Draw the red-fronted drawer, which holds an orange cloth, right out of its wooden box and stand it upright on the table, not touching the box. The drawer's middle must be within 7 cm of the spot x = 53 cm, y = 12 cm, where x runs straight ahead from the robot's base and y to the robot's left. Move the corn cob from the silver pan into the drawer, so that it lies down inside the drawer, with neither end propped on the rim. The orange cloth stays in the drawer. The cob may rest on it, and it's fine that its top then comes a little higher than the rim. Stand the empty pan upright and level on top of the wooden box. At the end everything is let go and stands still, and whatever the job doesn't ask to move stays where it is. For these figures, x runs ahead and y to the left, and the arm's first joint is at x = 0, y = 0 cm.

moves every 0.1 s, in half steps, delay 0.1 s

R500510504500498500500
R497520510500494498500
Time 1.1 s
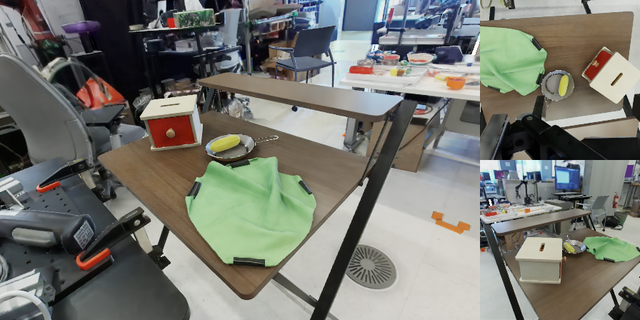C531 R452469364495599516434485573088e363395276

R496548524502486496500
R492572537505478494500
R488608555505468492491
R485632567507462491491
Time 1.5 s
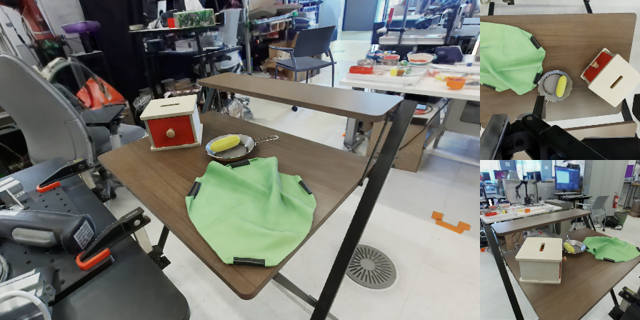C531 R451475366496599516429486569087e364395277

R482650577507456491489
R480658580507454491495
R482660581509452491491
R484658583509452489495
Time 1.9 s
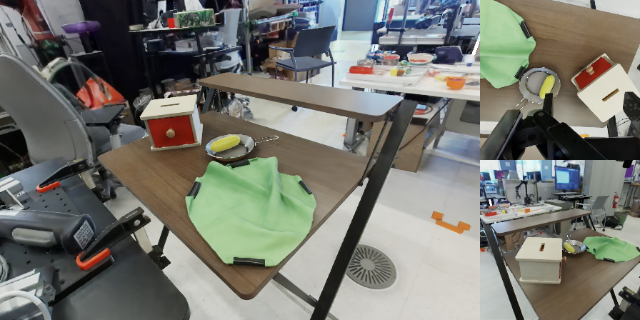C531 R449497377497598517416488553073e371395284

R486656581509452489492
R486656581509452489495
R488658583509450489491
R490658583507450489495
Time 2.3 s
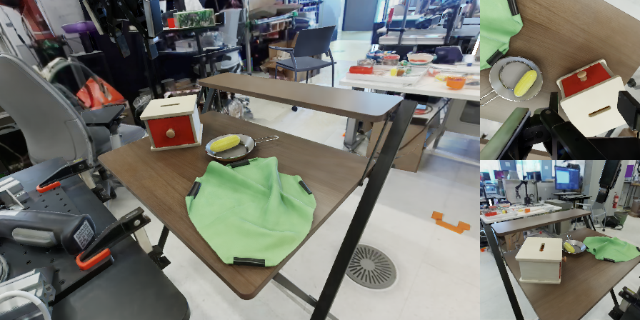C531 R445521388498598521405491531063e380398298

R489658585507452489492
R493656588507454489495
R497638584509460491492
R502622577509464491500
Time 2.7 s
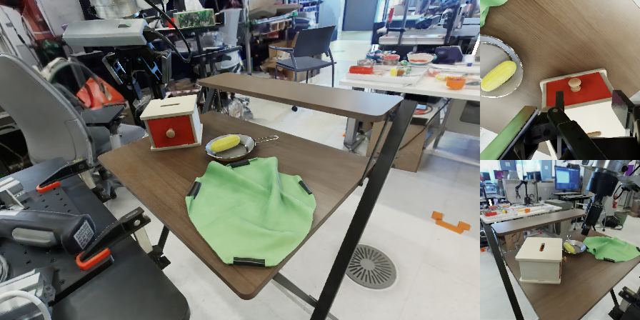C531 R442545398498597523400496507053e390405314

R508588561507474495500
R513560548507480495500
R515528534506488497500
R514508524506494499500
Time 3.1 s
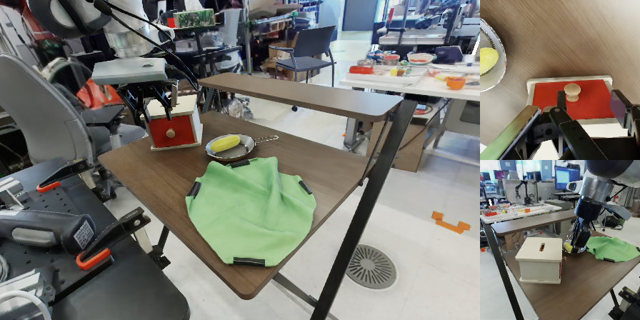C531 R440559405498597523400499494051e397413325

R512496517
R511492513
R507494511
R505496509
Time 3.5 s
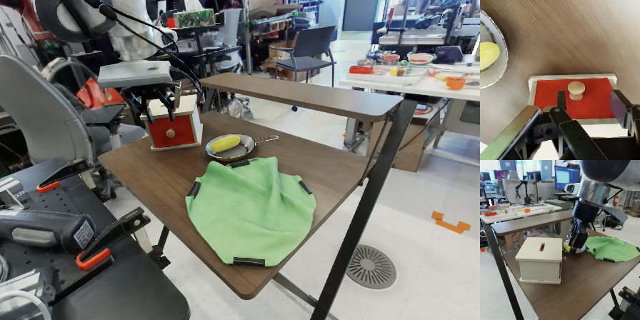C531 R441560406498597524400499493051e399415326

R505496507
R506498505
R504500502
hold
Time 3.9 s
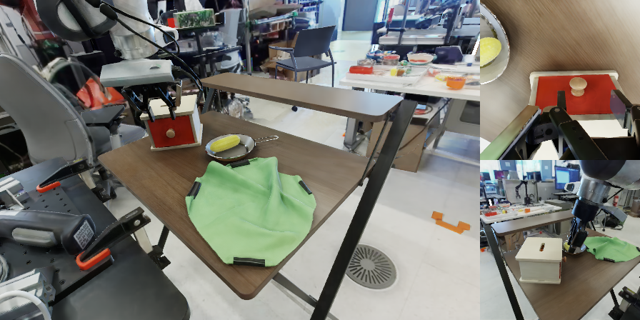C531 R442559407497597526400499492051e399415326

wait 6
R500510504
R499520506
R501546514
R502568520
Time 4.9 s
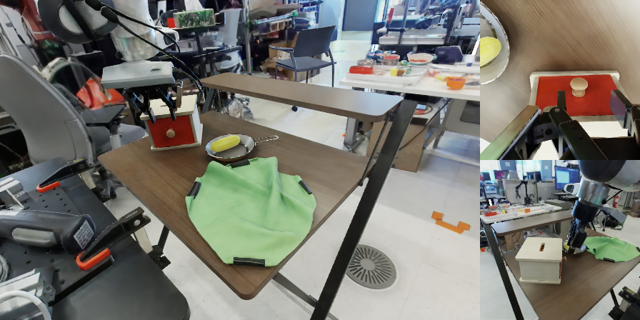C531 R442561408498597526400500492051e400416327

R502578524
R504580524
R504566521
R506550519
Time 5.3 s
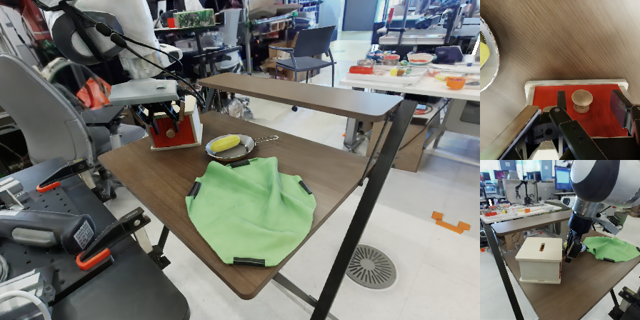C531 R442571410498597525400500492051e404422332

R505528515
R505510511
R503500506
R502496504
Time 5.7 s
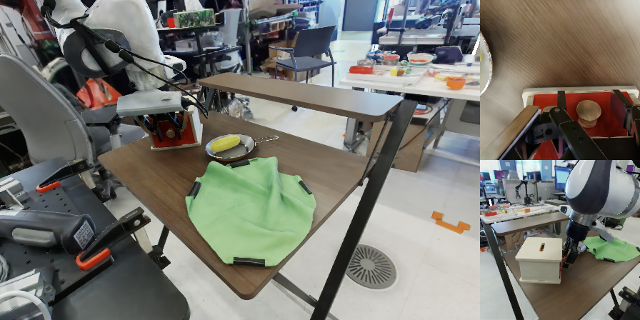C531 R442576412498597526400499493051e406427335

hold
hold
hold
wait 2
R500498498500500500460
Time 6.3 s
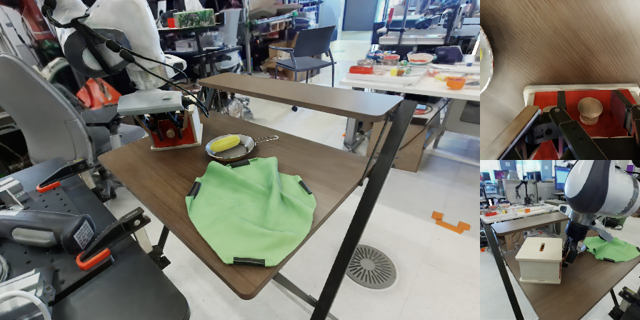C531 R442576412498597526400500492051e406427335

R500498498500500500460
R500498498500500500460
R498498498500500500463
R498498498500500500473
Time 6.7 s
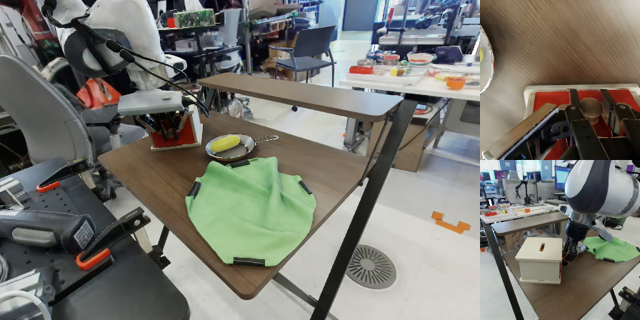C531 R442576412498597526400500492025e406427335

R498498498498500500476
R498498498498500500476
R498498498498500500476
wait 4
R499496488
R500494478
R500492456
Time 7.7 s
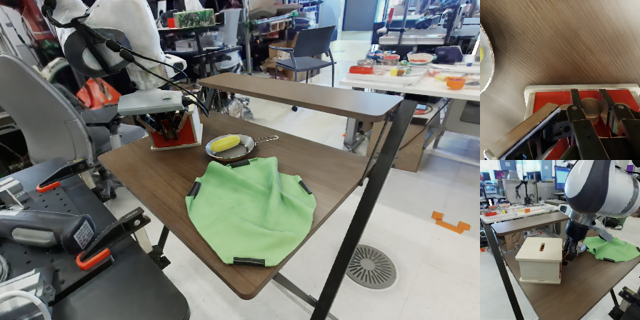C531 R443576412498597526400500492024e406427335

R503492434
R506490420
R507488412
R505488412
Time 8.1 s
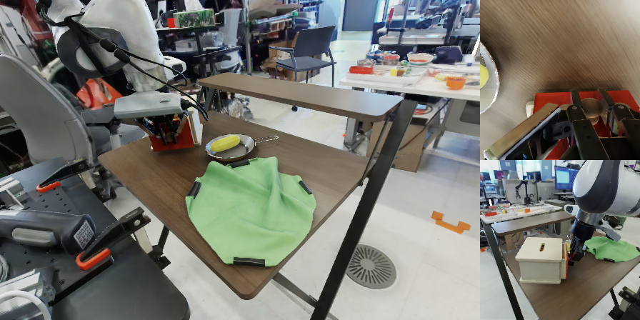C531 R443576404497597524400499492024e407425332

R505488416
R504488420
R504486422
R504486422
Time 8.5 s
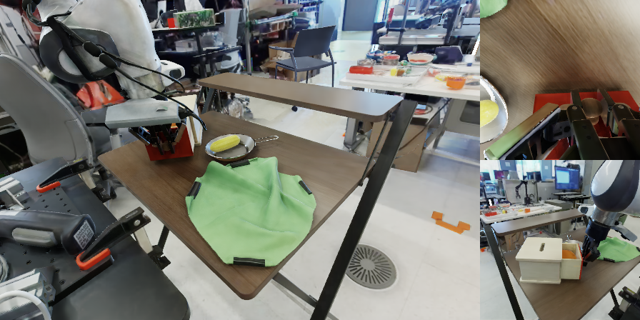C531 R444576392497597523400498492024e411422325

R504484424
R503484446
R503484454504498496490
R502484462504498496490
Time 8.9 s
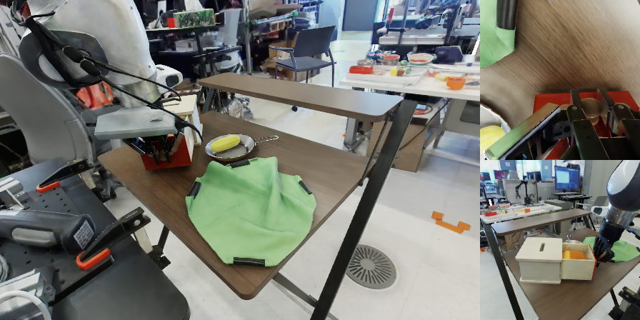C531 R445576381496597523400498493024e414420319

R501484470504500496490
R505484472504500496490
R506482477504500496490
R508482485504500496490
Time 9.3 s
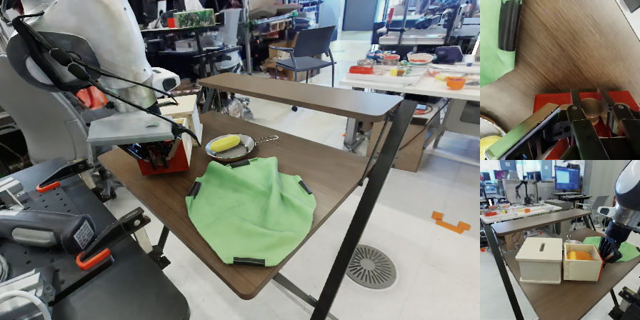C531 R444577376496597524400498492024e415419315

R507488489505500494490
R507494495505500494490
R504498496505500494490
R506504501
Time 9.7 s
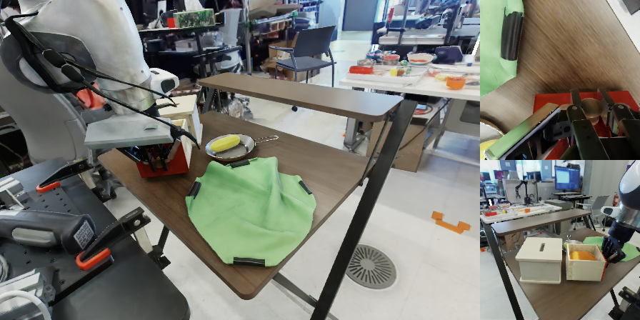C531 R445576374496597524400498492024e416419314

R506510503
R508512505
R507510507
R509506509
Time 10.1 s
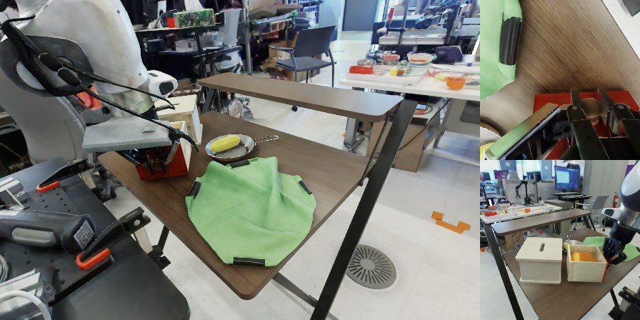C531 R444578373497597524400498492024e416419314

R509502509
R511500511
R509500509
R508500505
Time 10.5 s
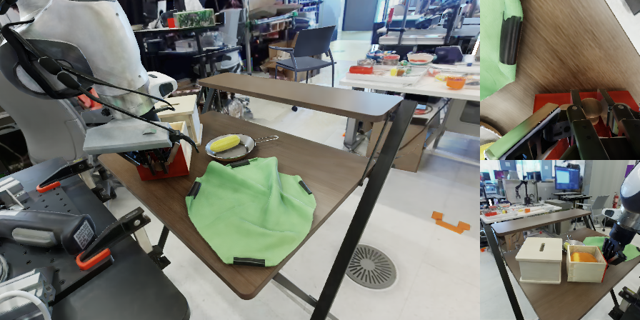C531 R445578373498597525400500492024e417420313

R504502504
R504500504
R502500504
hold
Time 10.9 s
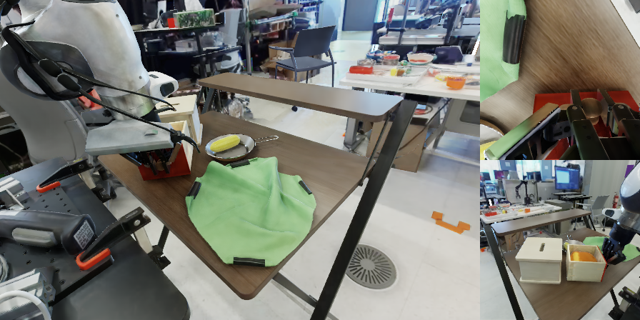C531 R445578374498597526400500492024e418421313

hold
hold
hold
R498500500500500502514
R498500500500500502514
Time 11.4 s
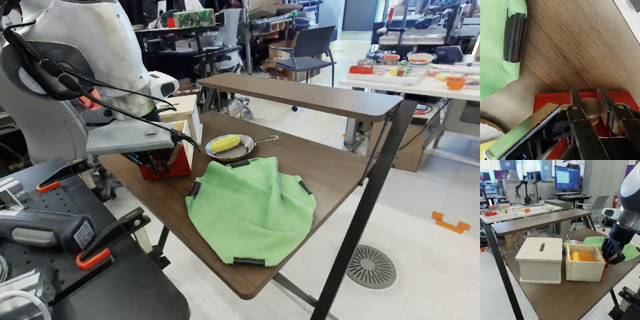C531 R446578374498597526400500492024e418421313

R498500500500500502514
R498500498500500502507
R496502498
R496502498
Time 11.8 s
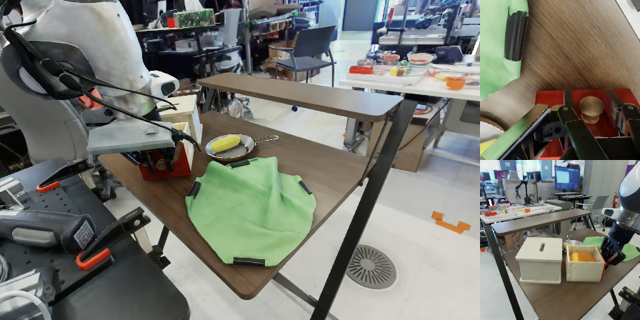C531 R446578374498597526400500492038e418421313

R496502498
R496502498
hold
hold
hold
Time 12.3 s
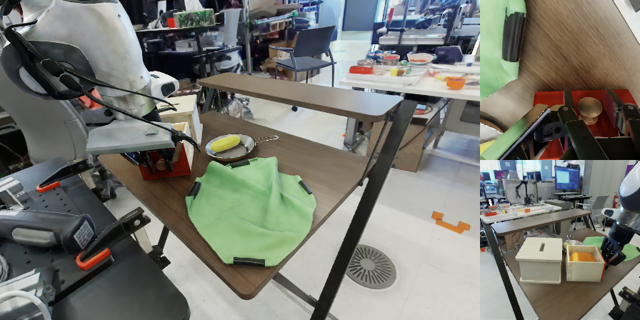C531 R445578374498597526400500492038e418421313

R503490494
R505482490
R510454477
R518428466
R532392459498508500500
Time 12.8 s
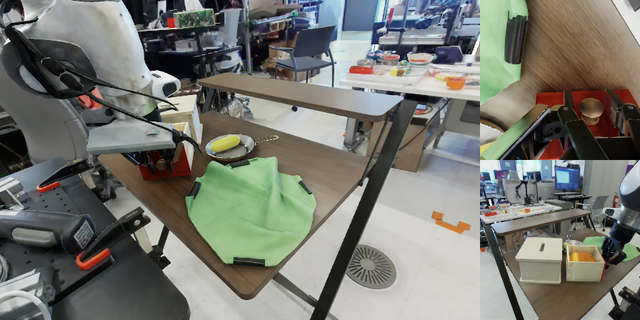C531 R446577373497596526400499493038e418419311

R543364454496516502500
R556378488491536507500
R564400523487558513500
R566442563484570516500
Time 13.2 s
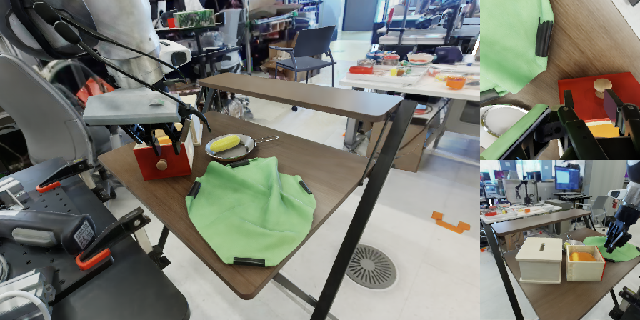C531 R455562370496596526400495503038e410411306

R567476591486576519500
R572506604486578519500
R580528605484580520500
R586546605484580520508
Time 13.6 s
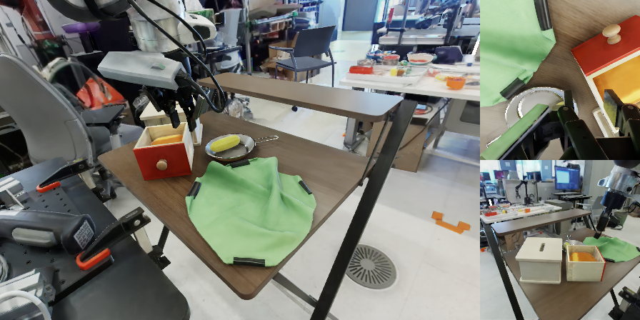C531 R463555382495597522409486539038e406411312

R592558608482580520508
R588560601482574518508
R585558595482568514500
R569548573485552511500
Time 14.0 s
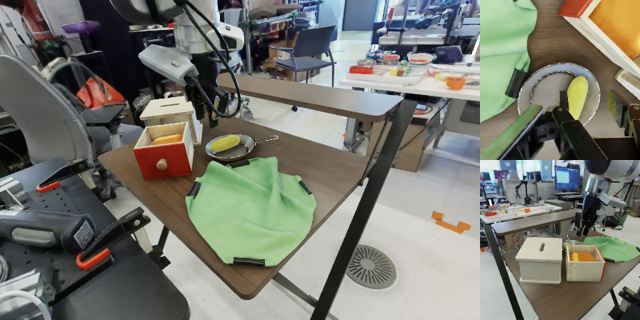C531 R473560397490598519433479571047e412422323

R555538556487540507500
R537526534490526501500
R524514519492516499500
R515508508494510497500
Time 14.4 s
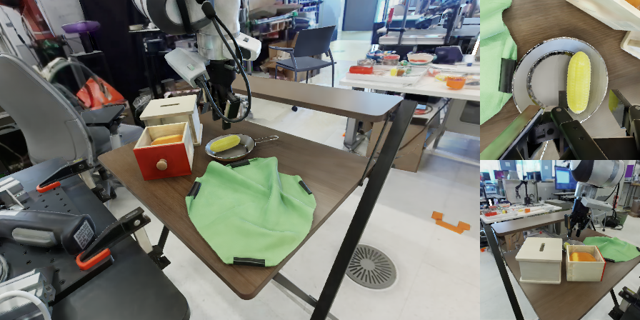C531 R480565404489598518448479582048e416431330

R510504503494506497500
R508502501494506497500
R506502501494504497500
R504504500494504497500
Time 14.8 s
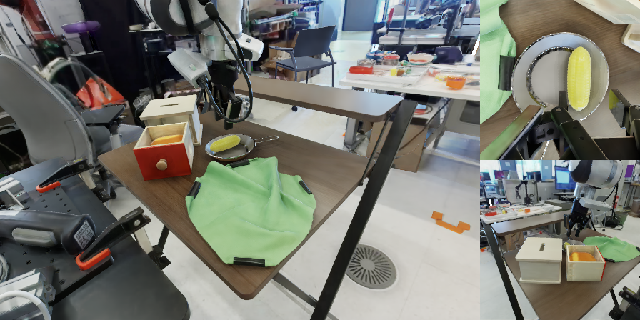C531 R481565405489598518449479584048e416432331

R502504500
R502504498
R502502498
R502500496
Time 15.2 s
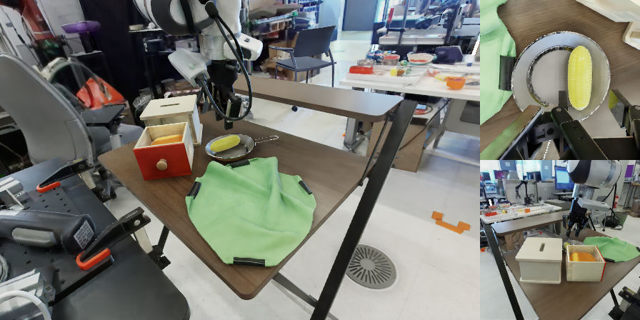C531 R481566405491598516450482585048e415432332

hold
hold
hold
hold
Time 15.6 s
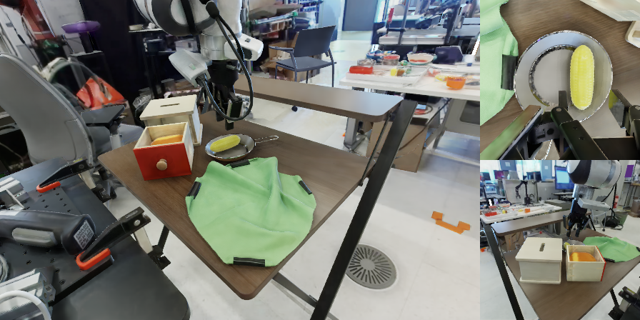C531 R482566405491598515450482585048e415433332

R498508502
R497518506
R495542512502496500500
R494558516
R496564520
R500562522504496498500
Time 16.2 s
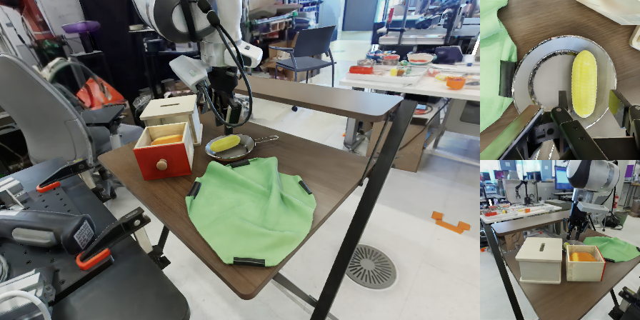C531 R480570405489598514450482585048e416435333

R502552522504496498500
R504542522506496499500
R504532521506496497500
R506526521506496497500
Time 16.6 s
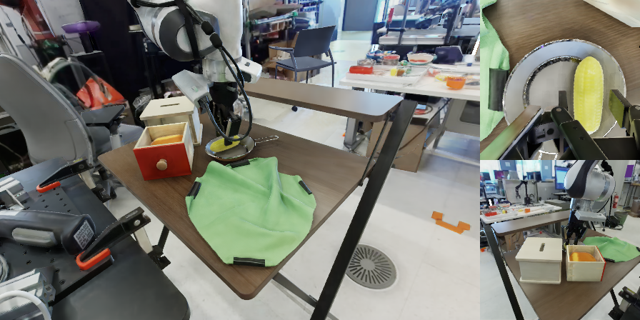C531 R479578406489598514450483585048e418440336

R504520517506496497500
R504518517506496497500
R503520514506496497500
R503522514506496497500
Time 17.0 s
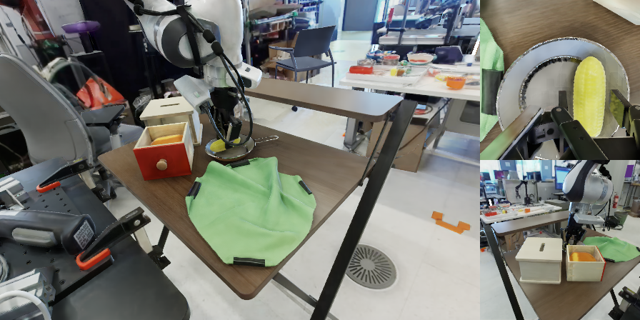C531 R479581407489598514450482585048e419443336

R503518512506496497500
R503512512506496497500
R505508513506496497500
R505504513506496497500
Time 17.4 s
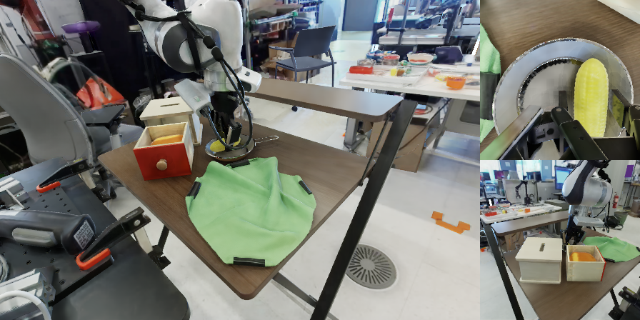C531 R479583408489598514450483585048e419444337

R505502511506496499500
R501502508
R502502504
hold
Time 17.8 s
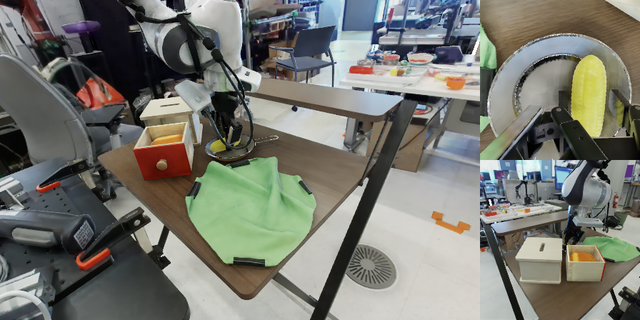C531 R480583409490598515448482584048e419445337

hold
hold
hold
hold
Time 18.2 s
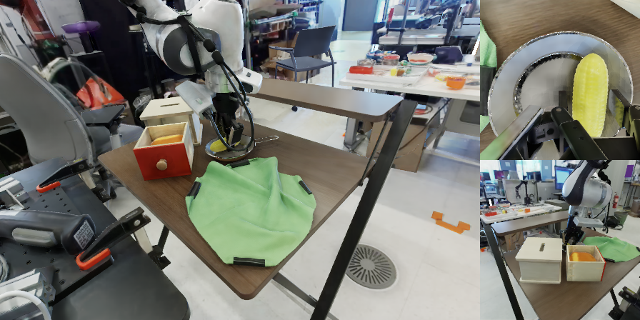C531 R480583409489598516448481583048e420445337

hold
hold
hold
hold
R498500500498500500460
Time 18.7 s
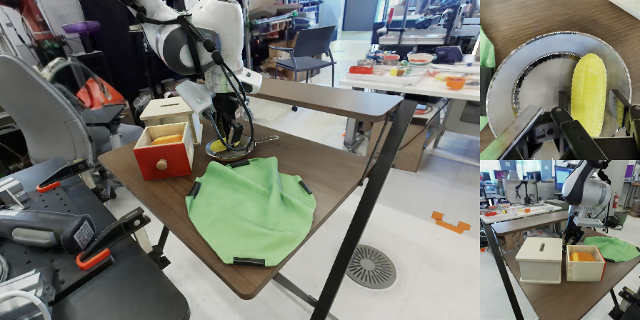C531 R480583409489598516448480583048e420445337

R498500500498500500460
R500500500498500500460
R500500500498500500466
R498500500498500500475
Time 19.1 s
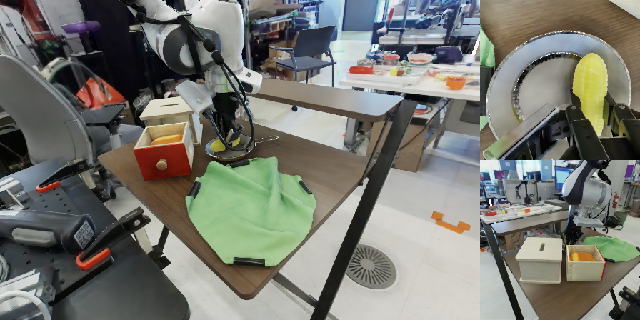C531 R480583409489598517448480583025e420445337

R498500498498500500475
R498500498498500500475
hold
hold
hold
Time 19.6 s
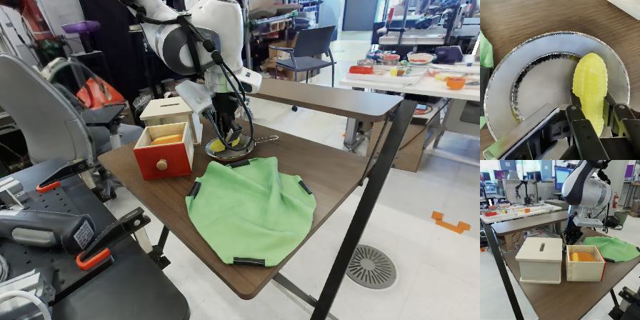C531 R480583409489598516448480583025e420445337

hold
R499492492
R495482489
R490454483500498500490
R482424476498494498490
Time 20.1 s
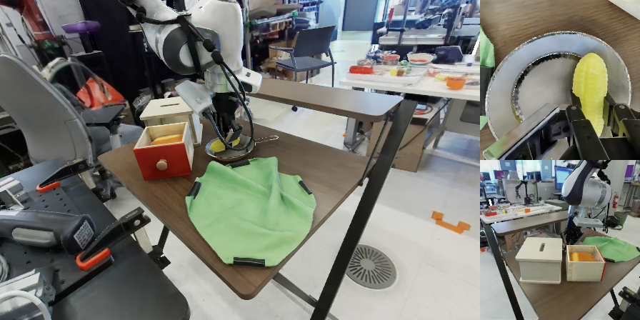C531 R480583409490598516448481583025e419444337

R471380469498484498490
R459348464496474496490
R434350457495456493490
R411366449495440491490
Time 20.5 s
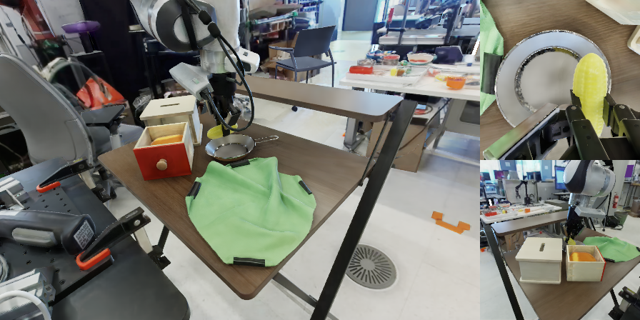C531 R479570409490598515442482579025e416436334

R391410441493428489490
R383448440493422489490
R381474442493418487490
R385486446495416487490
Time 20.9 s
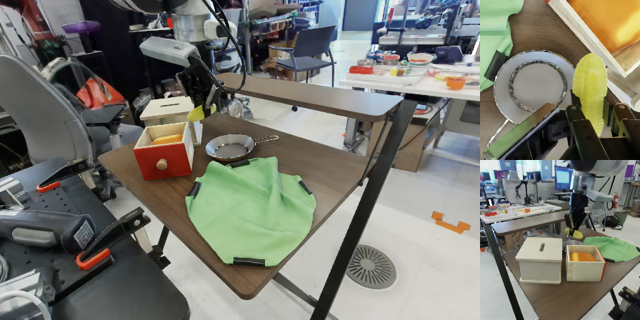C531 R467557404491599508418488556025e408422328

R390488451497416486490
R392486453497416486490
R396486455497418486490
R398484457499422486490
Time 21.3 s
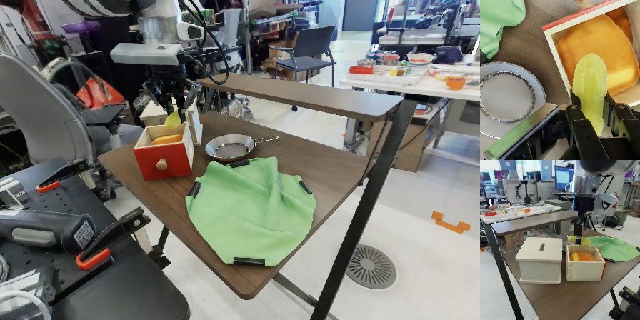C531 R451558398494600500402494520025e402416326

R425494468501444488490
R450502475505466492490
R476500483505480494490
R489496489504488496490
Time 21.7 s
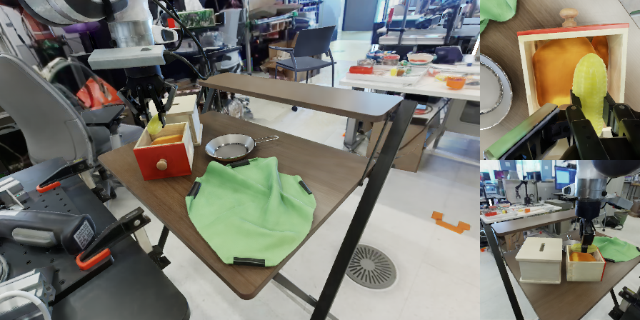C531 R441559395498600498400498495025e397413324

R495492493504490496490
R496490496506492497490
R496488496506492497490
R496488496504492496490
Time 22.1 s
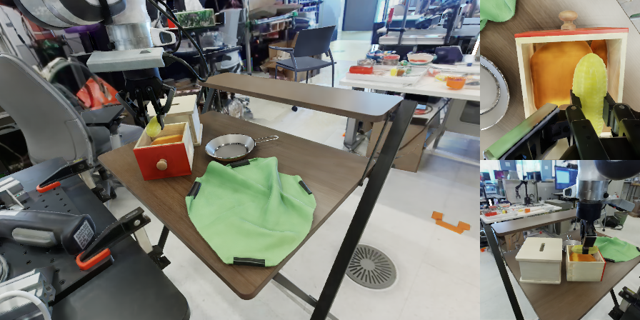C531 R440560394499600498400499493025e397413324

R497488494504494498490
R496490496
R496492498
R498496498
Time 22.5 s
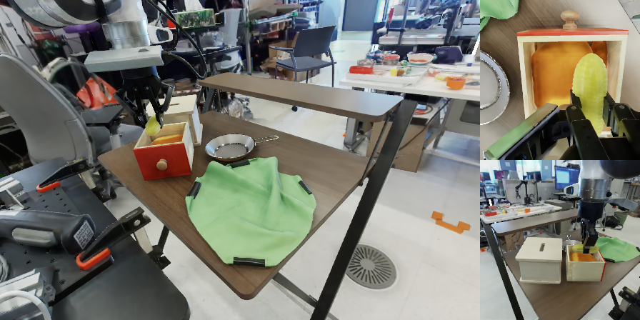C531 R440559394500600500400500490025e397412323

hold
hold
R500504502
R500504504
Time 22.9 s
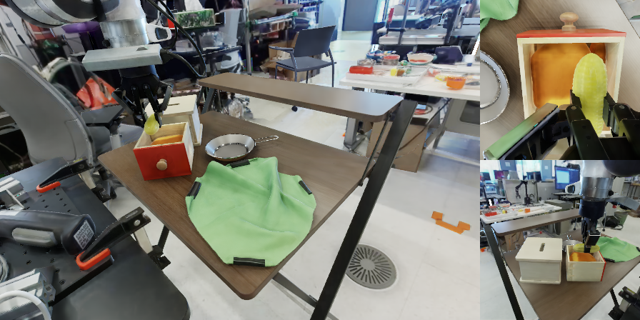C531 R440558393500600500401500490025e397411322

R500504504
R502504502
R502504502
R502504502
R502504502
R502514502
R502524502
R502534504
R502538504
R504536504
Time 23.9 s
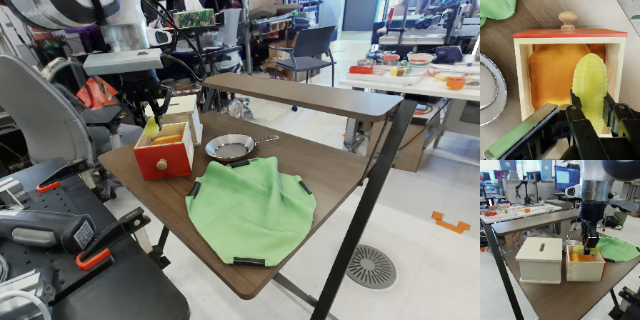C531 R439560393500600500401500490025e397412323

R506532505
R508524505
R509522507
R509522507
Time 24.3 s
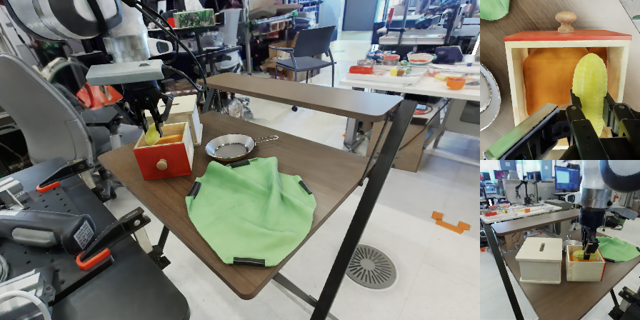C531 R439565393499600500401499490025e399414325

R509522507
R510520505
R512514505
R512510505
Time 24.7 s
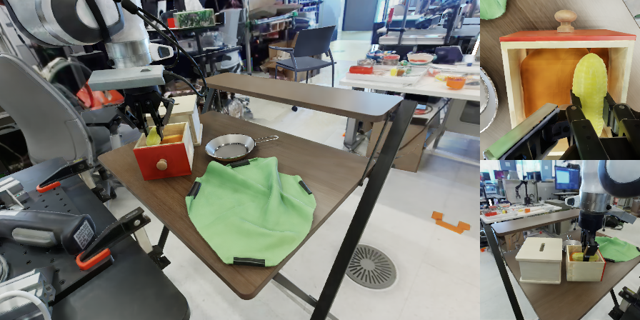C531 R439567393499600501401499490025e400415326

R512506505
R512504505
R512504503
R510504503
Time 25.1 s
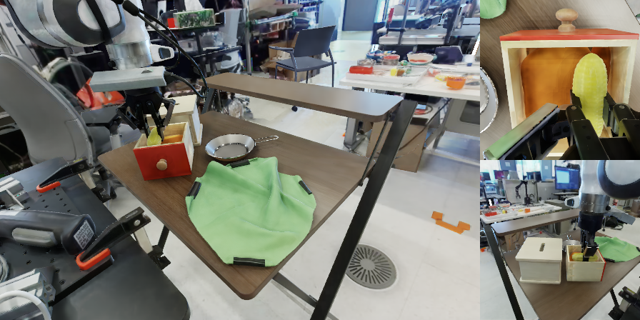C531 R439567393499600501401499490025e400416327

R506504503
hold
hold
hold
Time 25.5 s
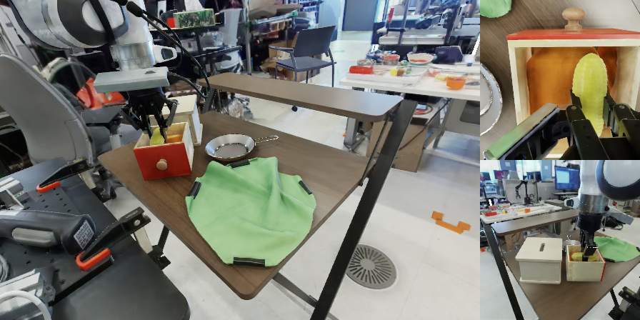C531 R440568394500600500401500489025e401417327

hold
R496498500
hold
hold
hold
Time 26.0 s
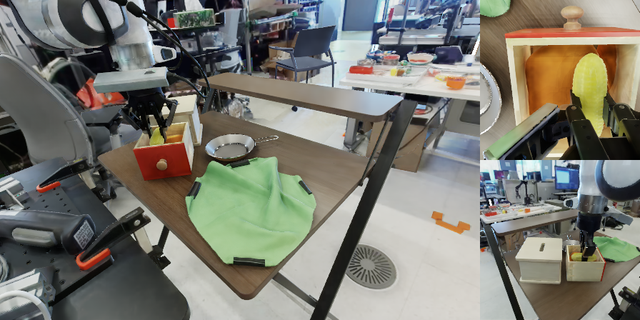C531 R440568394500600500401500490025e401417327

hold
hold
R500498498498498500518
R498498498498498500518
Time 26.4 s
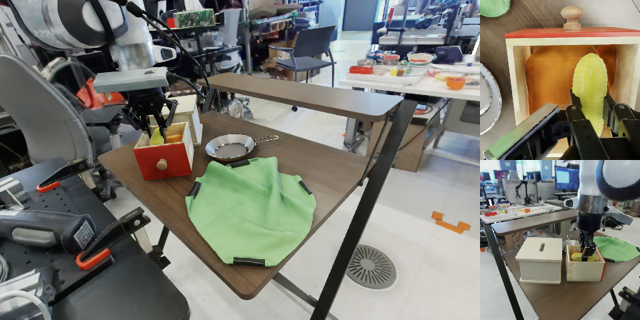C531 R440568394500600500401500490025e400417328

R498498498500500500518
R498498498500500500510
hold
hold
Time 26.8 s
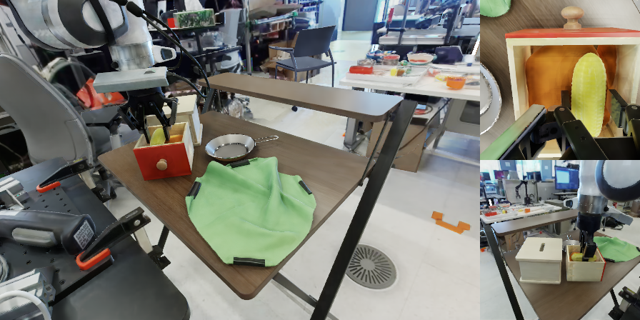C531 R440568394500600500401500490043e400417327

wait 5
R498488498
R498478498
R508452501500506500500
R518430502500514500500
R549428509502536500500
R579436516504554498500
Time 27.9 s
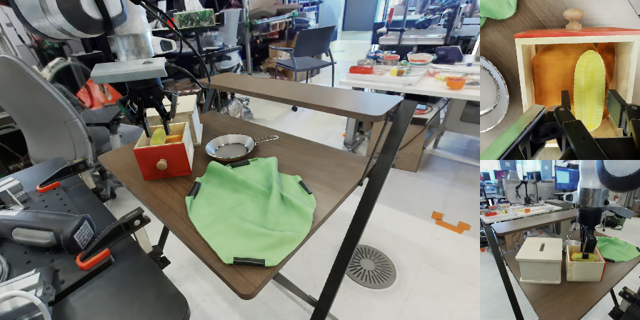C531 R442562394501600499400501494043e399414325

R600460524506568499500
R610486527506574501500
R611506533506578501500
R613520540504578500500
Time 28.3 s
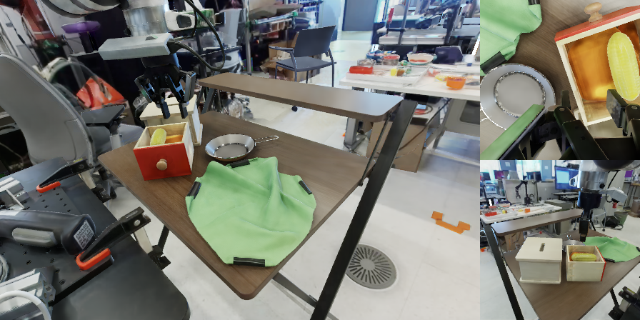C531 R456553395503600502404503526043e399413323

R616534544504578500500
R618542548504578500500
R620550548506580501500
R622556549506580501500
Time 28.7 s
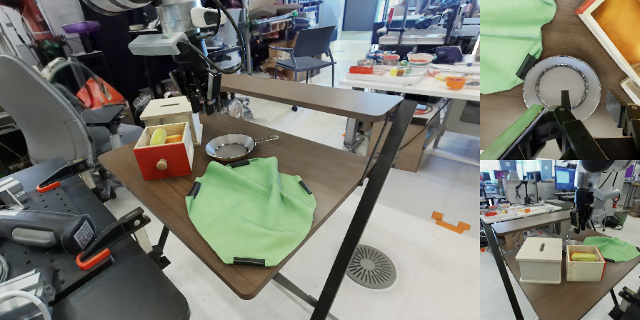C531 R473554398505600502422503562043e404419328

R622560547504578500500
R622564547504578498500
R616562546504574498500
R608562545504568498500
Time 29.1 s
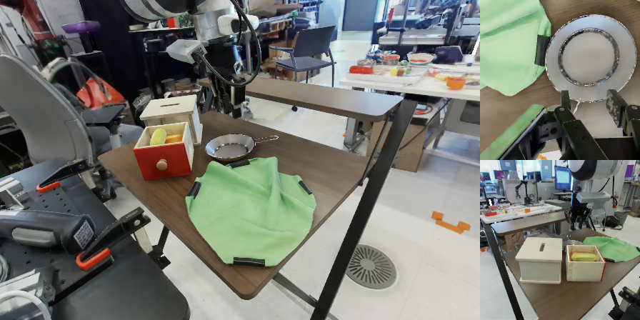C531 R490559401507600502453502588043e409430335

R584554541504552500504
R565548535504538500500
R539538528502522500500
R522530520502512502500
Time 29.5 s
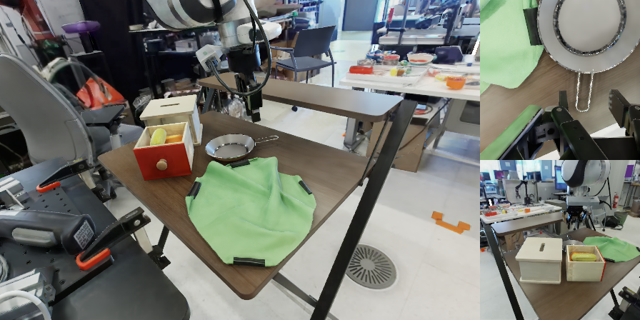C531 R502563405509600501477501597048e414440339

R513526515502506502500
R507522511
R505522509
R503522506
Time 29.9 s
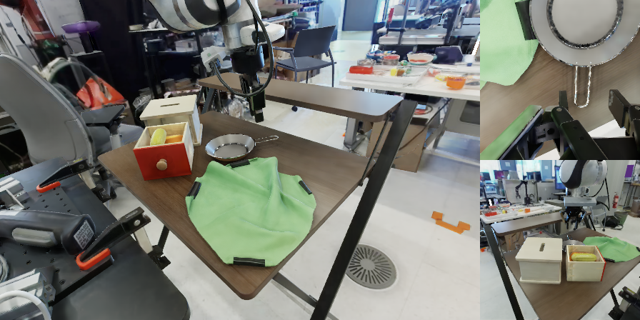C531 R503564406510600501480501598048e415443340

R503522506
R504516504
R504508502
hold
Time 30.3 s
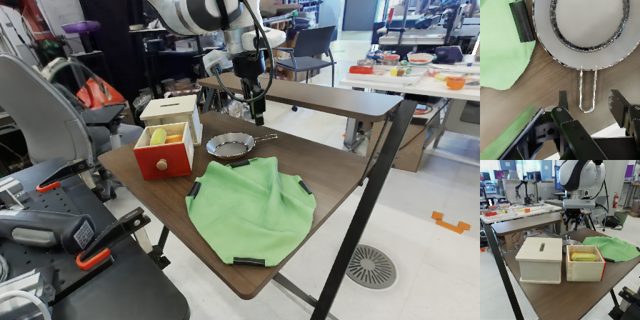C531 R503567407509600501482500598048e415445341

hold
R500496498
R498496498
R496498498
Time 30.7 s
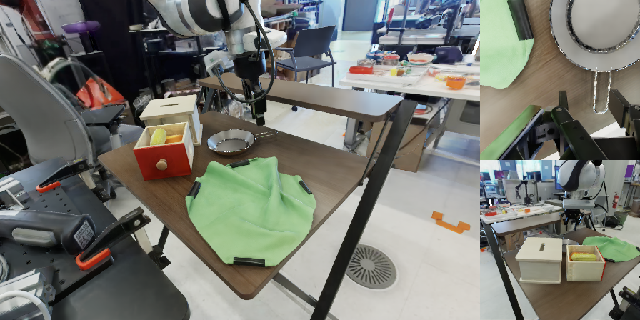C531 R504567407509600501482500598048e415446341

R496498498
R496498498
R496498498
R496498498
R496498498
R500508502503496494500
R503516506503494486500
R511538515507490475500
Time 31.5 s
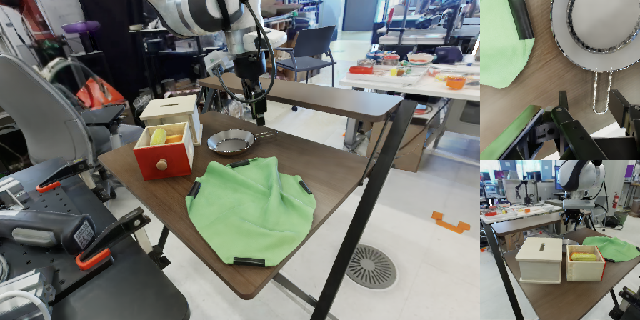C531 R504567407509600502481500598048e415446342

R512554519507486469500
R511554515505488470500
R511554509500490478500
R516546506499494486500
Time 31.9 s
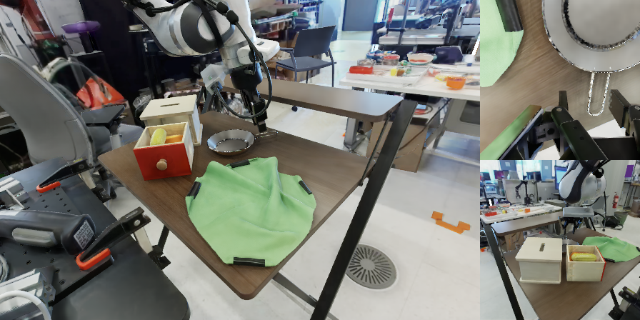C531 R505573410520598506476498597048e414448343

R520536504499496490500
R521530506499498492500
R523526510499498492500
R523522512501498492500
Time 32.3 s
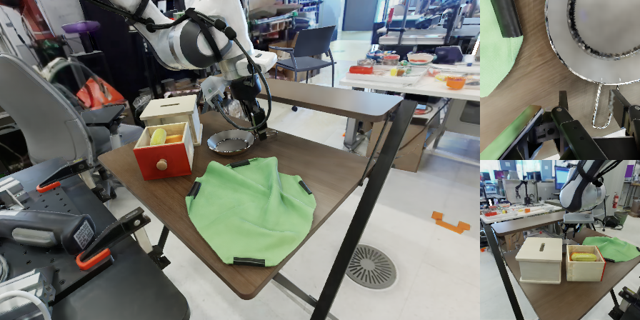C531 R505578409521598506475500597048e414451345

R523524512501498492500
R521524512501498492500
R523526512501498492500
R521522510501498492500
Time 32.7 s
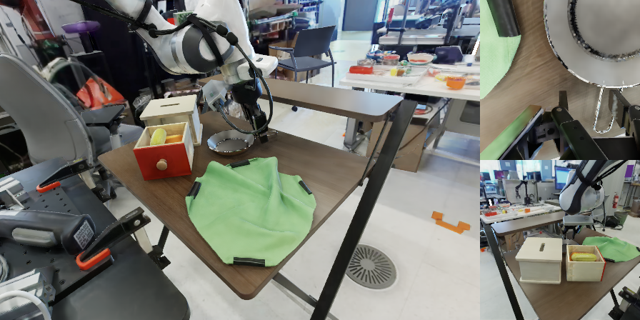C531 R506581409522597506475500597048e415453345

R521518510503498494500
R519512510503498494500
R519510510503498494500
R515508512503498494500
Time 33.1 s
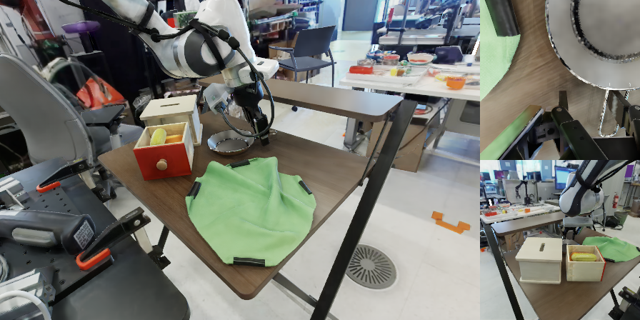C531 R507582409522597505475500597048e415455346

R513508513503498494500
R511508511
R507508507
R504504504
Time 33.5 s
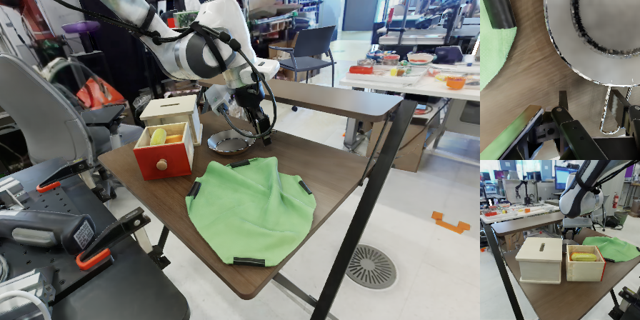C531 R508583410524597506473500596048e415456346

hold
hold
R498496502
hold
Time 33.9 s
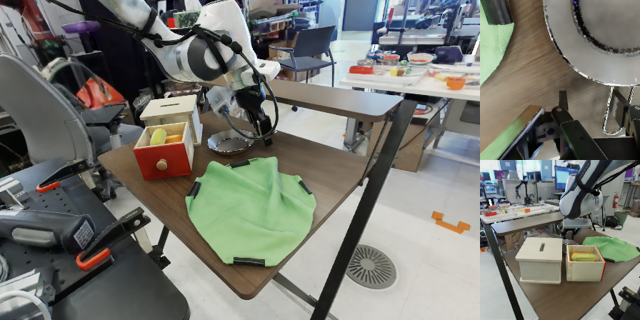C531 R509584411525597507473500596048e416457346

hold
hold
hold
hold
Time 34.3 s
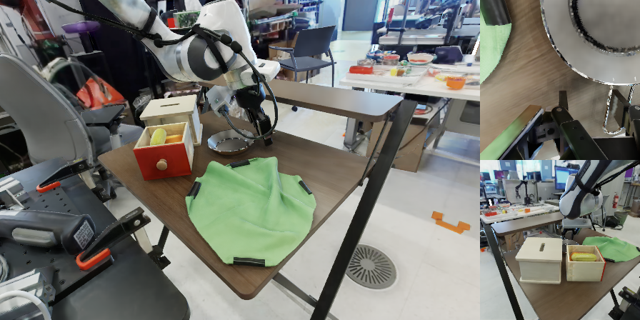C531 R509583411525597507474500597048e416457346

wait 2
R494488497
R492478495
R483460504504498496500
R475444510511496493500
R468456523517494490500
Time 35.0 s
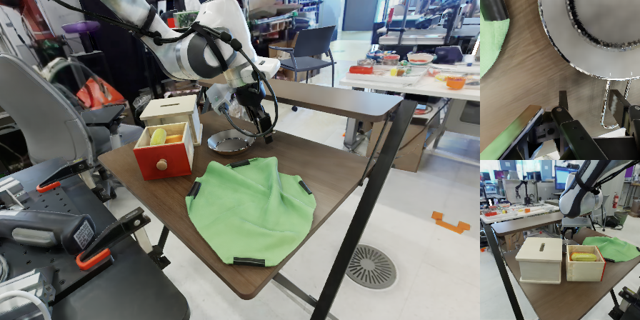C531 R509581412526596509474498596048e416456345

R463476526521492488500
R466492519519490490500
R477510508511492493500
R490516497504494496500
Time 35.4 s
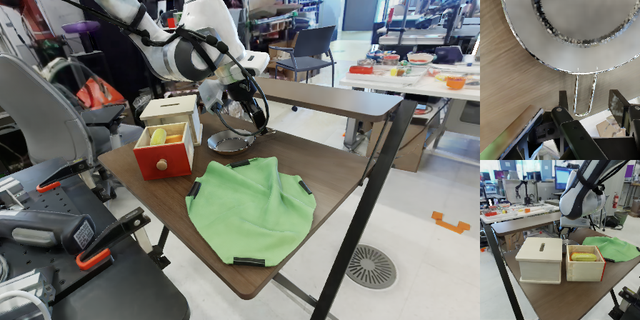C531 R506578418532593519471490595048e414453345

R503516494
R509518495
R508516497
R510518499
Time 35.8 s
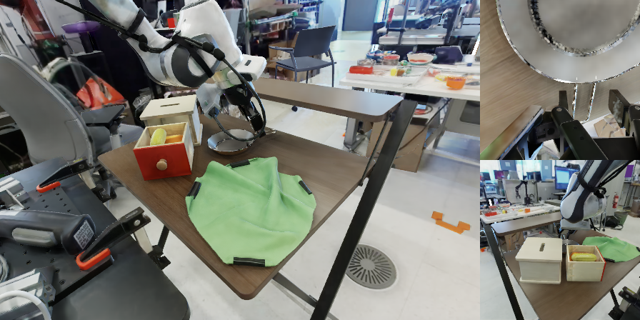C531 R505579418532593520471489595048e415453345

R512520503
R514522505
R513520507
R512516505
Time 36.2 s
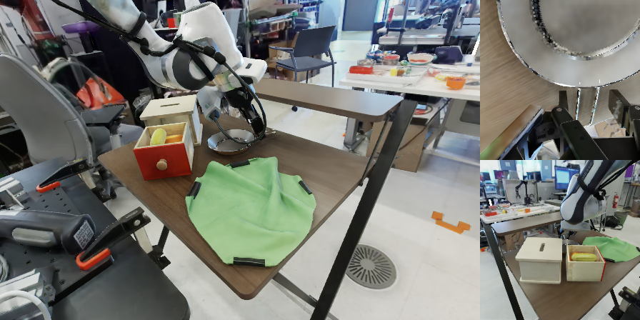C531 R505581418532593520471489595048e415454345

R512512505
R510510503
R510508503
R510508503
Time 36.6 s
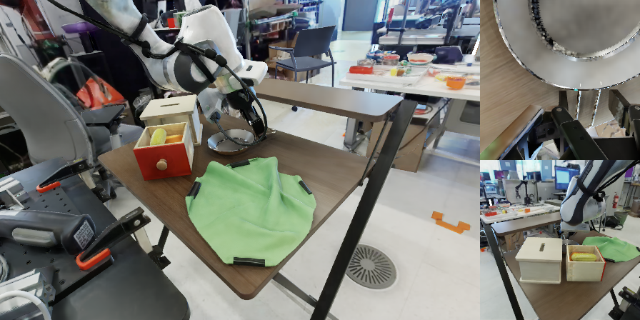C531 R505582418532593520471489595048e415455345

R508506503
R506504503
R502502502
hold
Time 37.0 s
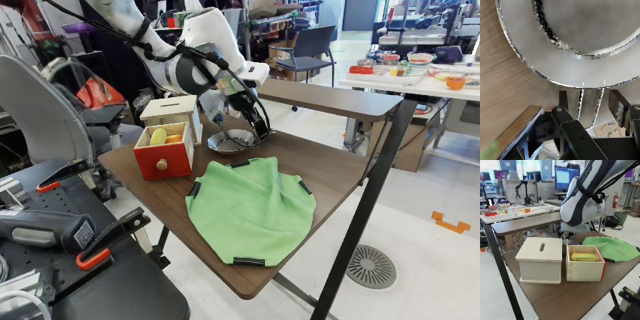C531 R506583418532592521469489594048e416457345

hold
hold
hold
hold
R498500498500500500460
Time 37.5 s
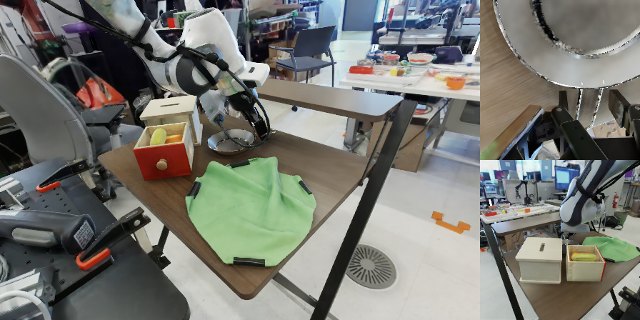C531 R507583419532592521469489594048e416457346

R498500498500500500460
R498500498500500500460
R498500498500500500466
R498500498500500500476
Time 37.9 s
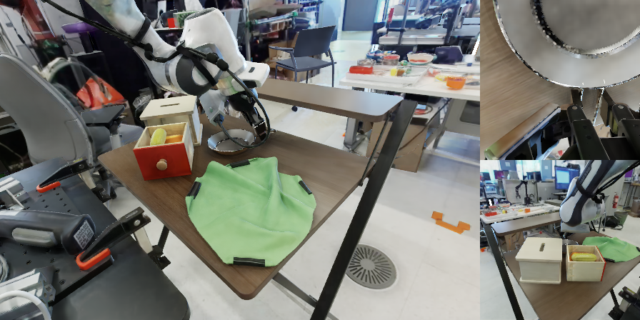C531 R507583419532592521469489594023e416457346

R498500498500500500477
R498500498500500500477
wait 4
R497492494
R497482488
R493456473
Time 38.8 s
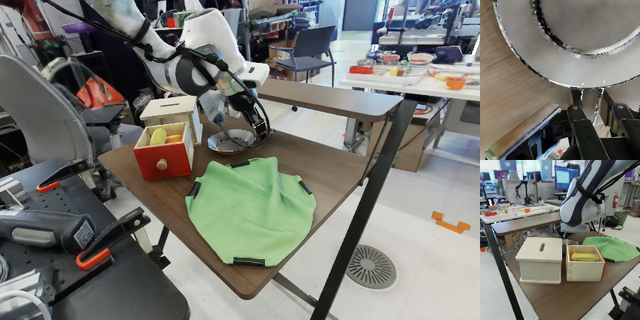C531 R507583419533592522469489594023e416456345

R490432457
R484392438
R478362421
R465340414
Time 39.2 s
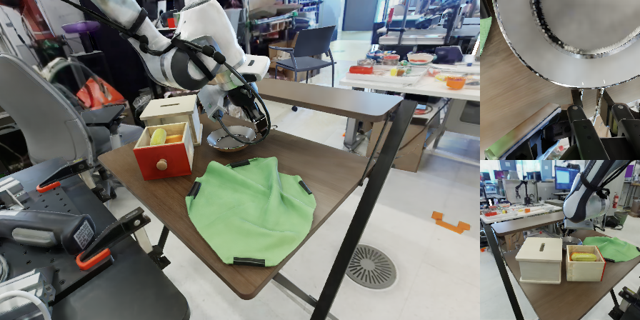C531 R508576414534591522469489594023e415450343

R449330410
R412358457
R381388502497500506490
R358434552495500506490
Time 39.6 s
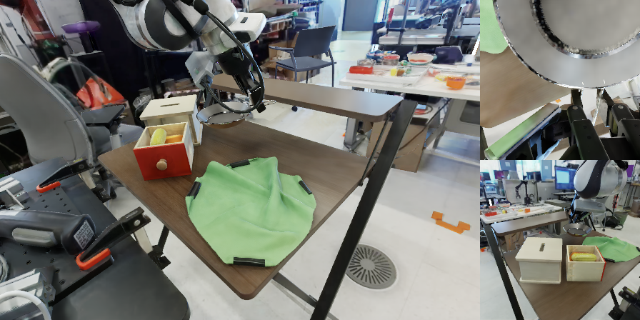C531 R504555407534591524468488594023e409431336

R353466586495502506490
R361486598496506504490
R375492602496506502490
R391492600494508499490
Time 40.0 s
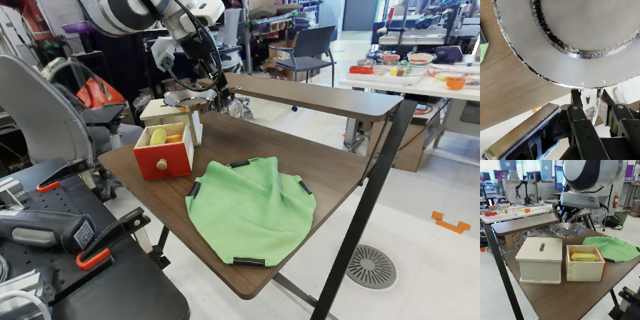C531 R481550421531592525466487593023e396425339

R404494599494508499490
R433510584494508497490
R457526568496508498490
R490536539494508495490
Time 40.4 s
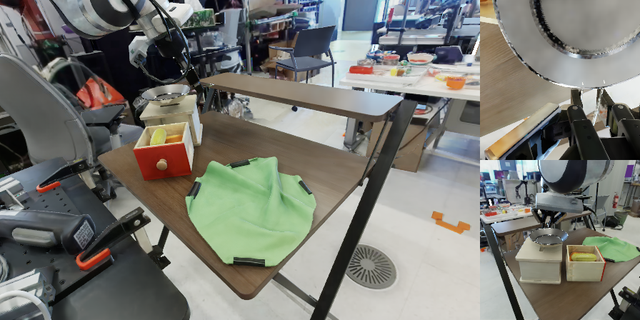C531 R463550435530592525466486593023e386426345

R512536521494508495490
R521522512496508496490
R523506510498506496490
R519496510498506496490
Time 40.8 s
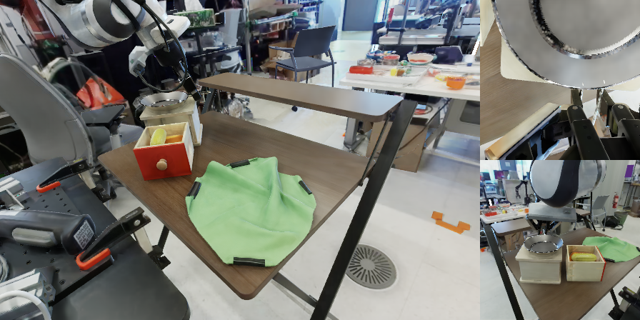C531 R460556438530593523467488593023e385431348

R517496508498506496490
R515496508498506496490
R515496508498506496490
R511496507498506498490
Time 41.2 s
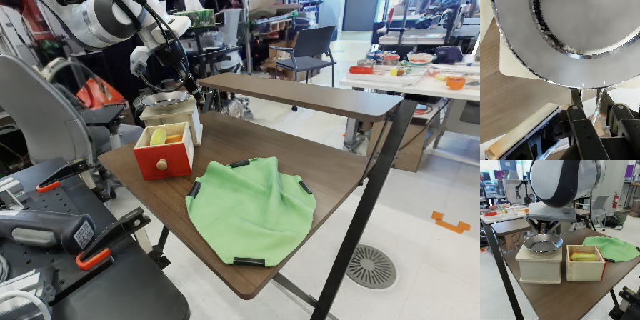C531 R462556438531592523467488594023e385431349

R505496507
R500496504
hold
hold
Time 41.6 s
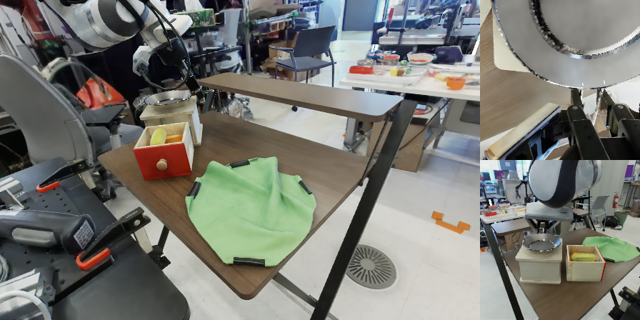C531 R463555440532592522469489594023e385432350

hold
hold
hold
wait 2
R498500498500498500527
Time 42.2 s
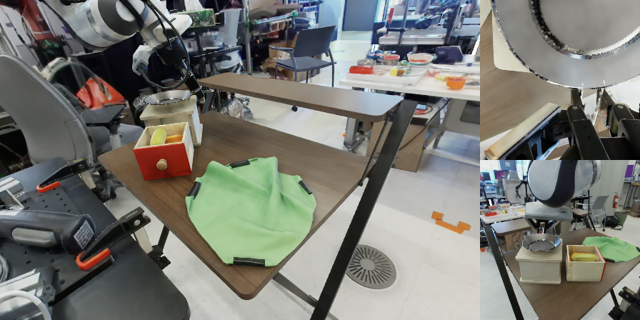C531 R463555439532592521469489595023e384432350

R498500498500498500527
R498500498500498500527
R498500498500498500518
R498500498500498500508
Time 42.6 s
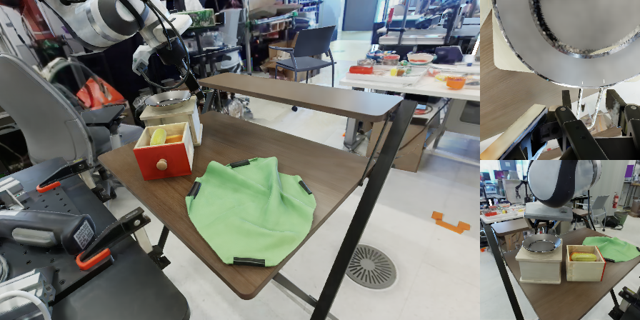C531 R463555439532592521469489595046e384432350

hold
hold
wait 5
R498492500
R496484498
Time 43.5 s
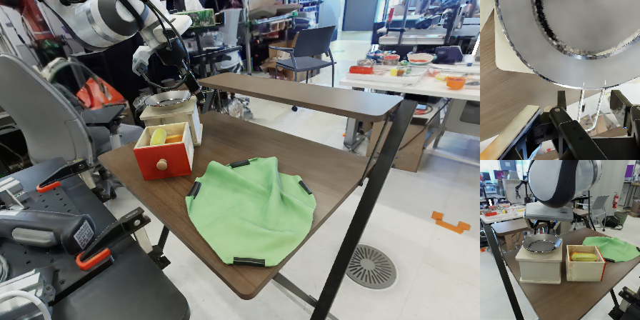C531 R463556439532592521469489594050e384432350

R489466493
R481450488
R476436483
R472430479
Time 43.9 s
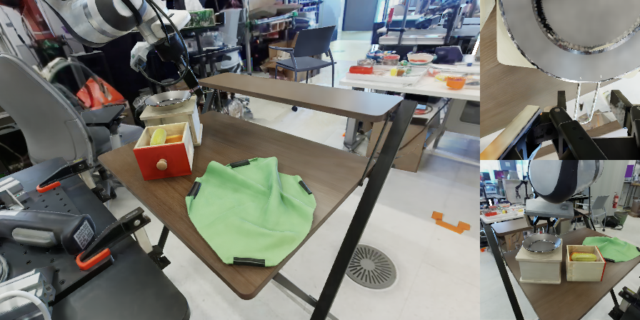C531 R462552439532592522468489594050e384430348

R474442477
R478456478
R484476480
R491488485
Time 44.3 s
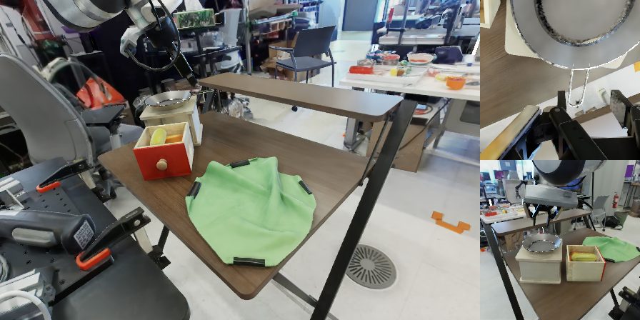C531 R459543438532592523467488594050e381424344

R495496489
R497498492
R497498494
R499496494
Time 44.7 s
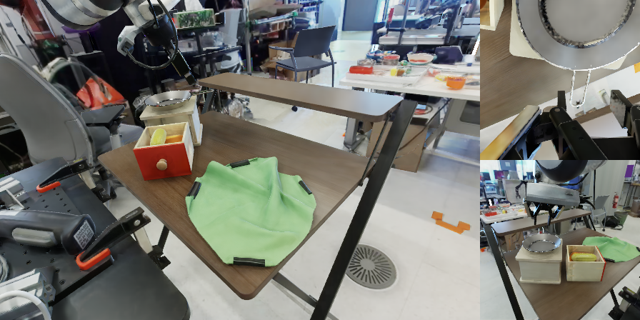C531 R458543437532592523467488594050e381423343

R498496496
R498496498
hold
hold
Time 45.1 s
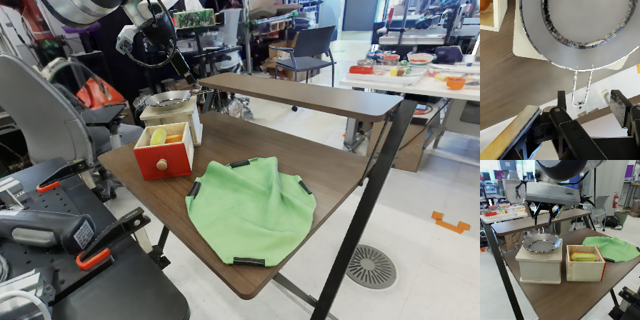C531 R458543436532592522468489594050e380422343

hold
hold
hold
hold
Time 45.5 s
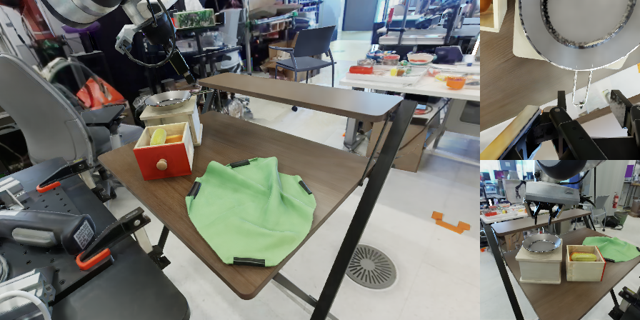C531 R458542436532592521469489594050e380422343

hold
hold
hold
hold
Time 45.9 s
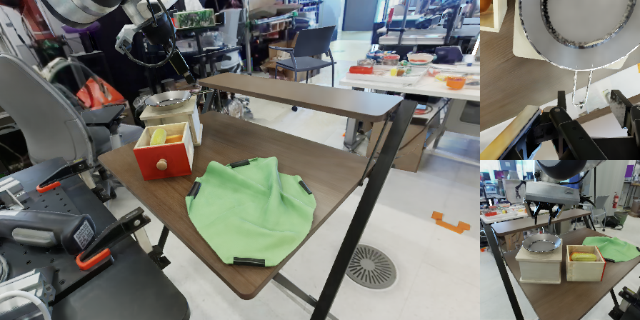C531 R458542436532592521469489594050e380422343

hold
hold
hold
hold
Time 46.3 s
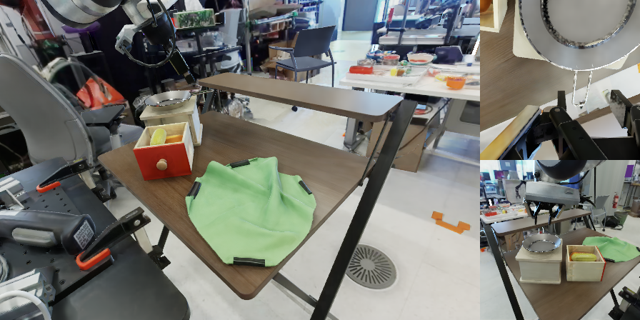C531 R458542436532592521469489594050e380422343

hold
hold
hold
hold
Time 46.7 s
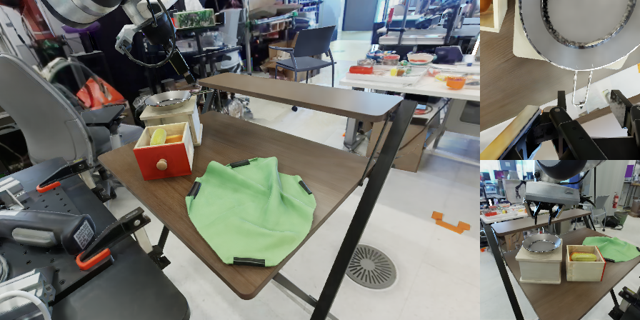C531 R458542436532592521469489594050e380422343

done
